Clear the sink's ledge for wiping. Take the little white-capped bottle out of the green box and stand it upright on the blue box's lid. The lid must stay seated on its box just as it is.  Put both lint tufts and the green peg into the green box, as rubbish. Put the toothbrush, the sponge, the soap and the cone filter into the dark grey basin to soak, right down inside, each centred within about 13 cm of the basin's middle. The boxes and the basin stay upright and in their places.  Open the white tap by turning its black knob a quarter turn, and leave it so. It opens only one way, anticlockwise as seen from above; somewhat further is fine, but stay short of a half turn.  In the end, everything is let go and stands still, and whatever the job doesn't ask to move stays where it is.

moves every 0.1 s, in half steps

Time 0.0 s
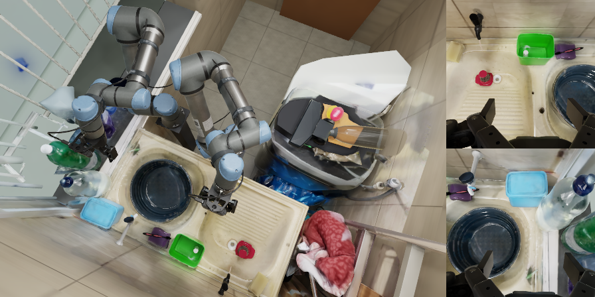C578 R367759291480589460409497540087 L488754237480587455408500540088

R514510482502488501500 L525520480501502498500
R530520465506478502500 L551540460503504497500
R556540432508458506493 L584566433504504495500
R572550415512448507493 L595576422507506494500
R586560397514436508488 L605584413508506492500
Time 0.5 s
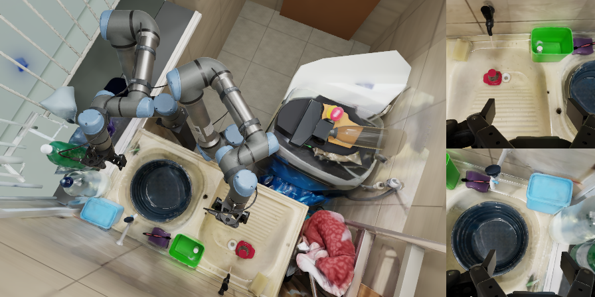C578 R378766278487591461401493514081 L503766225482589458410502543088

R590562392514434508494 L604584415508506492500
R594562387511430509489 L606584416505506493500
R594562387510430508494 L606584416505506493500
R594562387510430508489 L606584416507508494500
R592562387508430506494 L606582416508506492500
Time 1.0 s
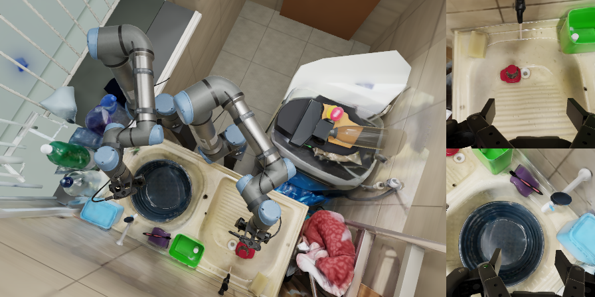C578 R399781253502594466409487460067 L527785206485592463412505548088

R594562387507430505489 L607582414508506492500
R591562388505430504494 L606582416506506492500
R593562389503430503490 L607582414507508494500
R594564387503430503495 L606582416507508494500
R594564387501430503490 L605584413507506494500
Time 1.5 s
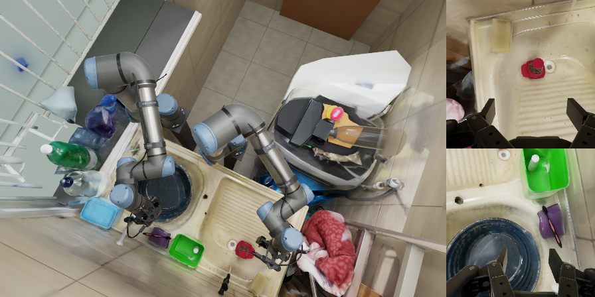C578 R420795228515596475445487417055 L551803186488594469415507553088

R594564387499428502493 L606584416505506493500
R591562388497428501489 L593574426505506493500
R593564389498430499493 L580562438504506495500
R593564389498430499489 L543536464
R593566389499428497494 L519516484
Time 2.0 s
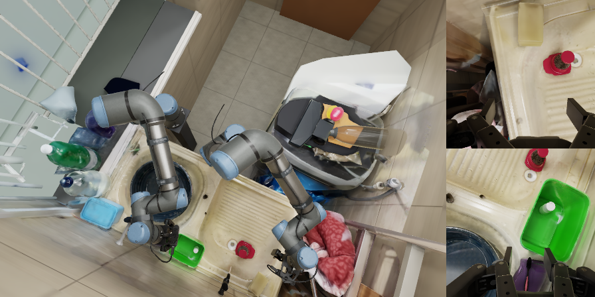C578 R441810202527595486499485401040 L568817173490596473418508556088

R589560394496432498490
R582558400497436497495
R566546423498450499493
R551538439498460499500
R527520470500480500500
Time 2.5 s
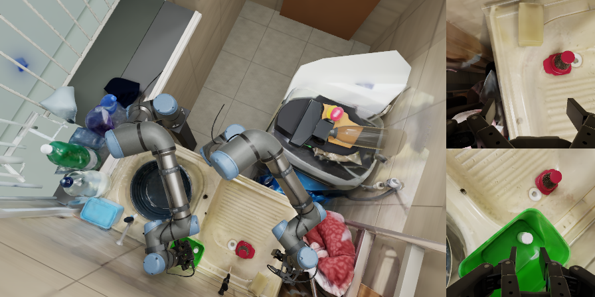C578 R457820183532595496539483409031 L568817173490596473418508556088

R512510486500492500500
R500502500
hold
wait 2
R503528499497496497500
R504556500493494495500
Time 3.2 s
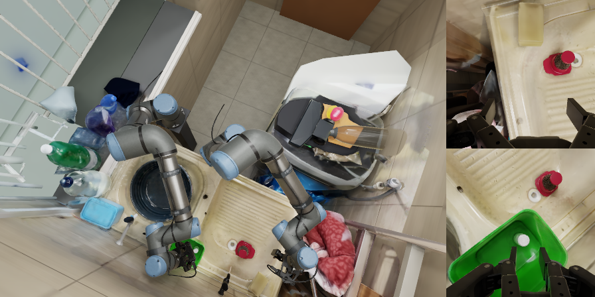C578 R458823182533594496541482411031 L569817173490596473418508556088

R508576497495494496500
R509576495
R510574491
R512572492
R509556495
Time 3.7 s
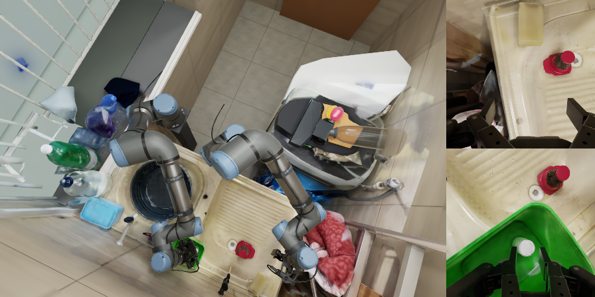C578 R460840181534594495543480412031 L569817173490596473418508556088

R505542498
R502530501
R502530501
R502520501
R502510501
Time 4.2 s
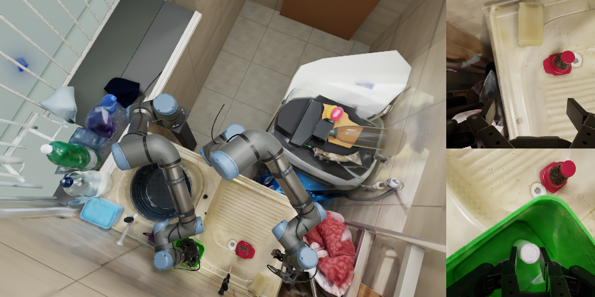C578 R460846181534594495543480412031 L569817173490596473418508556088

R500502500500500500469
R500502500500500500469
R500486500500500500470
R499470502500500500473
R497446503500500500473
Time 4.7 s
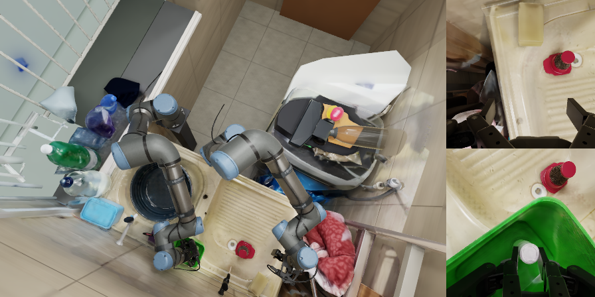C578 R460844181534594496543481412027 L569817173490596473418508556088

R495430502498500499473
R489410506
R485396509
R485386515
R485386522
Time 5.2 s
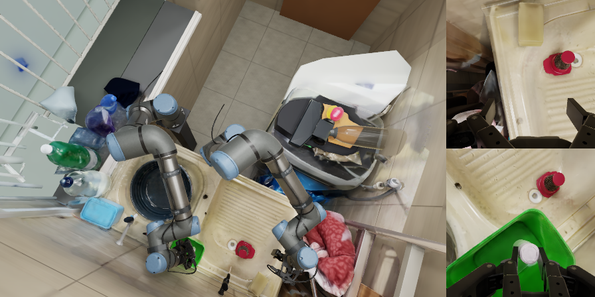C578 R457824184534594496543481412027 L569817173490596473418508556088

R489400528
R491412527
R498450516
R499476508
R500494500
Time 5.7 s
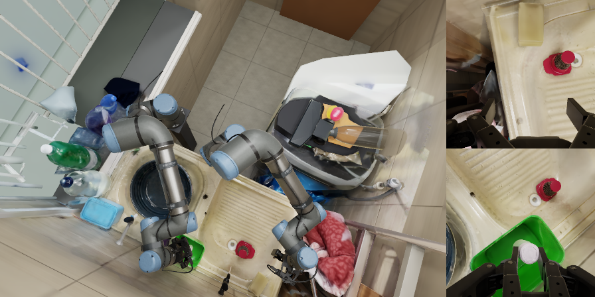C578 R456811188534594496543480412027 L569817173490596473418508556088

R500494500
R500494500
R500494500
R500496500
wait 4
R484494534501514503490
R467490569504526506490
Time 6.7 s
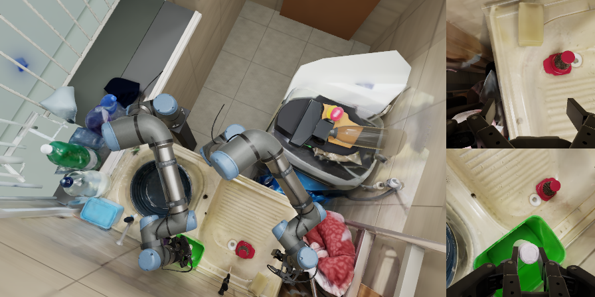C578 R456811189534594495541480411027 L569817173490596473418508556088

R441484612505544509490
R431482625507550509490
R415482634506558507490
R409482627506558507490
R395486619504562506490
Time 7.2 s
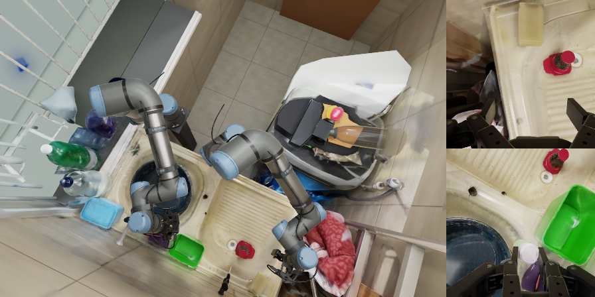C578 R437806220523596487499487401027 L569817173490596473418508556088

R389486612503564508490
R375492598501568507490
R368494589501570507490
R355498568500570506490
R349498557498570506490
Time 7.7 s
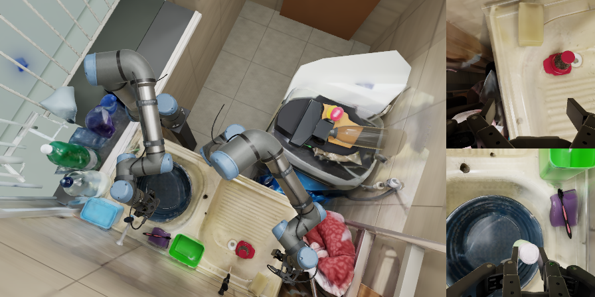C578 R411804239510597480453487413027 L569817173490596473418508556088

R342502537497568503490
R340502525495568502490
R341502504495564502490
R339504492493562501490
R342502469491558501490
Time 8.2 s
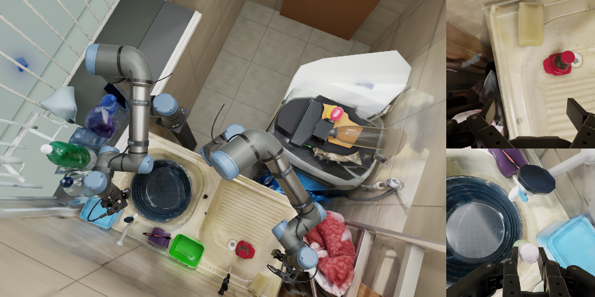C578 R371804243495596473414482453027 L569817173490596473418508556088

R344502458489554500490
R352502445491550501490
R355504447492548499490
R394524458494536500490
R426544474496524500490
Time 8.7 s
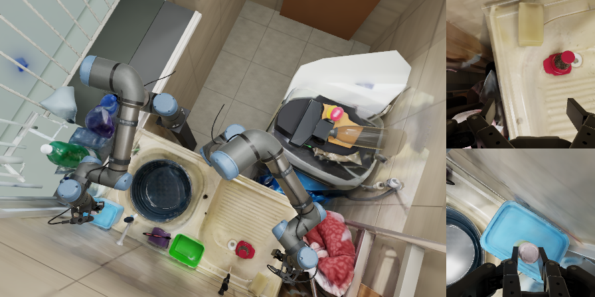C578 R340806232485594470403480487027 L569817173490596473418508556088

R470550488497510501490
R486544497
R500534500
R499530502
R499518502
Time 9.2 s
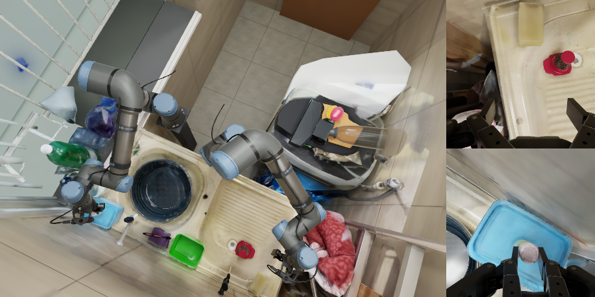C578 R338813231484594469403480491027 L569817173490596473418508556088

R499510502
R500504500
R500504500
R500504500
hold
hold
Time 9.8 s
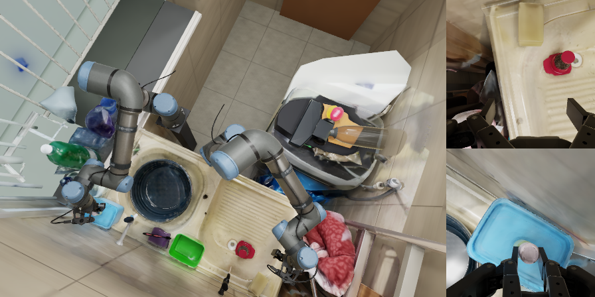C578 R338814231484594470402480491027 L569817173490596473418508556088

hold
hold
R500500500500500500519
R500500500500500500519
R500500500500500500519
R500500500500500500515
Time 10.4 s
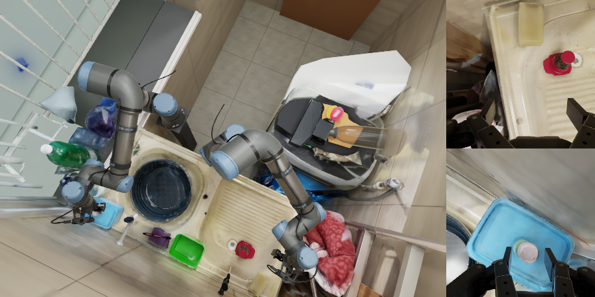C578 R338814231484594470402480491045 L569817173490596473418508556088

R504466506
R506434511502498501500
R517448544508480506500
R525490571513464510500
R538534607521444517495
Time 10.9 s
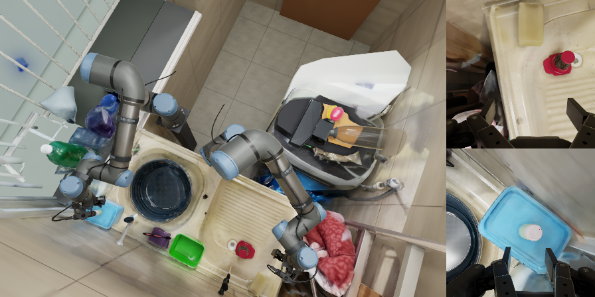C578 R341808240484595473406477475046 L569817173490596473418508556088

R544548620525436519495
R547558632528428520493
R547558634528428520500
R547558634529426519495
R547558634528426516500
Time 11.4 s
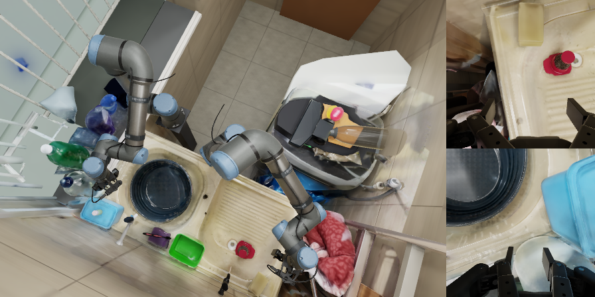C578 R351821270481597485439476424038 L569817173490596473418508556088

R547558634530426512495
R547558634530426512500
R547558634531426513495
R547558634530426512500
R544556629530430510495
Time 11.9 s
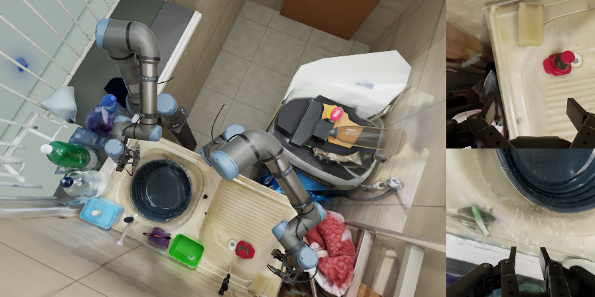C578 R362835301477597496494495400031 L569817173490596473418508556088

R542554623528432510500
R533544598523446507500
R525534575517458505500
R513518538510480502500
R507508516504490502500
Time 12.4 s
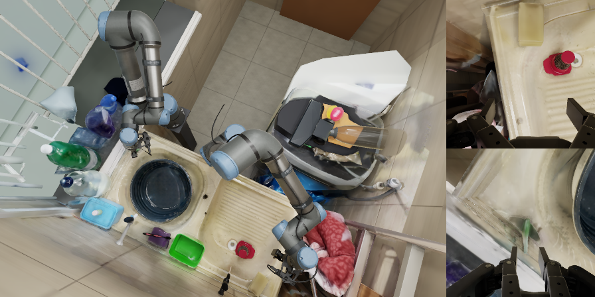C578 R368843318473596502528510405029 L569817173490596473418508556088

hold
hold
hold
hold
R494528504
R491556505
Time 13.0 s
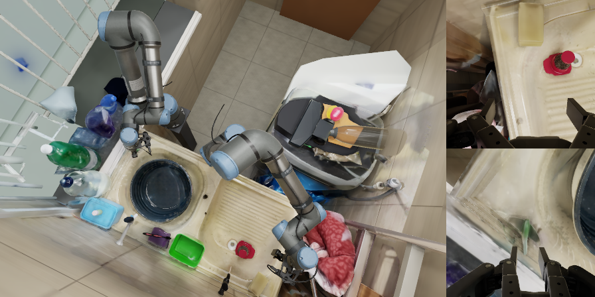C578 R368845319472596501529510405029 L569817173490596473418508556088

R489572506
R490566504
R492546503
R495530502
R497518501
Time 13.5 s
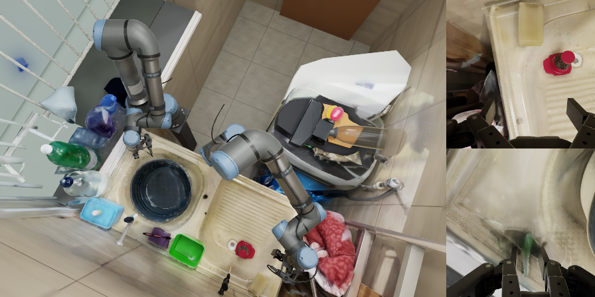C578 R366857319472596502529510405029 L569817173490596473418508556088

R497520501
R499512502500500500471
R499506502500500500471
R499500502500500500471
R499500502502500501486
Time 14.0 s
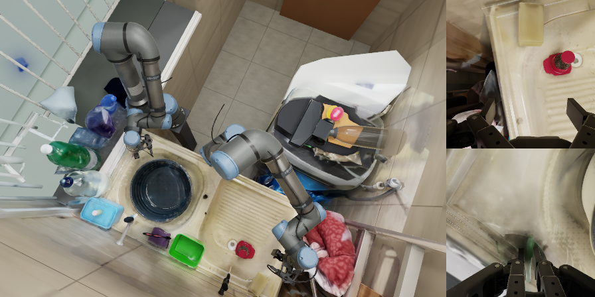C578 R366859319472596501529510405013 L569817173490596473418508556088

R500482500502500501487
R501464498502500501487
R505438483498500499487
R510426476
R511424472
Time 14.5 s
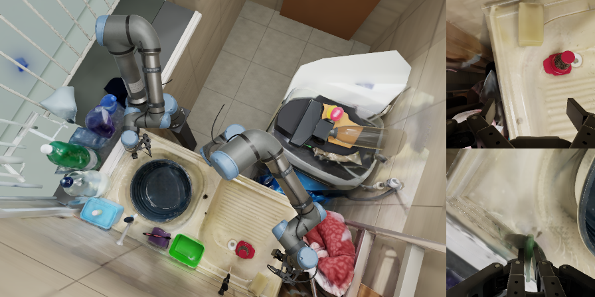C578 R367850317472596502529510405013 L569817173490596473418508556088

R510432476
R506462485
R503484493
hold
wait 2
R519488469501496498490
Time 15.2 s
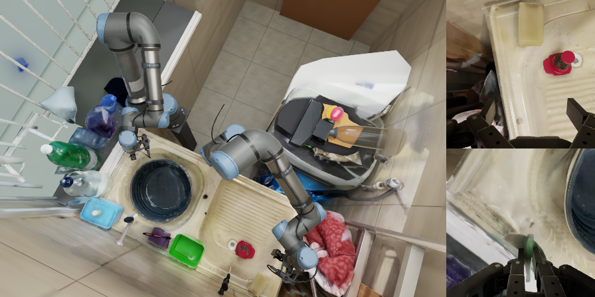C578 R368841314472596502529510405013 L569817173490596473418508556088

R539478438503490497490
R566464397505482493490
R577460380506480492490
R585454366504478491490
R585456366503476493490
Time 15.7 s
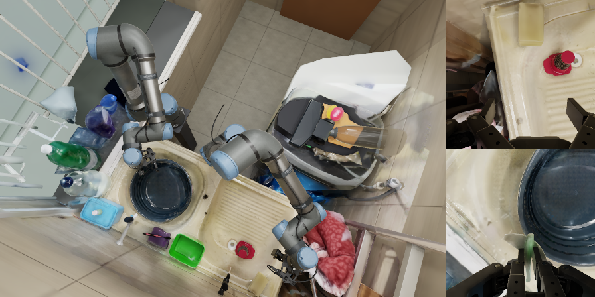C578 R381834293477597502541511409013 L569817173490596473418508556088

R585458368503476493490
R585460366504476491490
R585462366504476491490
R586464365504476491490
R588468365503476493490
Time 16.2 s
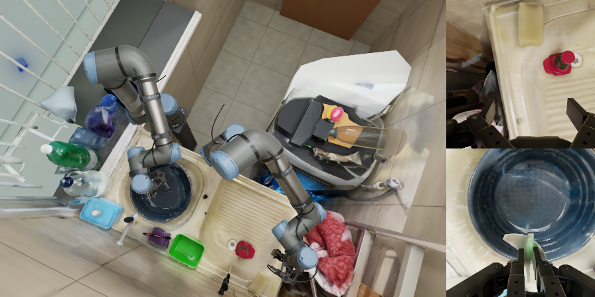C578 R401825262483599500558510419013 L569817173490596473418508556088

R586470365503476493490
R588476365503476493490
R586478365504476491490
R589484364504476491490
R587486363504476491490
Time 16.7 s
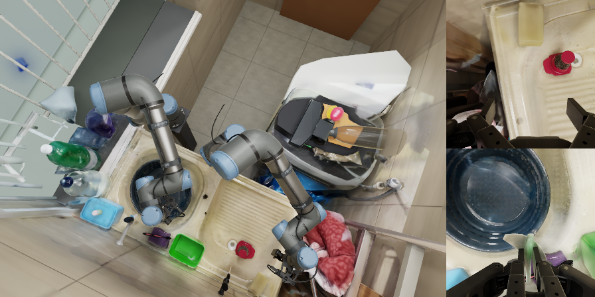C578 R423818228491600500574507433013 L569817173490596473418508556088

R589494364501476492490
R589498364501474492490
R589500364501474492490
R589500362501474492490
R583512372501478492490
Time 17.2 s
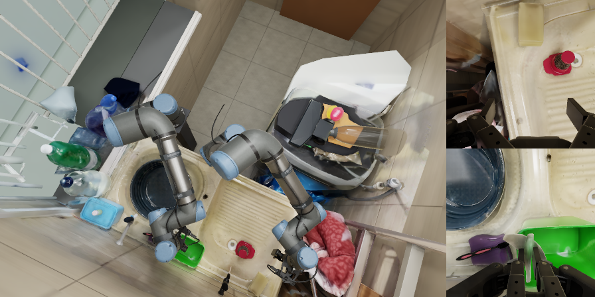C578 R443818196497600500586502449013 L569817173490596473418508556088

R577522382501480492490
R547560428502488496490
R523588466501494498490
R503610497
R501610498
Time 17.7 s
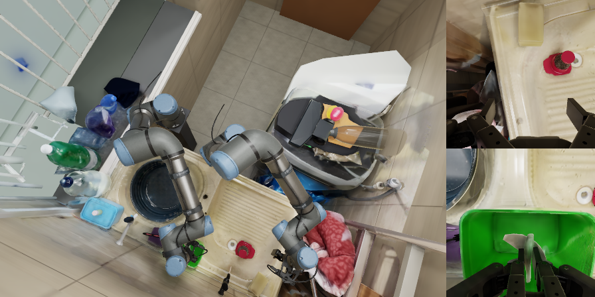C578 R451834184500600500590500456013 L569817173490596473418508556088

R499604502
R499598502
R499574502
R499558502
R500530500
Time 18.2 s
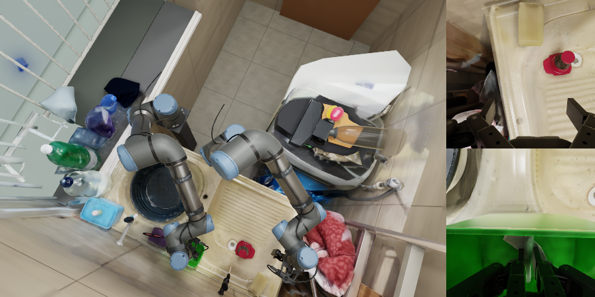C578 R451852184500600500590500456012 L569817173490596473418508556088

R500514500
R500502500500500500516
R500500500500500500516
R500500500500500500516
R500500500500500500509
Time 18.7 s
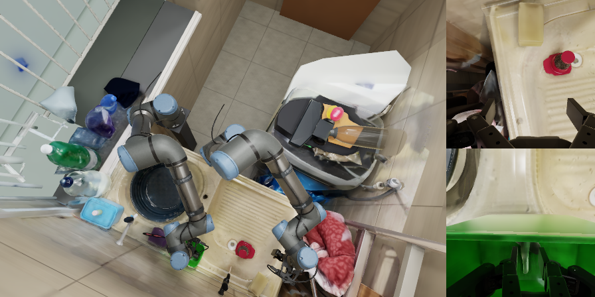C578 R451853184500600500590500456028 L569817173490596473418508556088

hold
hold
R500466500
R500432500
R501390498
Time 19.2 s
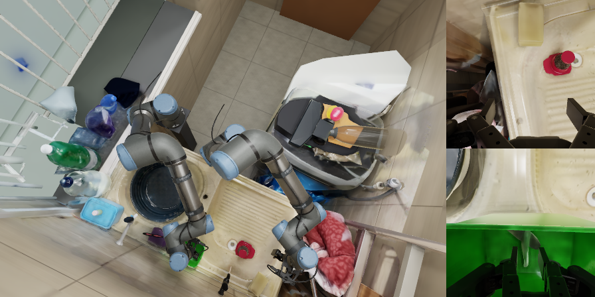C578 R451846184500600501590500456028 L569817173490596473418508556088

R501374498
R497372503500492500500
R491380507499484502500
R476416522500462504500
R463446532501444507500
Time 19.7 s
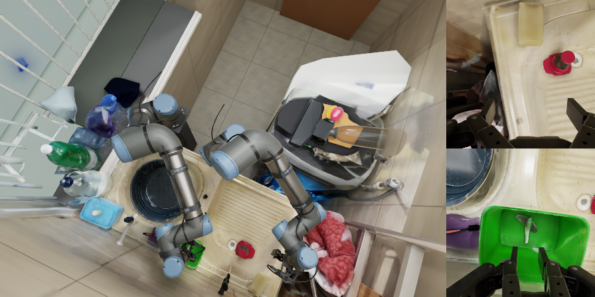C578 R449822186499600501594501465028 L569817173490596473418508556088

R454470544503428508500
R451470545503426508500
R446480541505424509500
R444488535505424509500
R439504527507422509500
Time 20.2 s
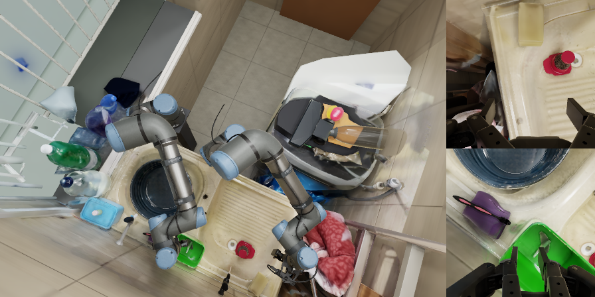C578 R438818195492600502597508523028 L569817173490596473418508556088

R439512522508424508500
R436526515508424508500
R435534510508424508500
R430544506510422508500
R429546503511424509500
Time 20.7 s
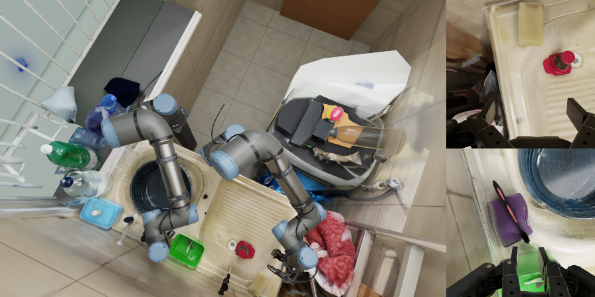C578 R422825198484599501560509580028 L569817173490596473418508556088

R431552500511426509500
R434556499510430508500
R447548498508444508500
R458538498507458505500
R479520498503480503500
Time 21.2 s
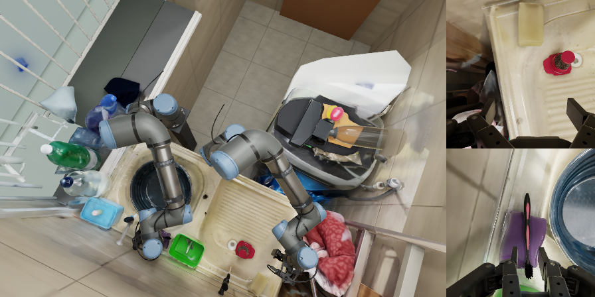C578 R410835198479598499518505598028 L569817173490596473418508556088

R489510500502492501500
hold
hold
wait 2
R496530500
R492560503
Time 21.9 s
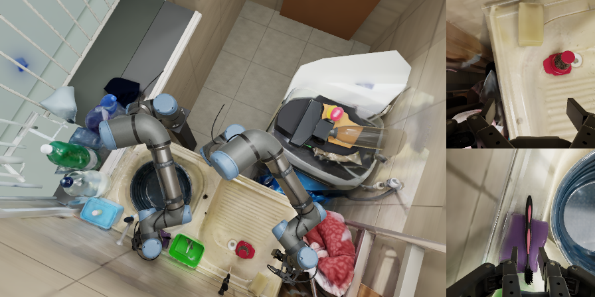C578 R409836198479598498516505598028 L569817173490596473418508556088

R491580505
R492574503
R495558502
R495546502
R497526501500498500472
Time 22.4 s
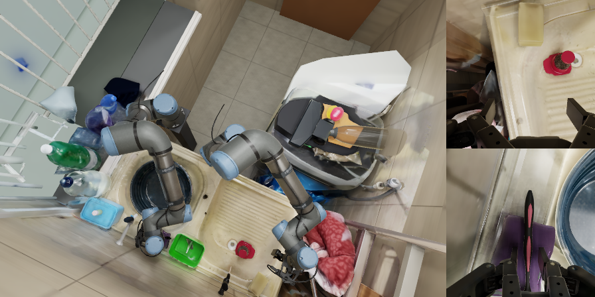C578 R408852198479598498516505599028 L569817173490596473418508556088

R497512501500498500472
R499504502500500500472
R499502502500500500486
R501484503500500500489
R500466504502500501489
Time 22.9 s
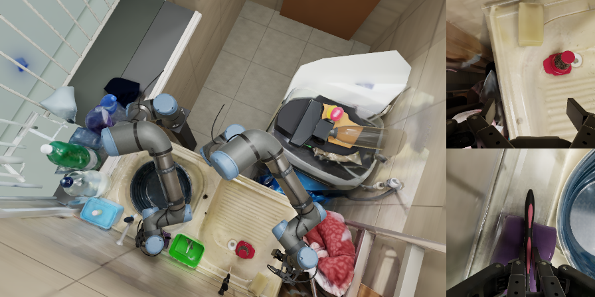C578 R407852198479598499516505599011 L569817173490596473418508556088

R504438512500500500489
R507420514
R510420517
R509430515
R506456507
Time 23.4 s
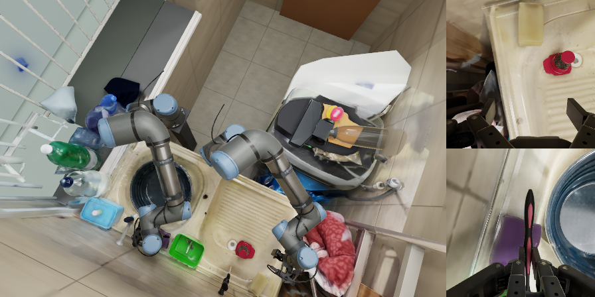C578 R409837202479598499515505599011 L569817173490596473418508556088

R504478502
R503496499
R503496499
hold
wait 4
R513512536
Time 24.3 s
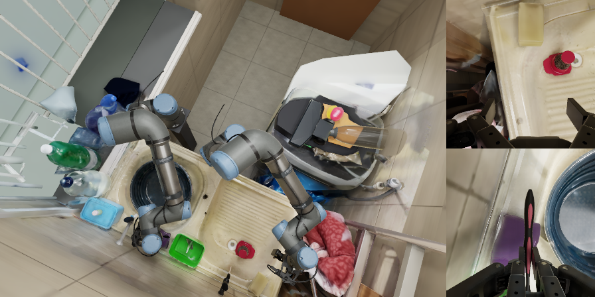C578 R409835202479598498516505599011 L569817173490596473418508556088

R527526572500502500490
R532536621502506501490
R531538640502510501490
R512528659500514500490
R497520659500518500490
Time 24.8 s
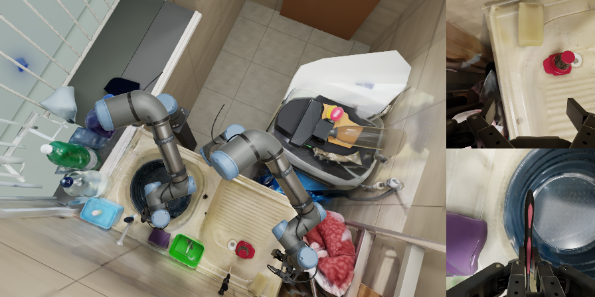C578 R415842231479598500522505597011 L569817173490596473418508556088

R473550638500522500490
R463586617500524500490
R456630564500518500490
R458648528502514501490
R460662497502508501490
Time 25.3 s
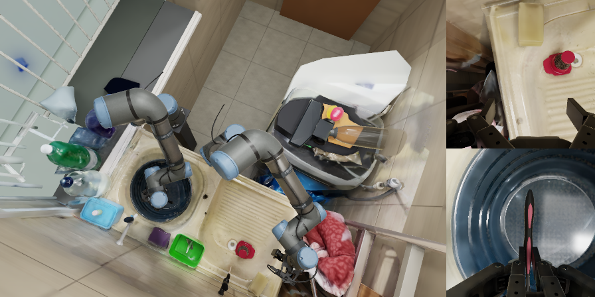C578 R407865248479598502536506593011 L569817173490596473418508556088

R460662492502508501490
R468648493
R478636495502504501490
R489608500
R495592502
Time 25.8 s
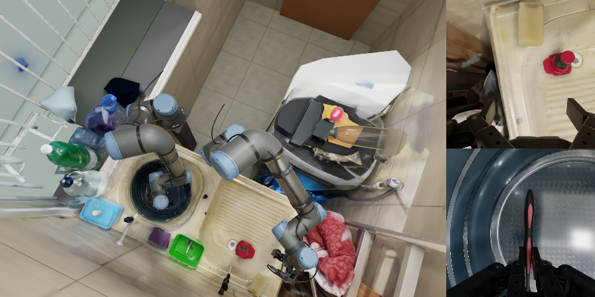C578 R402896246479598503539505592011 L569817173490596473418508556088

R497564503
R497552501
R497526501
R498514504
R498502504500500500521
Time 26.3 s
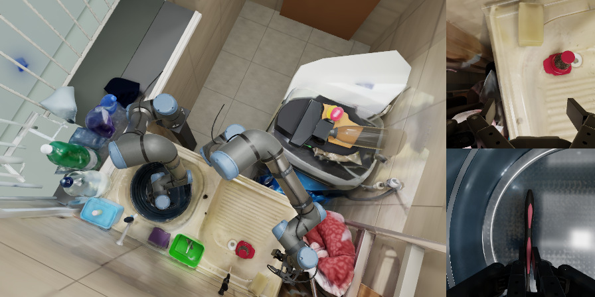C578 R402903246479598503539505592011 L569817173490596473418508556088

R498502504500500500521
R498502504502500501521
R498502504502500501512
hold
hold
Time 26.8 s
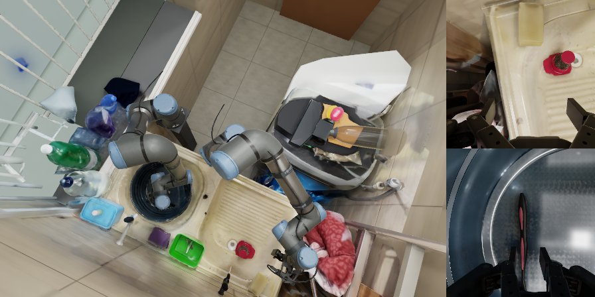C578 R402903246479598504539505592032 L569817173490596473418508556088

hold
hold
hold
R499466502
R499430502
R509386499498500499500
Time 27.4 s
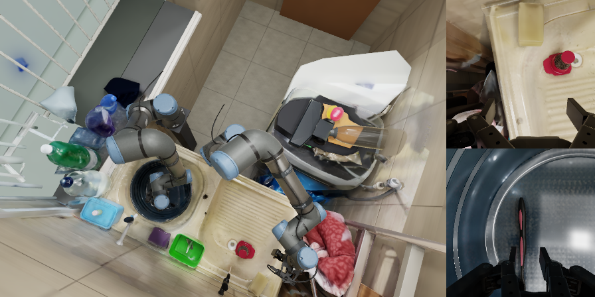C578 R402896247479598504539505592032 L569817173490596473418508556088

R519372501496500498500
R537358504493500497510
R549354507489500495510
R560360481485498494523
R563368457482498492514
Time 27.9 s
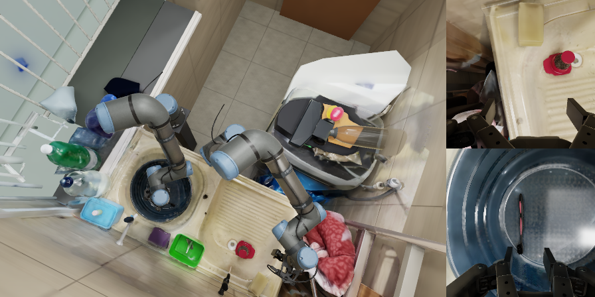C578 R409868248481598498539509592041 L569817173490596473418508556088

R560410406480498490529
R556444374479498489518
R537468348480498490527
R524468348482498492515
R498452352485498494516
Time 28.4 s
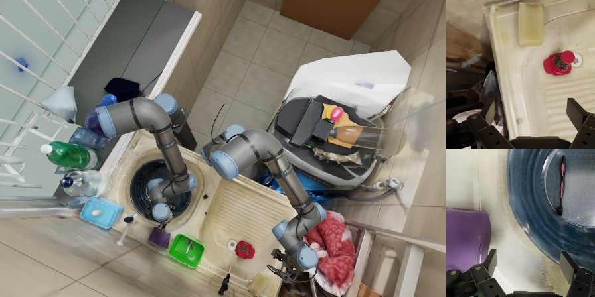C578 R420852217488598482539521590081 L569817173490596473418508556088

R487440358489498495506
R473432383494500498506
R473438402
R482462449
R492484477
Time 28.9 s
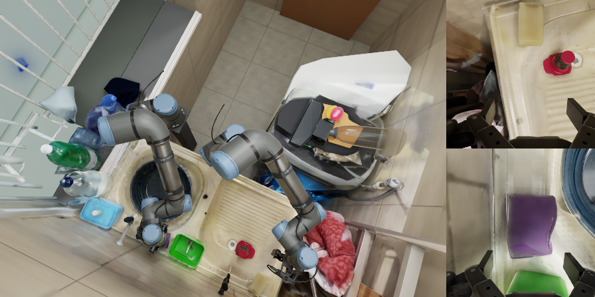C578 R415841195490597478539524589087 L569817173490596473418508556088

hold
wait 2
R500524496
R497552492498504499500
R495572491
R494570493
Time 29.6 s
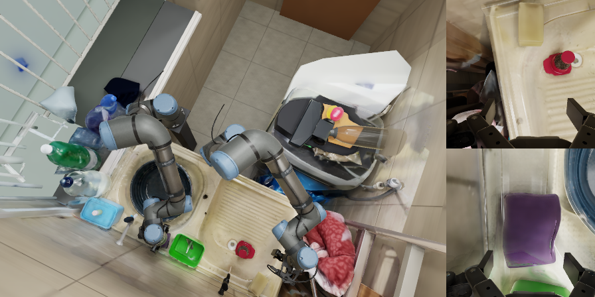C578 R415849194490597477540525588087 L569817173490596473418508556088

R496554494
R496542498
R498532499
R497530501
R499514502502500501460
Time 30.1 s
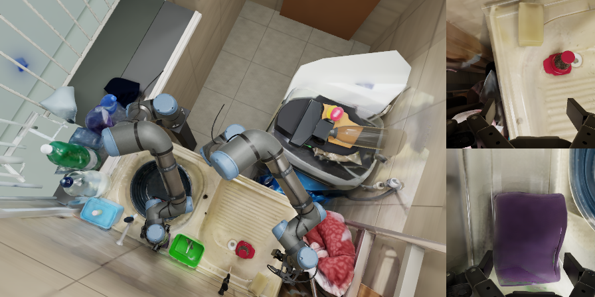C578 R415858193490597478541525588087 L569817173490596473418508556088

R499502502502500501460
R499496502500500500460
R499494497498500499460
R499476502498500499460
R500458506500500500460
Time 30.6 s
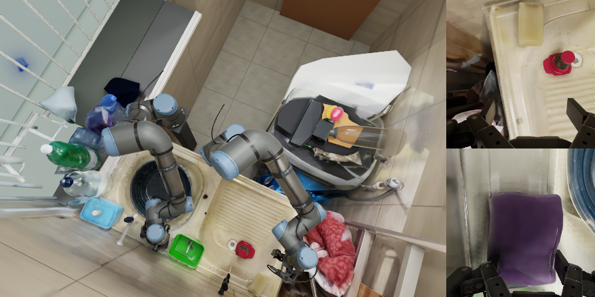C578 R414857194490597478540524588066 L569817173490596473418508556088

R500432522500500500460
R498422536
R498422542
R499432539
R500460522
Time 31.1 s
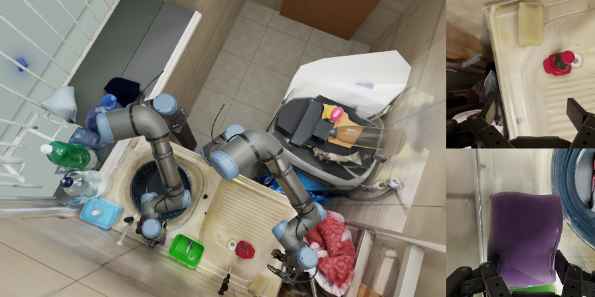C578 R414842201490597478540524588066 L569817173490596473418508556088

R501482509
hold
hold
R515498537 L484514476503500499500
R530498573 L466528451
R544496620 L443548418504500495500
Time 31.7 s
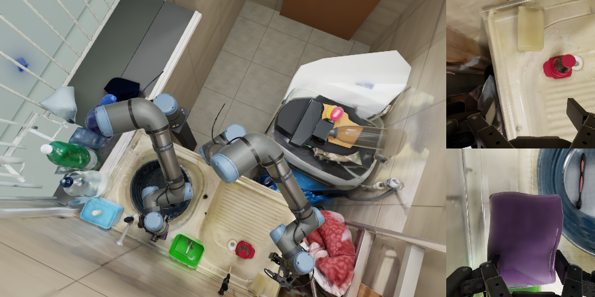C578 R417841210490597479540524588066 L565820167491596474418508556088

R547496638503500499490 L435558406504500495500
R538498654506500496490 L426564396506500496500
R529498655509500495490 L428564397505500498500
R501504656514498493490 L436554409505500498500
R483508657518498492490 L447548424503500497500
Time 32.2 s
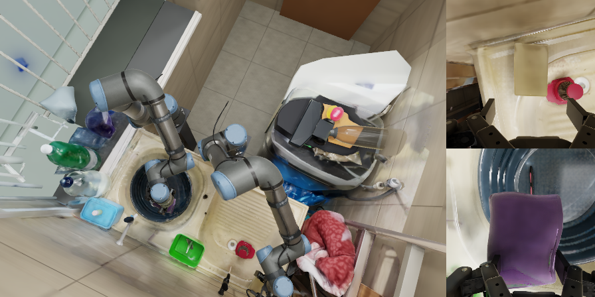C578 R423841245493599485541516590066 L549834145494597478418508557088

R454552613519498491490 L472526458
R439594570518500492490 L487512484
R432634509514500493490
R437640479510500496490
R443644455508500497490
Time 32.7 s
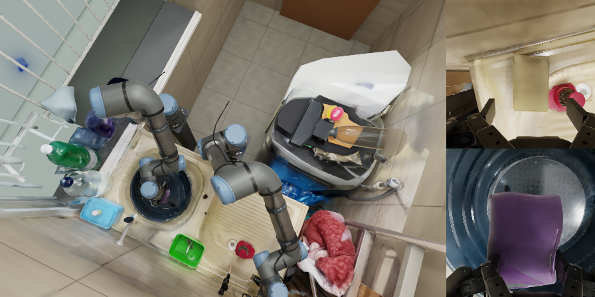C578 R411862255498600496541504591066 L547836142494597478418508557088

R447640450506500496490
R462632461
R474624474503500499490
R489600489
R493584495
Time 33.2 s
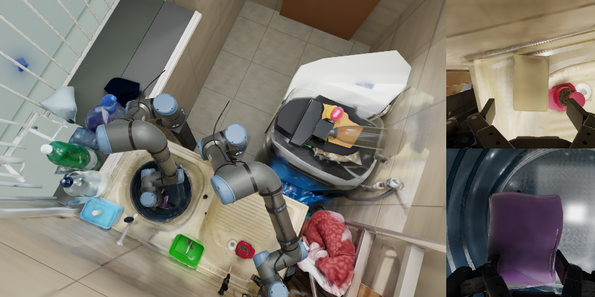C578 R403893247499600500541500591066 L547836142494597478418508557088

R500560500
R500548500
R501524498
R499510497
R499500497500500500522
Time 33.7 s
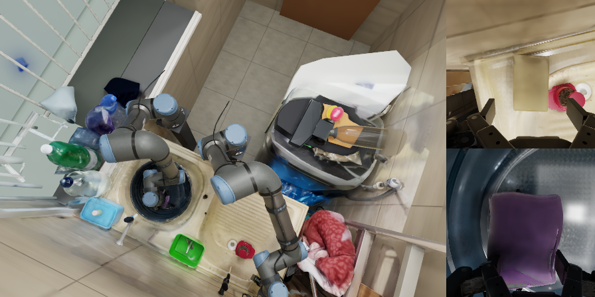C578 R403900247499600500541501591066 L547836142494597478418508557088

R500498500500500500522
R500498500500500500522
R500500500500500500518
R500500500500500500505
hold
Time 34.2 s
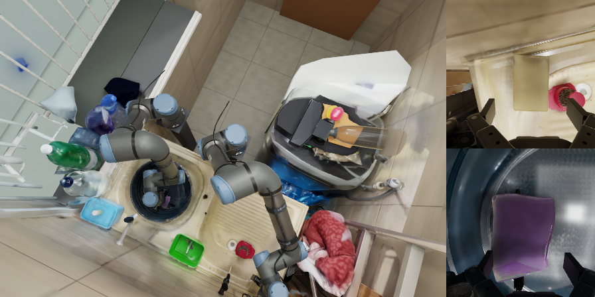C578 R403900247499600500541500591087 L547836142494597478418508557088

hold
R500464500 L497532497
R500428500 L495564496
R491388505500512500500 L493586495
R484378513500524500500 L493584495
R469362524500548500493 L496568494
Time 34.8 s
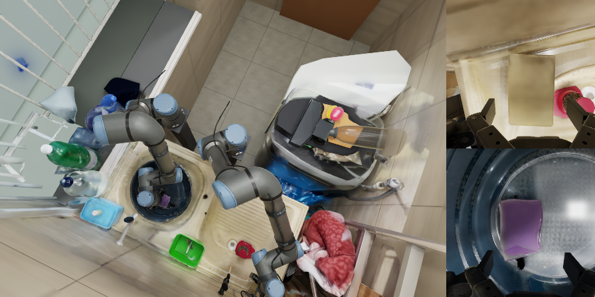C578 R401880249499600500550500587087 L546849140495597478418508557088

R460358533498562499493 L497554497
R454352537498574499488 L498530499502502501460
R454352539500574500494 L497516501502502501460
R451350534501574498490 L498506499502502501460
R449350529500574500494 L498506499500500500460
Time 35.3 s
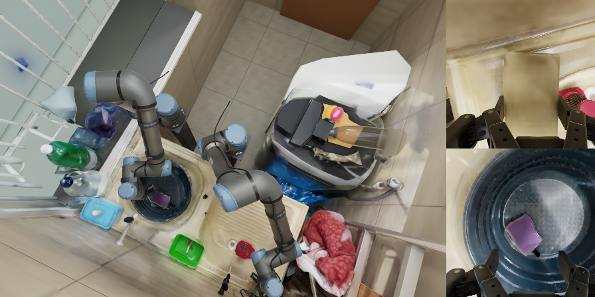C578 R390847257500600501589500546073 L546854140494597478418508557065

R448350522498574499490 L497488501500500500460
R445350518500574500494 L496470505500500500460
R441350512498574499490 L493440517502500501460
R440350510500574500494 L492420520
R439352505498574499490 L490420524
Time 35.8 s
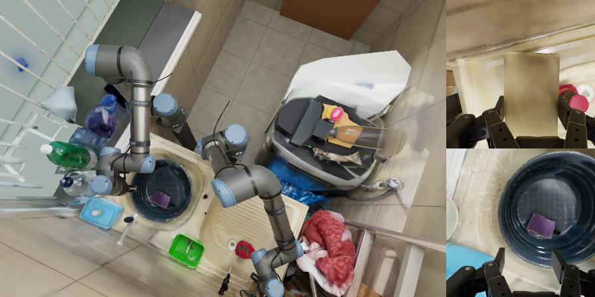C578 R377813260500600500599500489061 L545844143494598479418507557065

R438352503500574500494 L491430522
R437352500500574500490 L495458513
R437350500500574500494 L498480506
R436358497500572500491
R439364496500570500495
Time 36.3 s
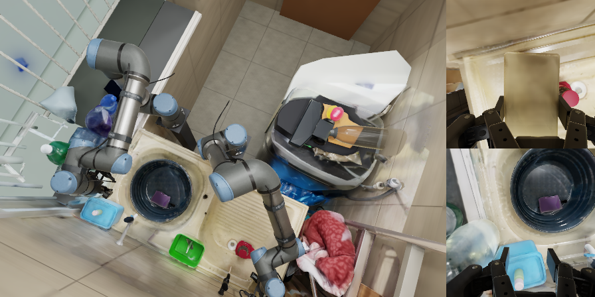C578 R363779261500600500576500435049 L544837145494598479418508557065

R450392495500556500493
R463418496500542500500
R482460497500520500500
R493484497500508500500
hold
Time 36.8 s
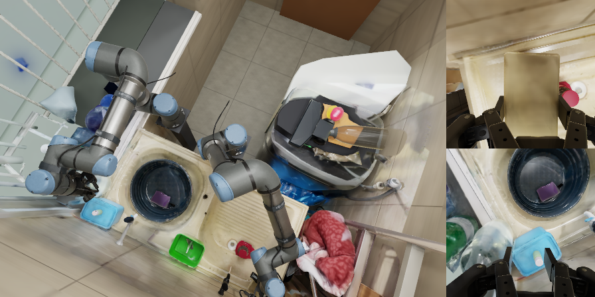C578 R357765260500600500559500419043 L544837145494598479418508557065

hold
L502498538
L504498575501502498490
L482498618503506499490
L459498632503510499490
L428500639504512502490
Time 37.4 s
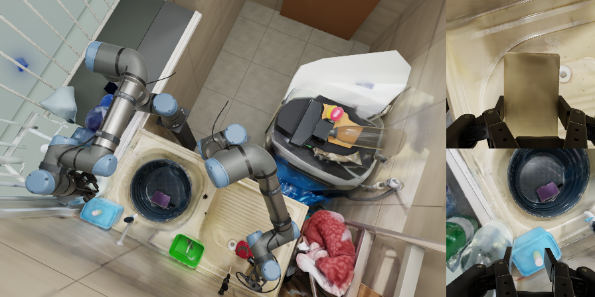C578 R357765260500600500559500419043 L539837167494598481421507561065

L418498631502512501490
L404500623504512502490
L399498619503512499490
L393500614504512500490
L391500613504514500490
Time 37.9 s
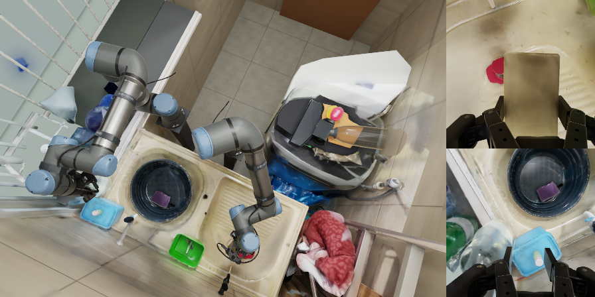C578 R357765260500600500559500419043 L516837195492598484427505568065

L389500608504514500490
L386500609504514500490
L385502606504512500490
L382504607506512502490
L381508605506512502490
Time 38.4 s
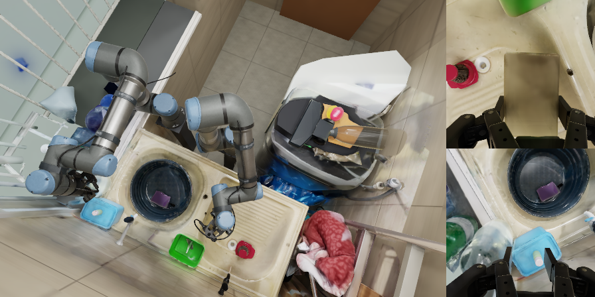C578 R357765260500600500559500419043 L490837219490599489434502576065

L381510605504514500490
L380516602504514500490
L381518600504514500490
L379526595504512502490
L377530594504512502490
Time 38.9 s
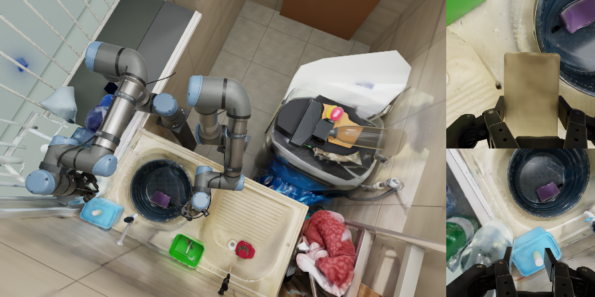C578 R357765260500600500559500419043 L462841242489599493443499582065

L376540590504512502490
L377546588506514500490
L378560582506514500490
L379568578506512500490
L383580564504512502490
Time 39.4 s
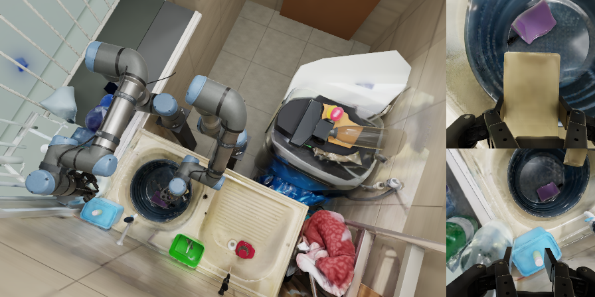C578 R357765260500600500559500419043 L434853261487599498452495587065

L383588558504512502490
L386598550504512502490
L387602549504510502490
L390606546504510502490
L393606545504510502490
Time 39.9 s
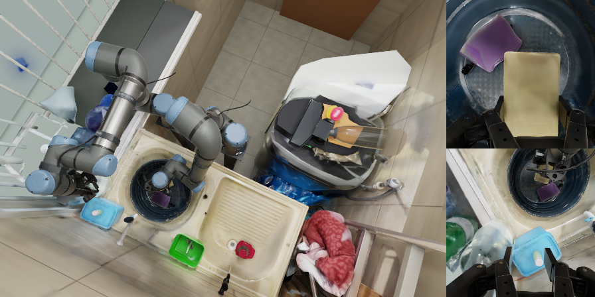C578 R357765260500600500559500419043 L408875272486599502460493591065

L422610533502508501490
L447610524
L478598511
L490582504
L502560501
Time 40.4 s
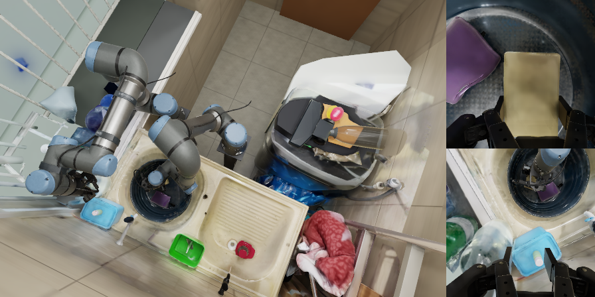C578 R357765260500600500559500419043 L399897276486599503462492592065

L503548499
L501526498
L501512498
L500502500502500501520
L502502501503500499520
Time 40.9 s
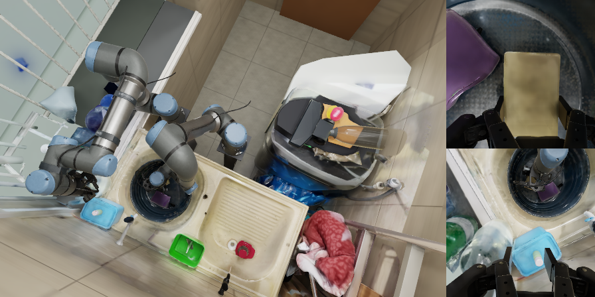C578 R357765260500600500559500419043 L399901276486599503462492592067

L502502501503500499520
L502500501500500500515
hold
hold
hold
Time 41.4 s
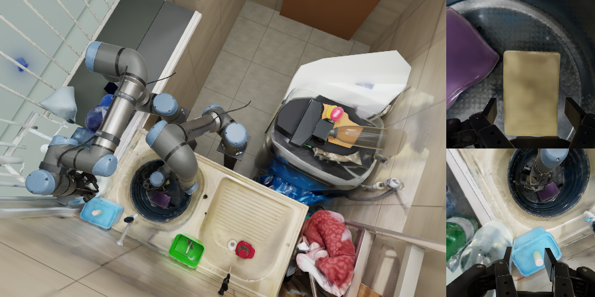C578 R357765260500600500559500419043 L399901276486599503462492592084

hold
L498466499
L498432499
L520396493501492498500
L543388490501484498500
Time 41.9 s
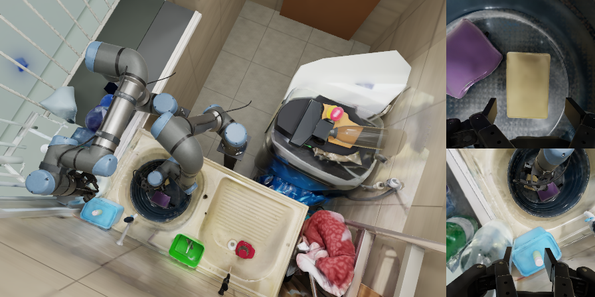C578 R357765260500600500559500419043 L401888276486599503460491591084

L580388479503468497500
L601398475503458497500
L616404470506450496500
L616404470506450496500
L620410461506448496500
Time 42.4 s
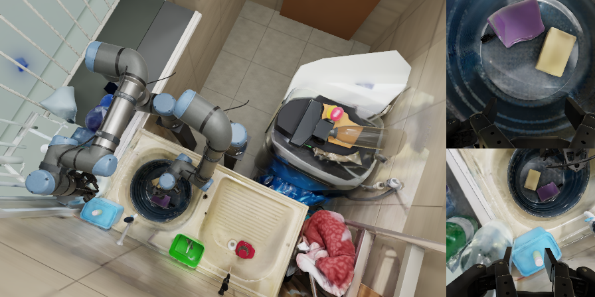C578 R357765260500600500559500419043 L424865269488599503431490572084

L623418453504446495500
L626432442504442495500
L626442435504440495500
L628458425506440496495
L628468421504440495495
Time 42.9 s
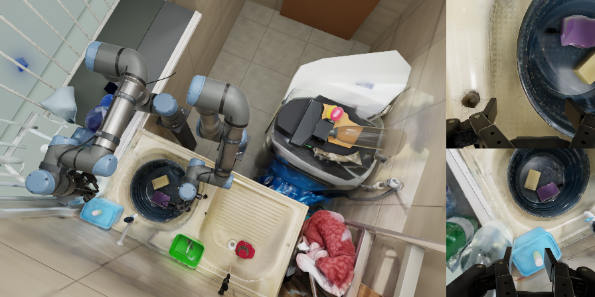C578 R357765260500600500559500419043 L450851257490600501408491537084

L625480411504438495494
L622486408504436495500
L619498400504438495500
L617506399504438495500
L613516395504440495500
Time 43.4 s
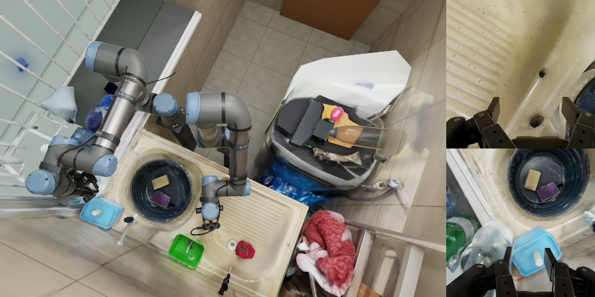C578 R357765260500600500559500419043 L481849233494600500402494484078

L610520392503440497500
L603528387502442496500
L599532385502444496500
L594538383502446496500
L592540382502446496500
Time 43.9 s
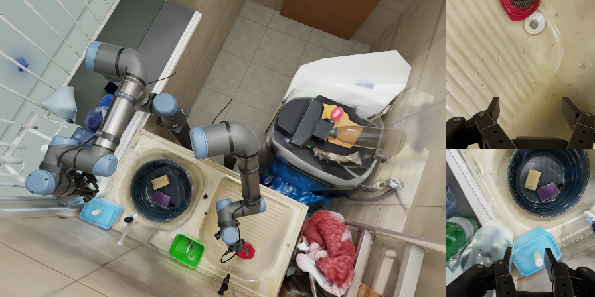C578 R357765260500600500559500419043 L504855206496600500419497442078

L586546380502446496495
L584550379502446496495
L580556379502448496495
L577558380502450496500
L565552395501458498500
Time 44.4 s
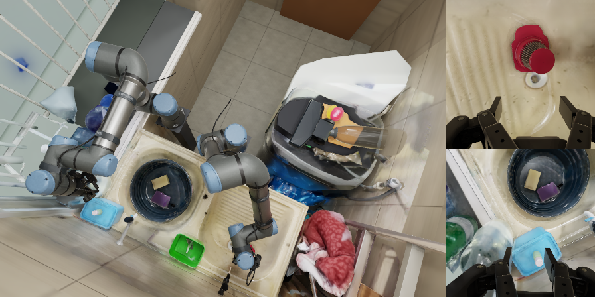C578 R357765260500600500559500419043 L522867178500600499449499414073

L554546412501464498500
L531528452503480499500
L513514479503490499500
L499504502
L499504502
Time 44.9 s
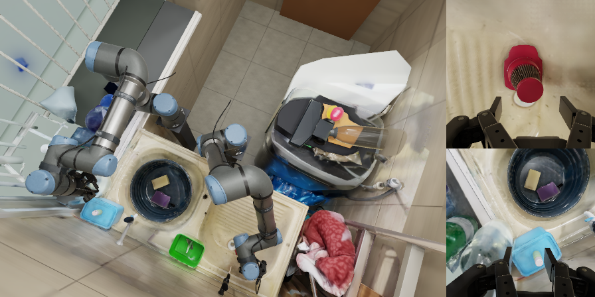C578 R357765260500600500559500419043 L528871170500600500460500408073

L499504502
L499504502
hold
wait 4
L497530501492500503500
L495560502486500507500
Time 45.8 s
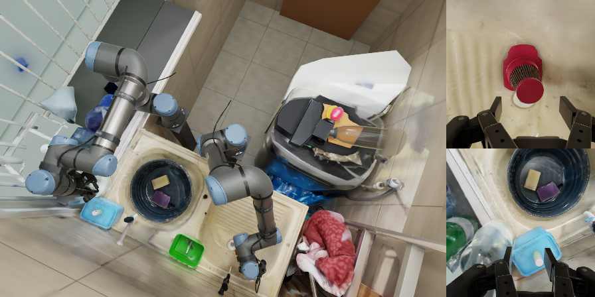C578 R357765260500600500559500419043 L527874170499600498460498408073

L497580503487502505500
L498576499495500502500
L501560498
L499546497
L501522498500500500460
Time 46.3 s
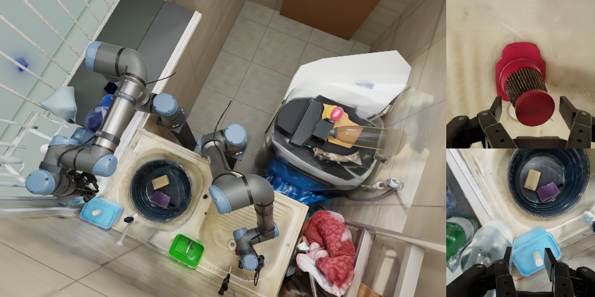C578 R357765260500600500559500419043 L527888170497600494460494409073

L501510498500500500460
L501498498500500500460
L501498498500500500460
L498482499500500500460
L497464501500500500460
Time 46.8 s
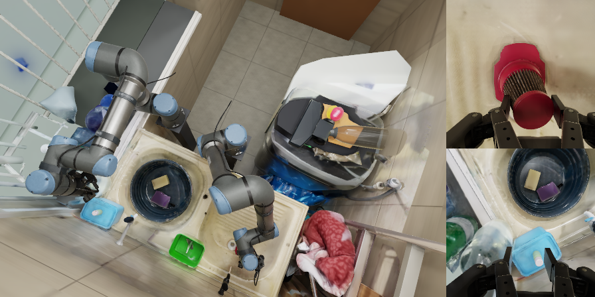C578 R357765260500600500559500419043 L527888170497600494460494409054

L490436502498500499460
L484422507
L482422508
L484430507
L492458503
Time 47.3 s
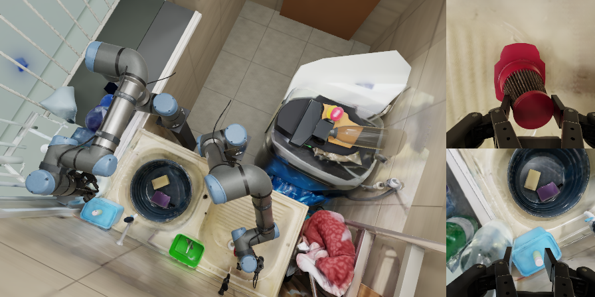C578 R357765260500600500559500419043 L524873171498600494460493409054

L497480501
hold
hold
L503460514
L507424529500502500490
L505380550500504500490
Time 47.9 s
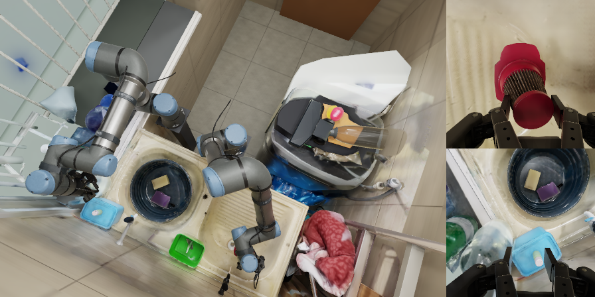C578 R357765260500600500559500419043 L524863175498600494459493409054

L503364562500506500490
L487356579497508501490
L475364587497510501490
L453380598498514499490
L443390602498518499490
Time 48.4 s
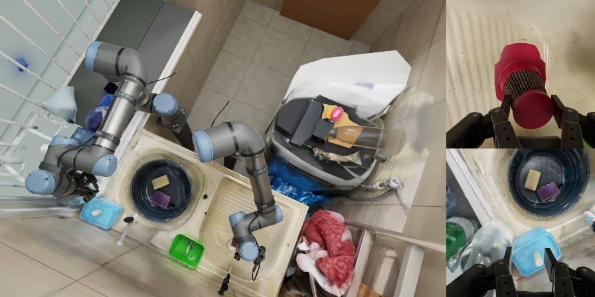C578 R357765260500600500559500419043 L519833194497600493452493412054

L425412610498522499490
L414424614498522499490
L400444617499524497490
L396454617496526498490
L388472614496528498490
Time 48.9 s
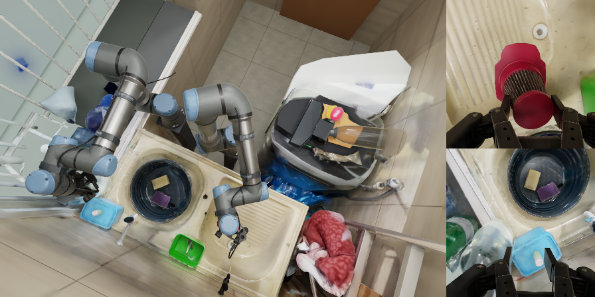C578 R357765260500600500559500419043 L498819220497600492436492423053

L384480612496528498490
L381492611498526499490
L381496611498526499490
L380504608498528499490
L378508608497528497490
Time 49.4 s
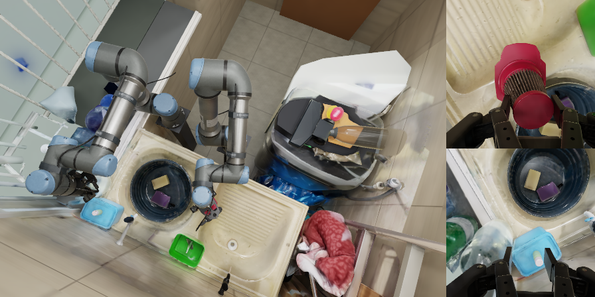C578 R357765260500600500559500419043 L470817245496599491421491439053

L377518605496528498490
L376522602496528498490
L376536596498528499490
L376546592497526497490
L379574573498524499490
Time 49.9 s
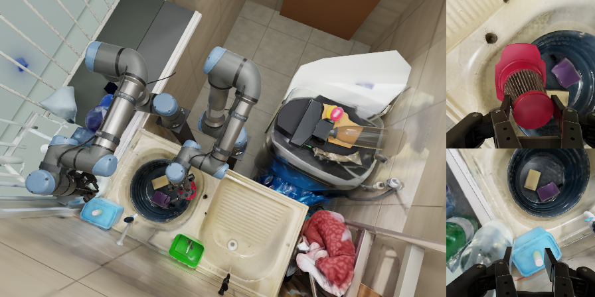C578 R357765260500600500559500419043 L442825267495599489410491458053

L384592560498524499490
L408624525498518499490
L426640500499512497490
L447652476501506498490
L451652473500506500490
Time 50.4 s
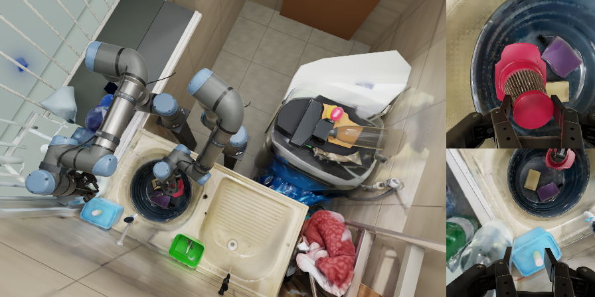C578 R357765260500600500559500419043 L423854270495599489406491468053

L463642478
L476632486
L490606494
L496590498
L499562502
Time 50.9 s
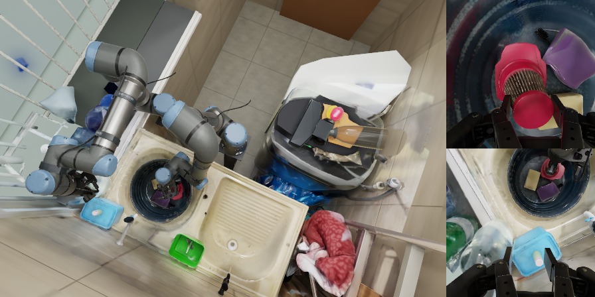C578 R357765260500600500559500419043 L419880267494599488405491470053

L501550503
L502524501
L502512501
L500500500500502500519
L500500500500502500519
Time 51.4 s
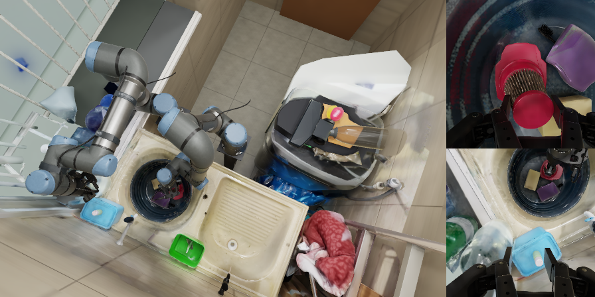C578 R357765260500600500559500419043 L419884267494599488405491470055

L500500500500500500519
L500500500500500500514
hold
hold
hold
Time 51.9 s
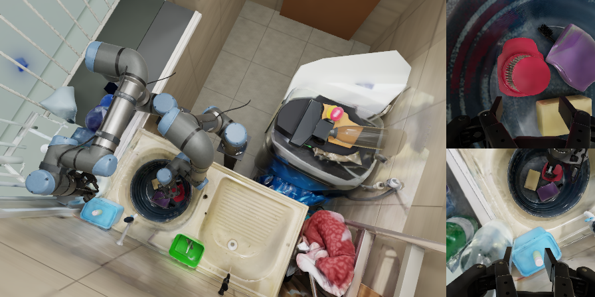C578 R357765260500600500559500419043 L419884267494599488405491470072

L500462500
L500426500
L509404495502486501500
L520412489502470501500
L539432479505446504494
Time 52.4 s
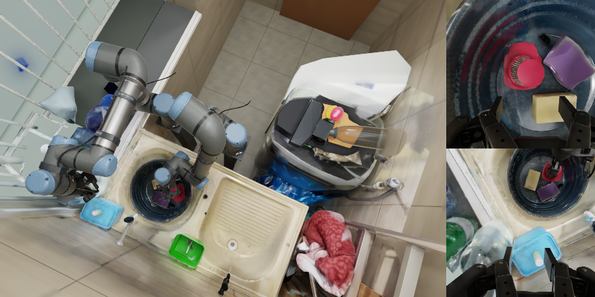C578 R357765260500600500559500419043 L420870267495599489408491463072

L550446473505432504494
L560460471507422505490
L560458471507420505500
L562462471507420505493
L561462473507420505500
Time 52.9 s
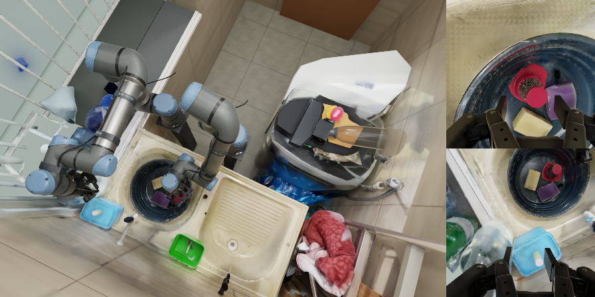C578 R357765260500600500559500419043 L435859260497600492450492414060

L561468473506422502493
L560470471506420502495
L560474471506420502492
L560474471505420504500
L560476471503420503492
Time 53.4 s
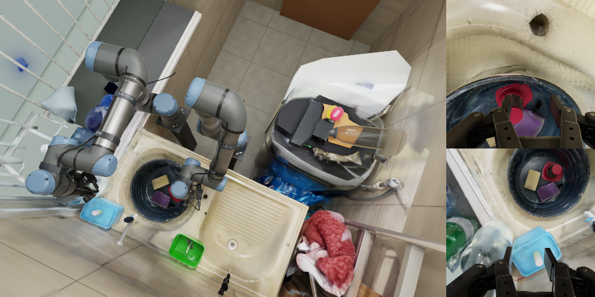C578 R357765260500600500559500419043 L447853254499600495505495400051

L560478471504420502500
L562482471506420500493
L560482471506420500500
L556484473504424502494
L552484474502430501500
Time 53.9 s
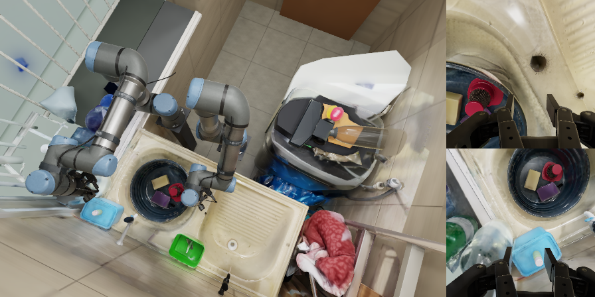C578 R357765260500600500559500419043 L462848247500600499568499426042

L541488478502446501495
L532492485504458502500
L516496492502478501500
L506498496500492500500
hold
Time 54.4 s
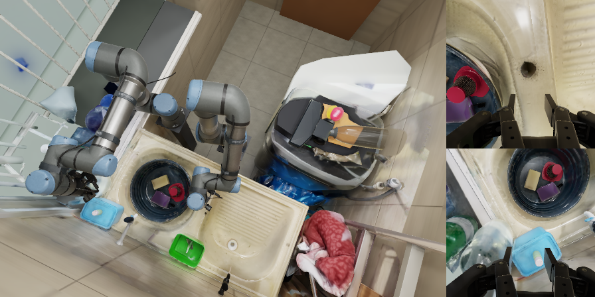C578 R357765260500600500559500419043 L467847244500600500583500444039

hold
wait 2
L508516512
L515534521
L522548531
L522548531
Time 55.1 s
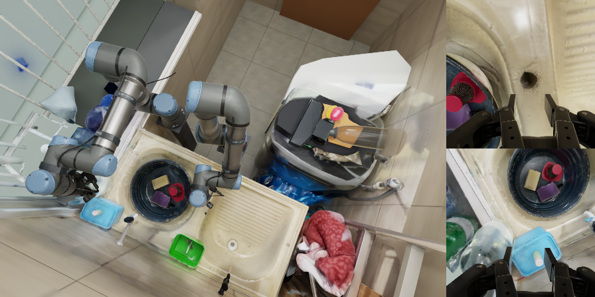C578 R357765260500600500559500419043 L470853248500600500583500444039

L517540527
L513532521
L507516509
L504508506
hold
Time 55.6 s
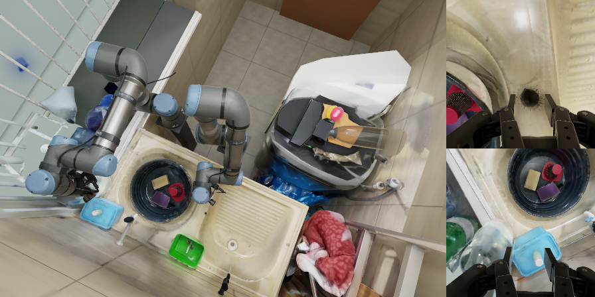C578 R357765260500600500559500419043 L472858251500600500583500444039

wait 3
L502510501
L502518501
L500516500
L500506500
hold
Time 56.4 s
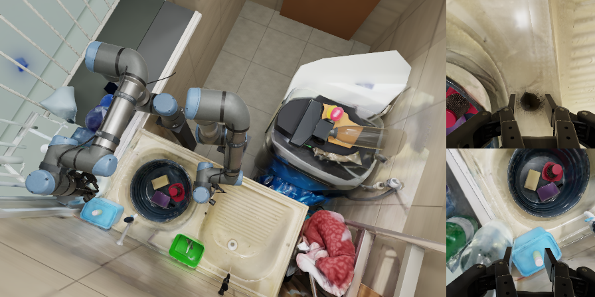C578 R357765260500600500559500419043 L472860251500600500583500444039

hold
hold
L500502500
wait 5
L500502500
hold
hold
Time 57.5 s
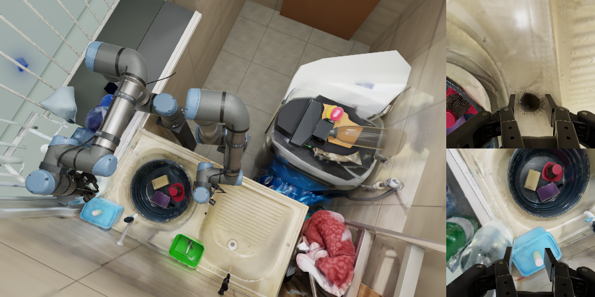C578 R357765260500600500559500419043 L472861251500600500583500444039

hold
hold
hold
L500502500
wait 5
L500502500
hold
hold
L500500500
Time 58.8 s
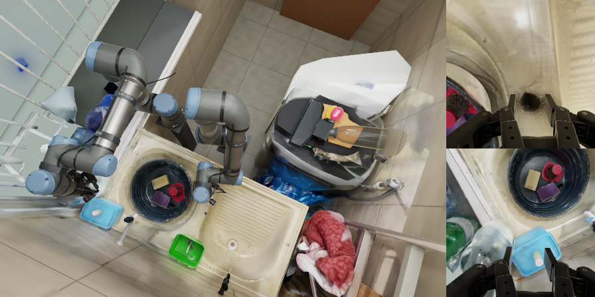C578 R357765260500600500559500419043 L472861251500600500583500444039

L500500500
hold
L500486500
L501488498
L499490497
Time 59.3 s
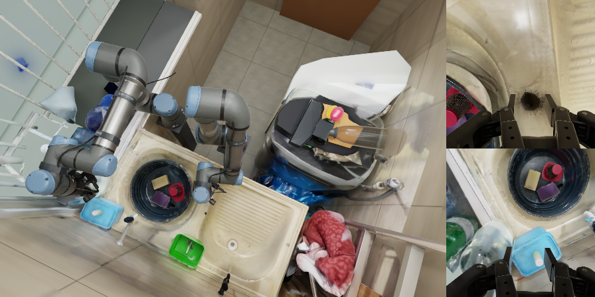C578 R357765260500600500559500419043 L472859252500600500583500444039

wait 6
L500502500
L501506498
L501508498
L500510500
L499506502
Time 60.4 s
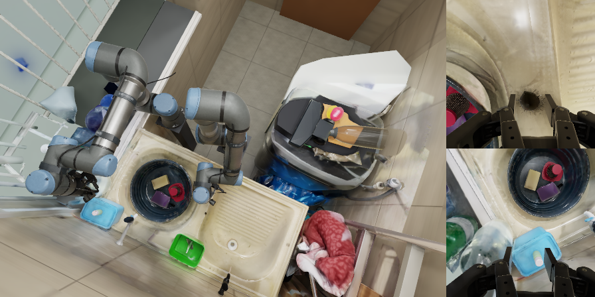C578 R357765260500600500559500419043 L472860251500600500583500444039

hold
L499500502500500500462
L500500500500500500462
L500500500500500500462
L500500500500500500475
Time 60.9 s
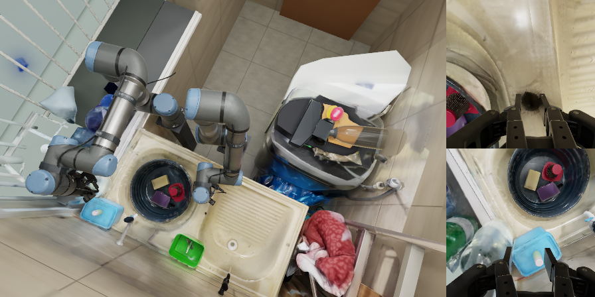C578 R357765260500600500559500419043 L472861251500600500583500444025

L499476497500500500476
L497454492500500500476
L492432482
L490430476
L492452482
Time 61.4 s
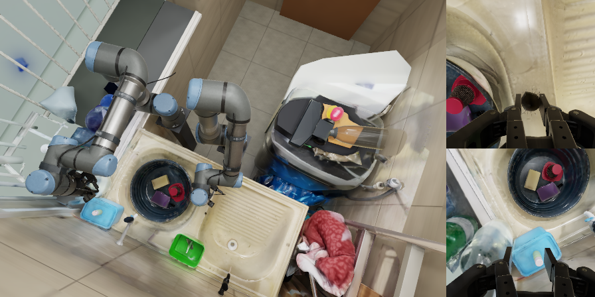C578 R357765260500600500559500419043 L471851249500600500583500444024

L497478492
hold
hold
L492478473497498501490
L483456446
L472428411497494503490
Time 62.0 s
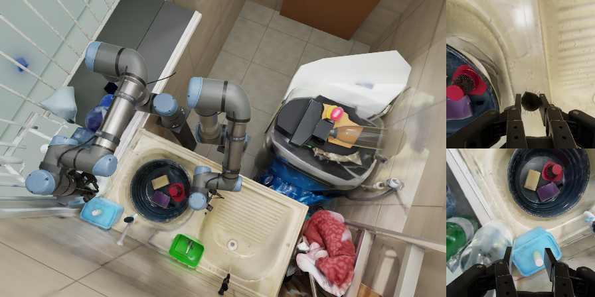C578 R357765260500600500559500419043 L468843242499600499583500445024

L469420396497492501490
L464416383495492502490
L464420382495492502490
L462432376495492502490
L460440371497492503490
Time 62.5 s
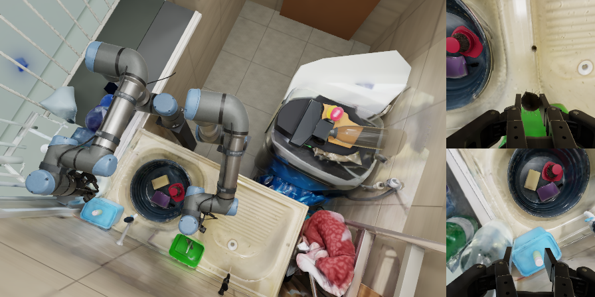C578 R357765260500600500559500419043 L461826218498600495587499450024

L458462366497492503490
L458476361494492504490
L460506371494492504490
L463522381495494502490
L478558428
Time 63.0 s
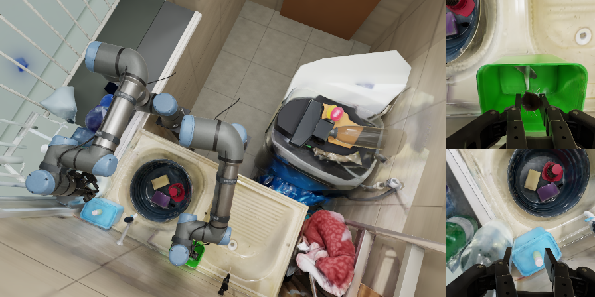C578 R357765260500600500559500419043 L451824186496599491590500456024

L488582465
L499600497
L500602500
L502592501
L500582500
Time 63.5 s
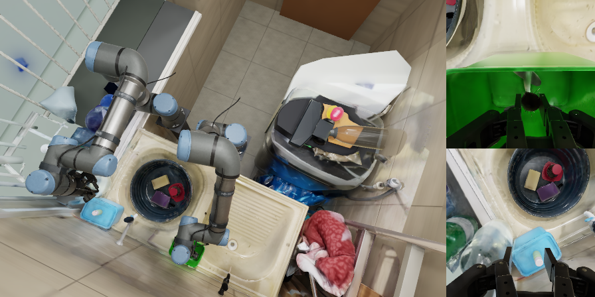C578 R357765260500600500559500419043 L451844183496599490590499456024

L500562500
L502552501
L502528501
L500514500
L500502500500500500516
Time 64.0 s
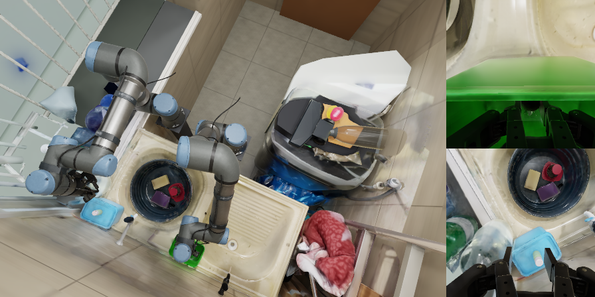C578 R357765260500600500559500419043 L451852184496599490590499456024

L500500500500500500516
L500500500500500500516
L500500500500500500510
hold
hold
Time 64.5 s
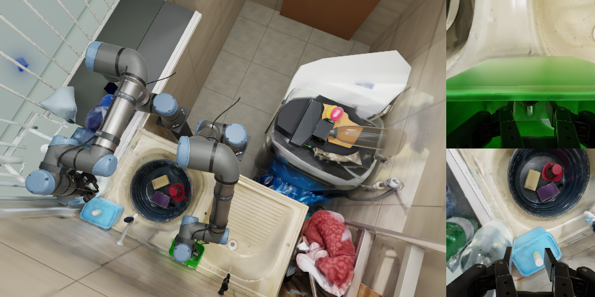C578 R357765260500600500559500419043 L451852183496599490590499456040

L500470500
L500440500
L501400498
L501386498
L506376502
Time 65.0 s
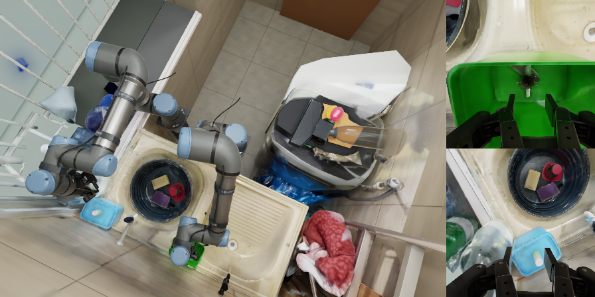C578 R357765260500600500559500419043 L451836184496599491590500456040

L510378506
L546400534503504499500
L577420560505508498500
L605472582508510497493
L605510582506510496493
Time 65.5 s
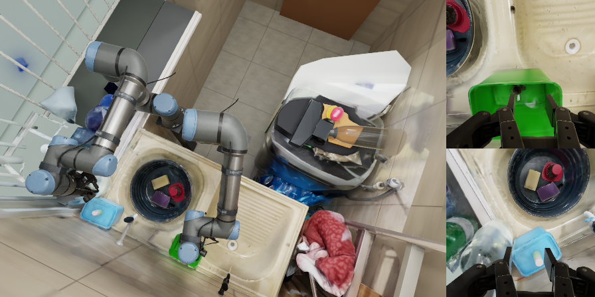C578 R357765260500600500559500419043 L465819195497600494588500452037

L599560575506510496490
L591580568504510495500
L581602561505508498495
L575608559505508498500
L561596547503506499500
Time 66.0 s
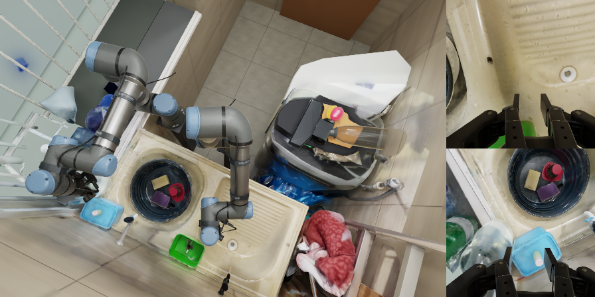C578 R357765260500600500559500419043 L483837209499600498584500446028

L551584538503506497500
L528546520
L511520509
hold
hold
L489504506500490500500
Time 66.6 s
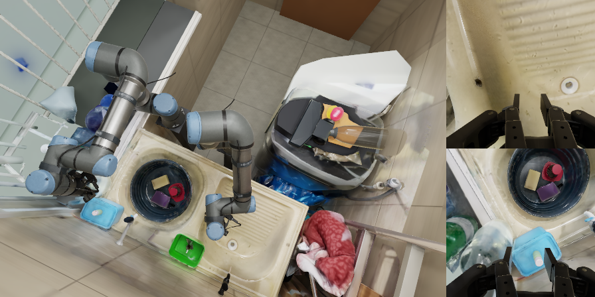C578 R357765260500600500559500419043 L489847214500600500583500445028

L478508512500480500500
L458514524500464500500
L449516529500454500500
L438518535500446500500
L437518537500444500500
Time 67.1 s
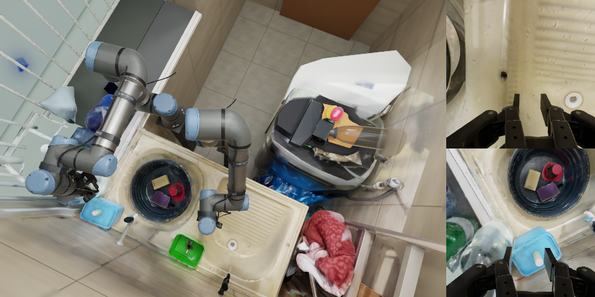C578 R357765260500600500559500419043 L478850220500600500596500474028

L448524537500454500500
L461530536500466500500
L483536532500484500500
L492538529500494500500
L501524518
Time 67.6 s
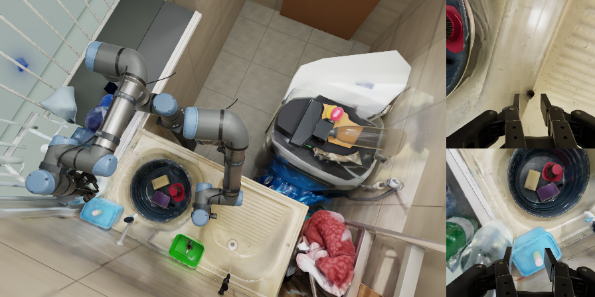C578 R357765260500600500559500419043 L472857227500600500600500493028

L499510508
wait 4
L500508500
L500514500
L500516500
L500512500
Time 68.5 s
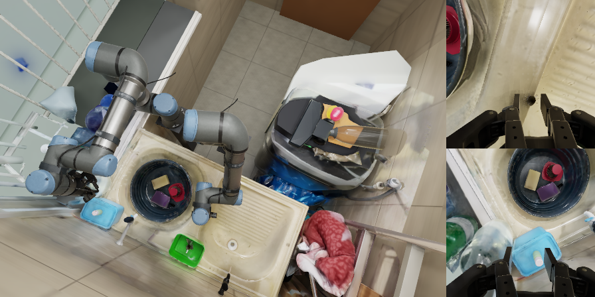C578 R357765260500600500559500419043 L472860228500600500600500493028

L500506500
L500504500
L500500500
L500500500
hold
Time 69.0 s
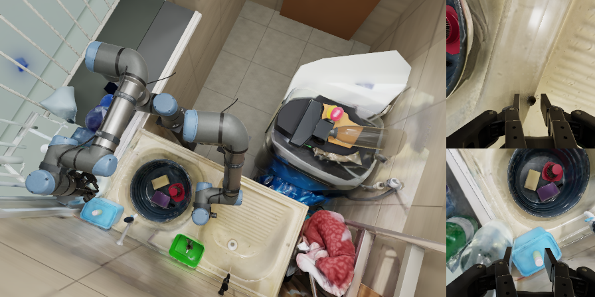C578 R357765260500600500559500419043 L472860228500600500600500493028

L500488500
L501488498
L501490498
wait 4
L501504498
L501506498
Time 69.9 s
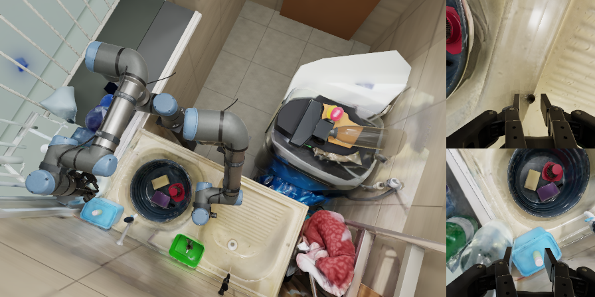C578 R357765260500600500559500419043 L472859227500600500600500493028

L500510500
L501512503
L501510503500500500472
L502504501500500500472
L500502500500500500473
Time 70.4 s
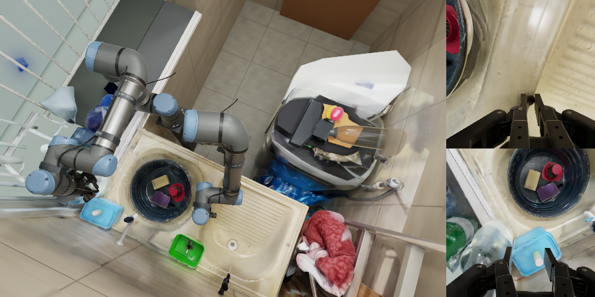C578 R357765260500600500559500419043 L472860227500600499600500493012

L501502503500500500488
L499480497500500500488
L496456494500500500489
L492434482
L489428478
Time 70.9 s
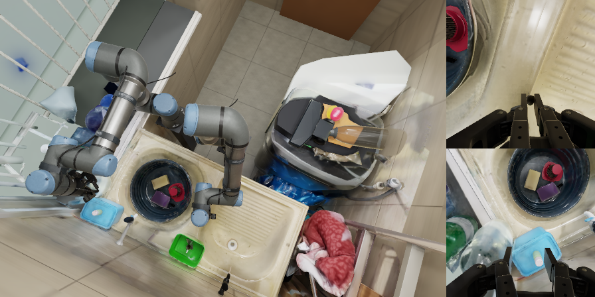C578 R357765260500600500559500419043 L472852226500600500600500493011

L492454482
L496480494
hold
hold
L492466484500504500490
L482430465497508501490
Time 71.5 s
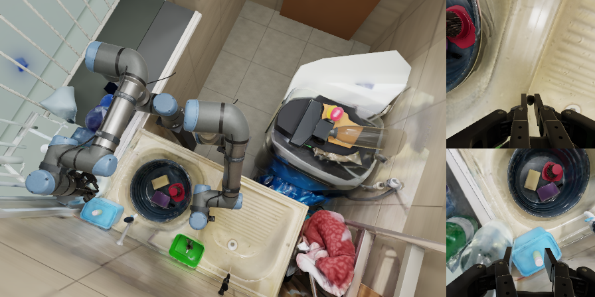C578 R357765260500600500559500419043 L470845223500600499600500492011

L468388435495516502490
L459378420495522502490
L448392396493530501490
L440418382492534503490
L432460366490536502490
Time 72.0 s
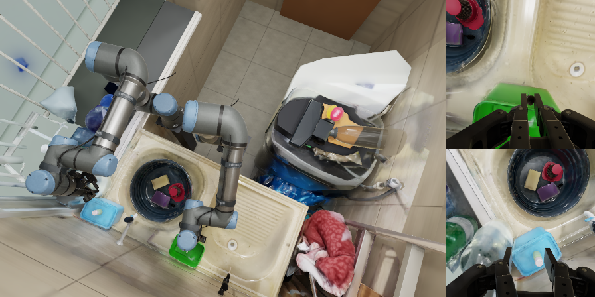C578 R357765260500600500559500419043 L461823204498600495597500474011

L428484360490538502490
L449534399493528501490
L471566440496518500490
L490598483
L494606493
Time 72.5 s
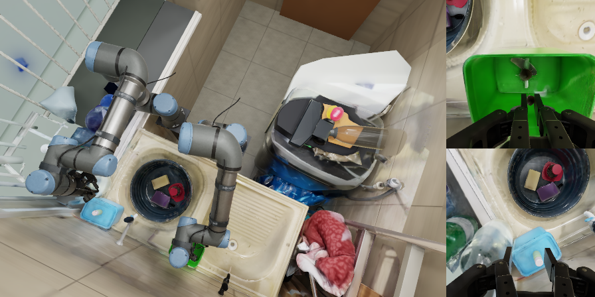C578 R357765260500600500559500419043 L451830183496599490590499456011

L499604502
L500598500
L500576500
L499560502
L501530503
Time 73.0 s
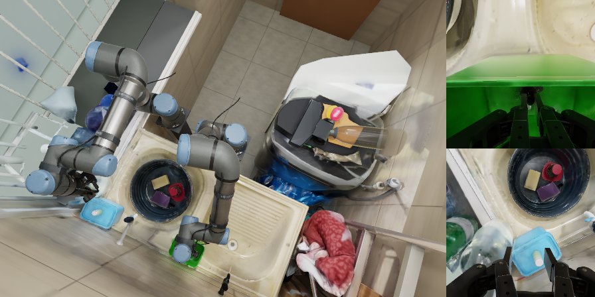C578 R357765260500600500559500419043 L451850183496599490590499456011

L501514503
L500502500502500501516
L500500500502500501516
L500500500500500500516
L502502501500500500508
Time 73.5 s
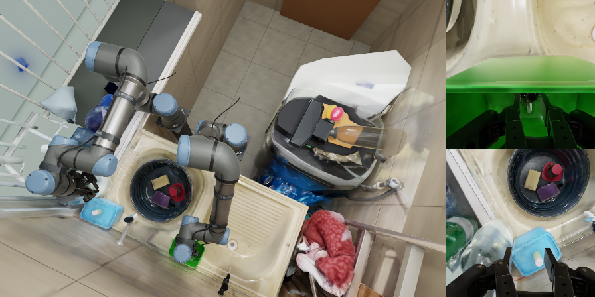C578 R357765260500600500559500419043 L451851184495599490590500456027

hold
hold
hold
hold
R517514479500510500500 L500464500
R533526457500518500500 L500430500
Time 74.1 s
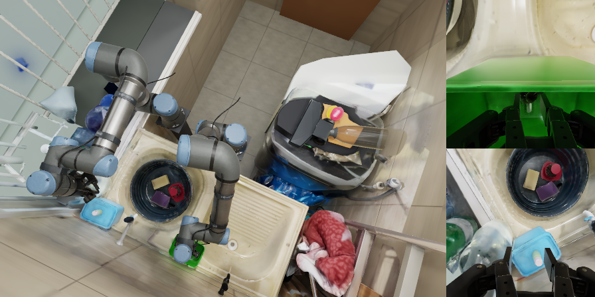C578 R358767258500600500556500417043 L451848184495599491590500456027

R557544430500528500500 L498388499
R567552417500532500500 L498374499
R577558408500538500500 L524372504
R576558406500538500500 L549380507
R575558408500538500500 L596402514500500500508
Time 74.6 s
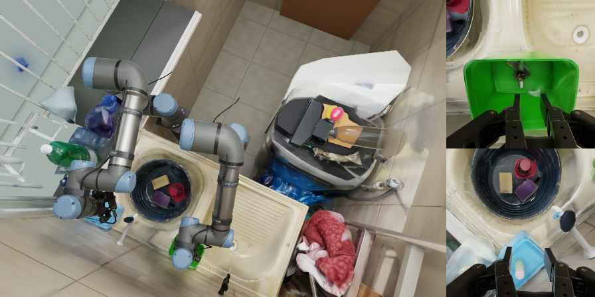C578 R374778239500600500532500405043 L457821184495599491590500456027

R576558406500538500500 L622418518498500499508
R564548418500532500500 L642430522498500499513
R554540431500526500500 L642430524500500500506
R529522462500514500500 L623438521500500500509
R513510484500506500500 L607446518500500500505
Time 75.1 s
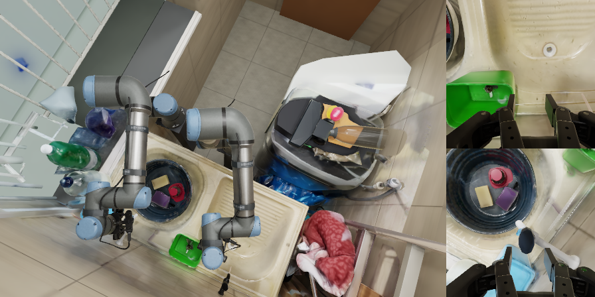C578 R386788224500600500512500401043 L486805189496599490590500456042

L561470510
L526486504
hold
hold
R502522501
R504544502
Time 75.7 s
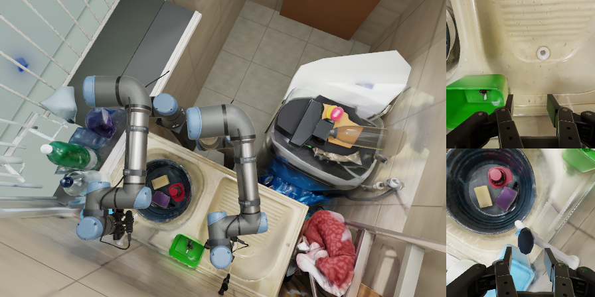C578 R386789224500600500512500401043 L492803190496599490590500456044

R503558503
R504552502
R501542503
R501534503
R499520502
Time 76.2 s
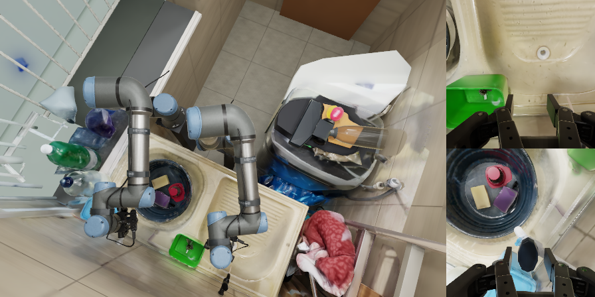C578 R386799224500600500512500401043 L492803190496599490590500456044

R500510500
R500502500500502500460
R500502500500502500460
R500502500500502500460
R500502500500500500471
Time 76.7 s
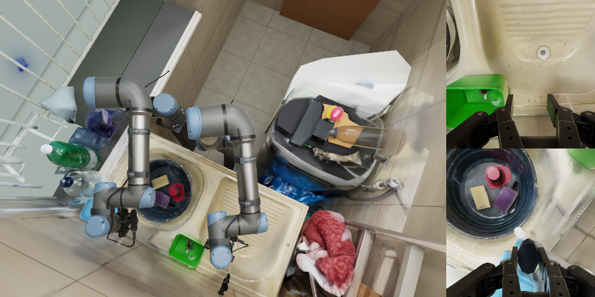C578 R386800224500600500511500401028 L492803190496599490590500456044

R500502500500500500472
R500502500500500500472
R500502500500490500490
R500502500500478500490
R500502500500458500490
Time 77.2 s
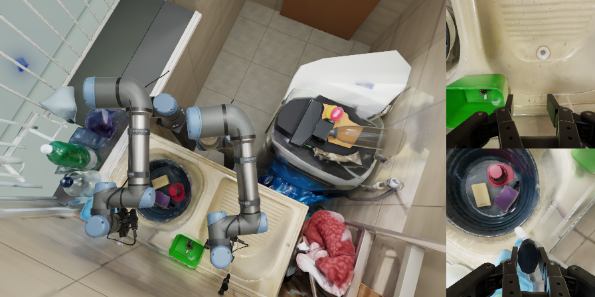C578 R386800224500600500520500402028 L492803190496599490590500456044

R500502500500448500490
R500502500500434500490
R500502500500426500490
R500502500500422500490
R501502498500422500490
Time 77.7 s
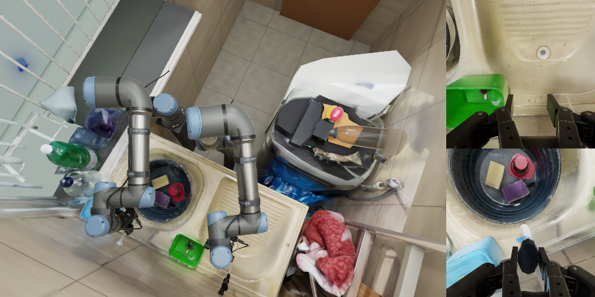C578 R386800224500600500564501423028 L492803190496599490590500456044

R501502498500422500490
R501502498500420500490
R501502498501420498490
R501502498499422497490
R503502499499422497490
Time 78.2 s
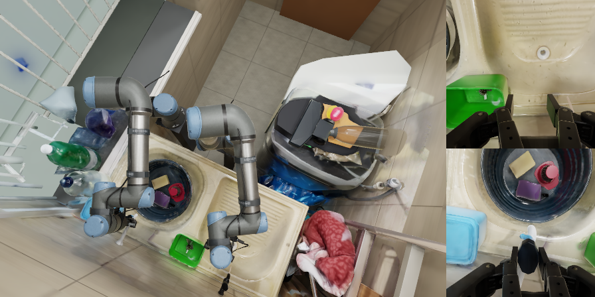C578 R386800224500600500598500481028 L492803190496599490590500456044

R503502499498422499490
R503502499500428500490
R503502499500434500490
R503502499500452500490
R503502499500462500490
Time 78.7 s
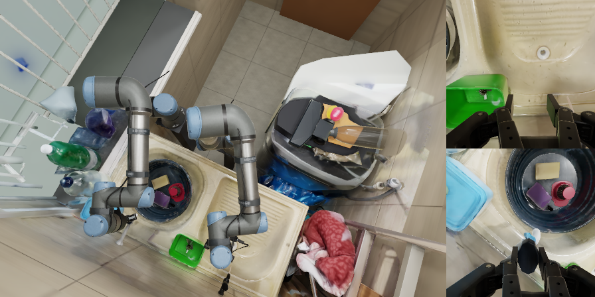C578 R386800224500600500595500531028 L492803190496599490590500456044

R503502499500482500490
R503502499500492500490
R503502499500500500518
R503500499500500500518
R503500499500500500518
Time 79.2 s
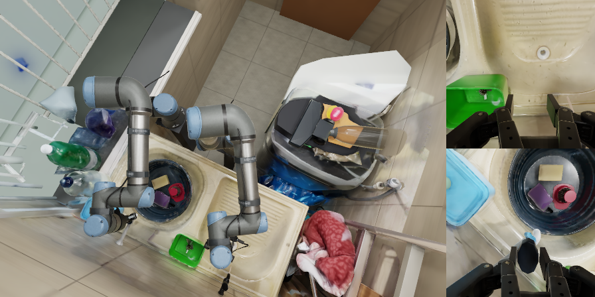C578 R386800224500600500593500537038 L492803190496599490590500456044

R502500501500500500514
hold
hold
R502472501
R502442501
R504404510
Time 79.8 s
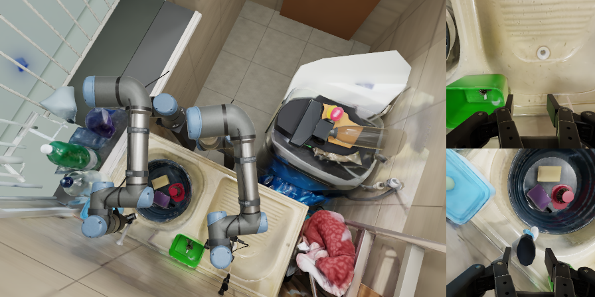C578 R386796224500600500593500537046 L492803190496599490590500456044

R509392521
R511396526
R511410522
R505446513
R504476506
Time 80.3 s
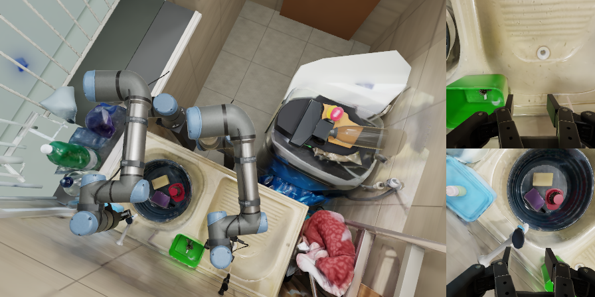C578 R388775228500600500593500537046 L492803190496599490590500456044

hold
hold
hold
hold
hold
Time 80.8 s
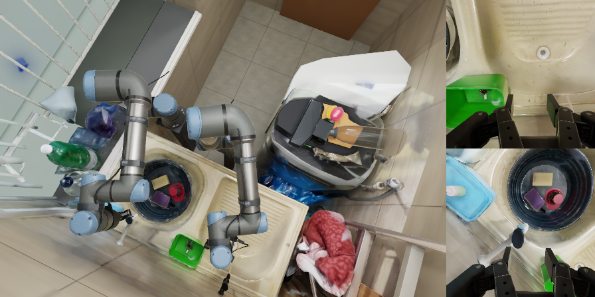C578 R388775229500600500593500537046 L492803190496599490590500456044

hold
hold
hold
hold
hold
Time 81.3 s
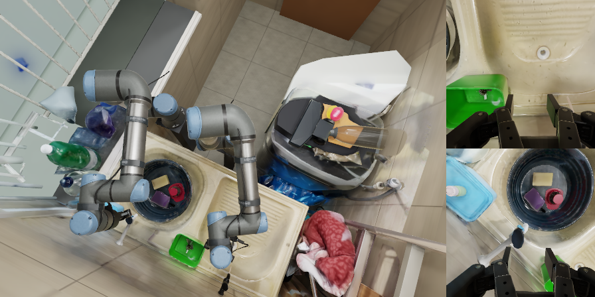C578 R388775229500600500593500537046 L492803190496599490590500456044

hold
hold
hold
hold
hold
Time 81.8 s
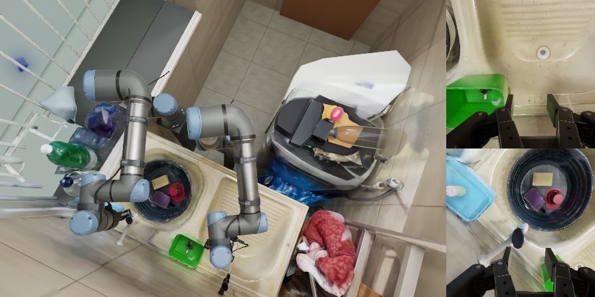C578 R388775229500600500593500537046 L492803190496599490590500456044

done
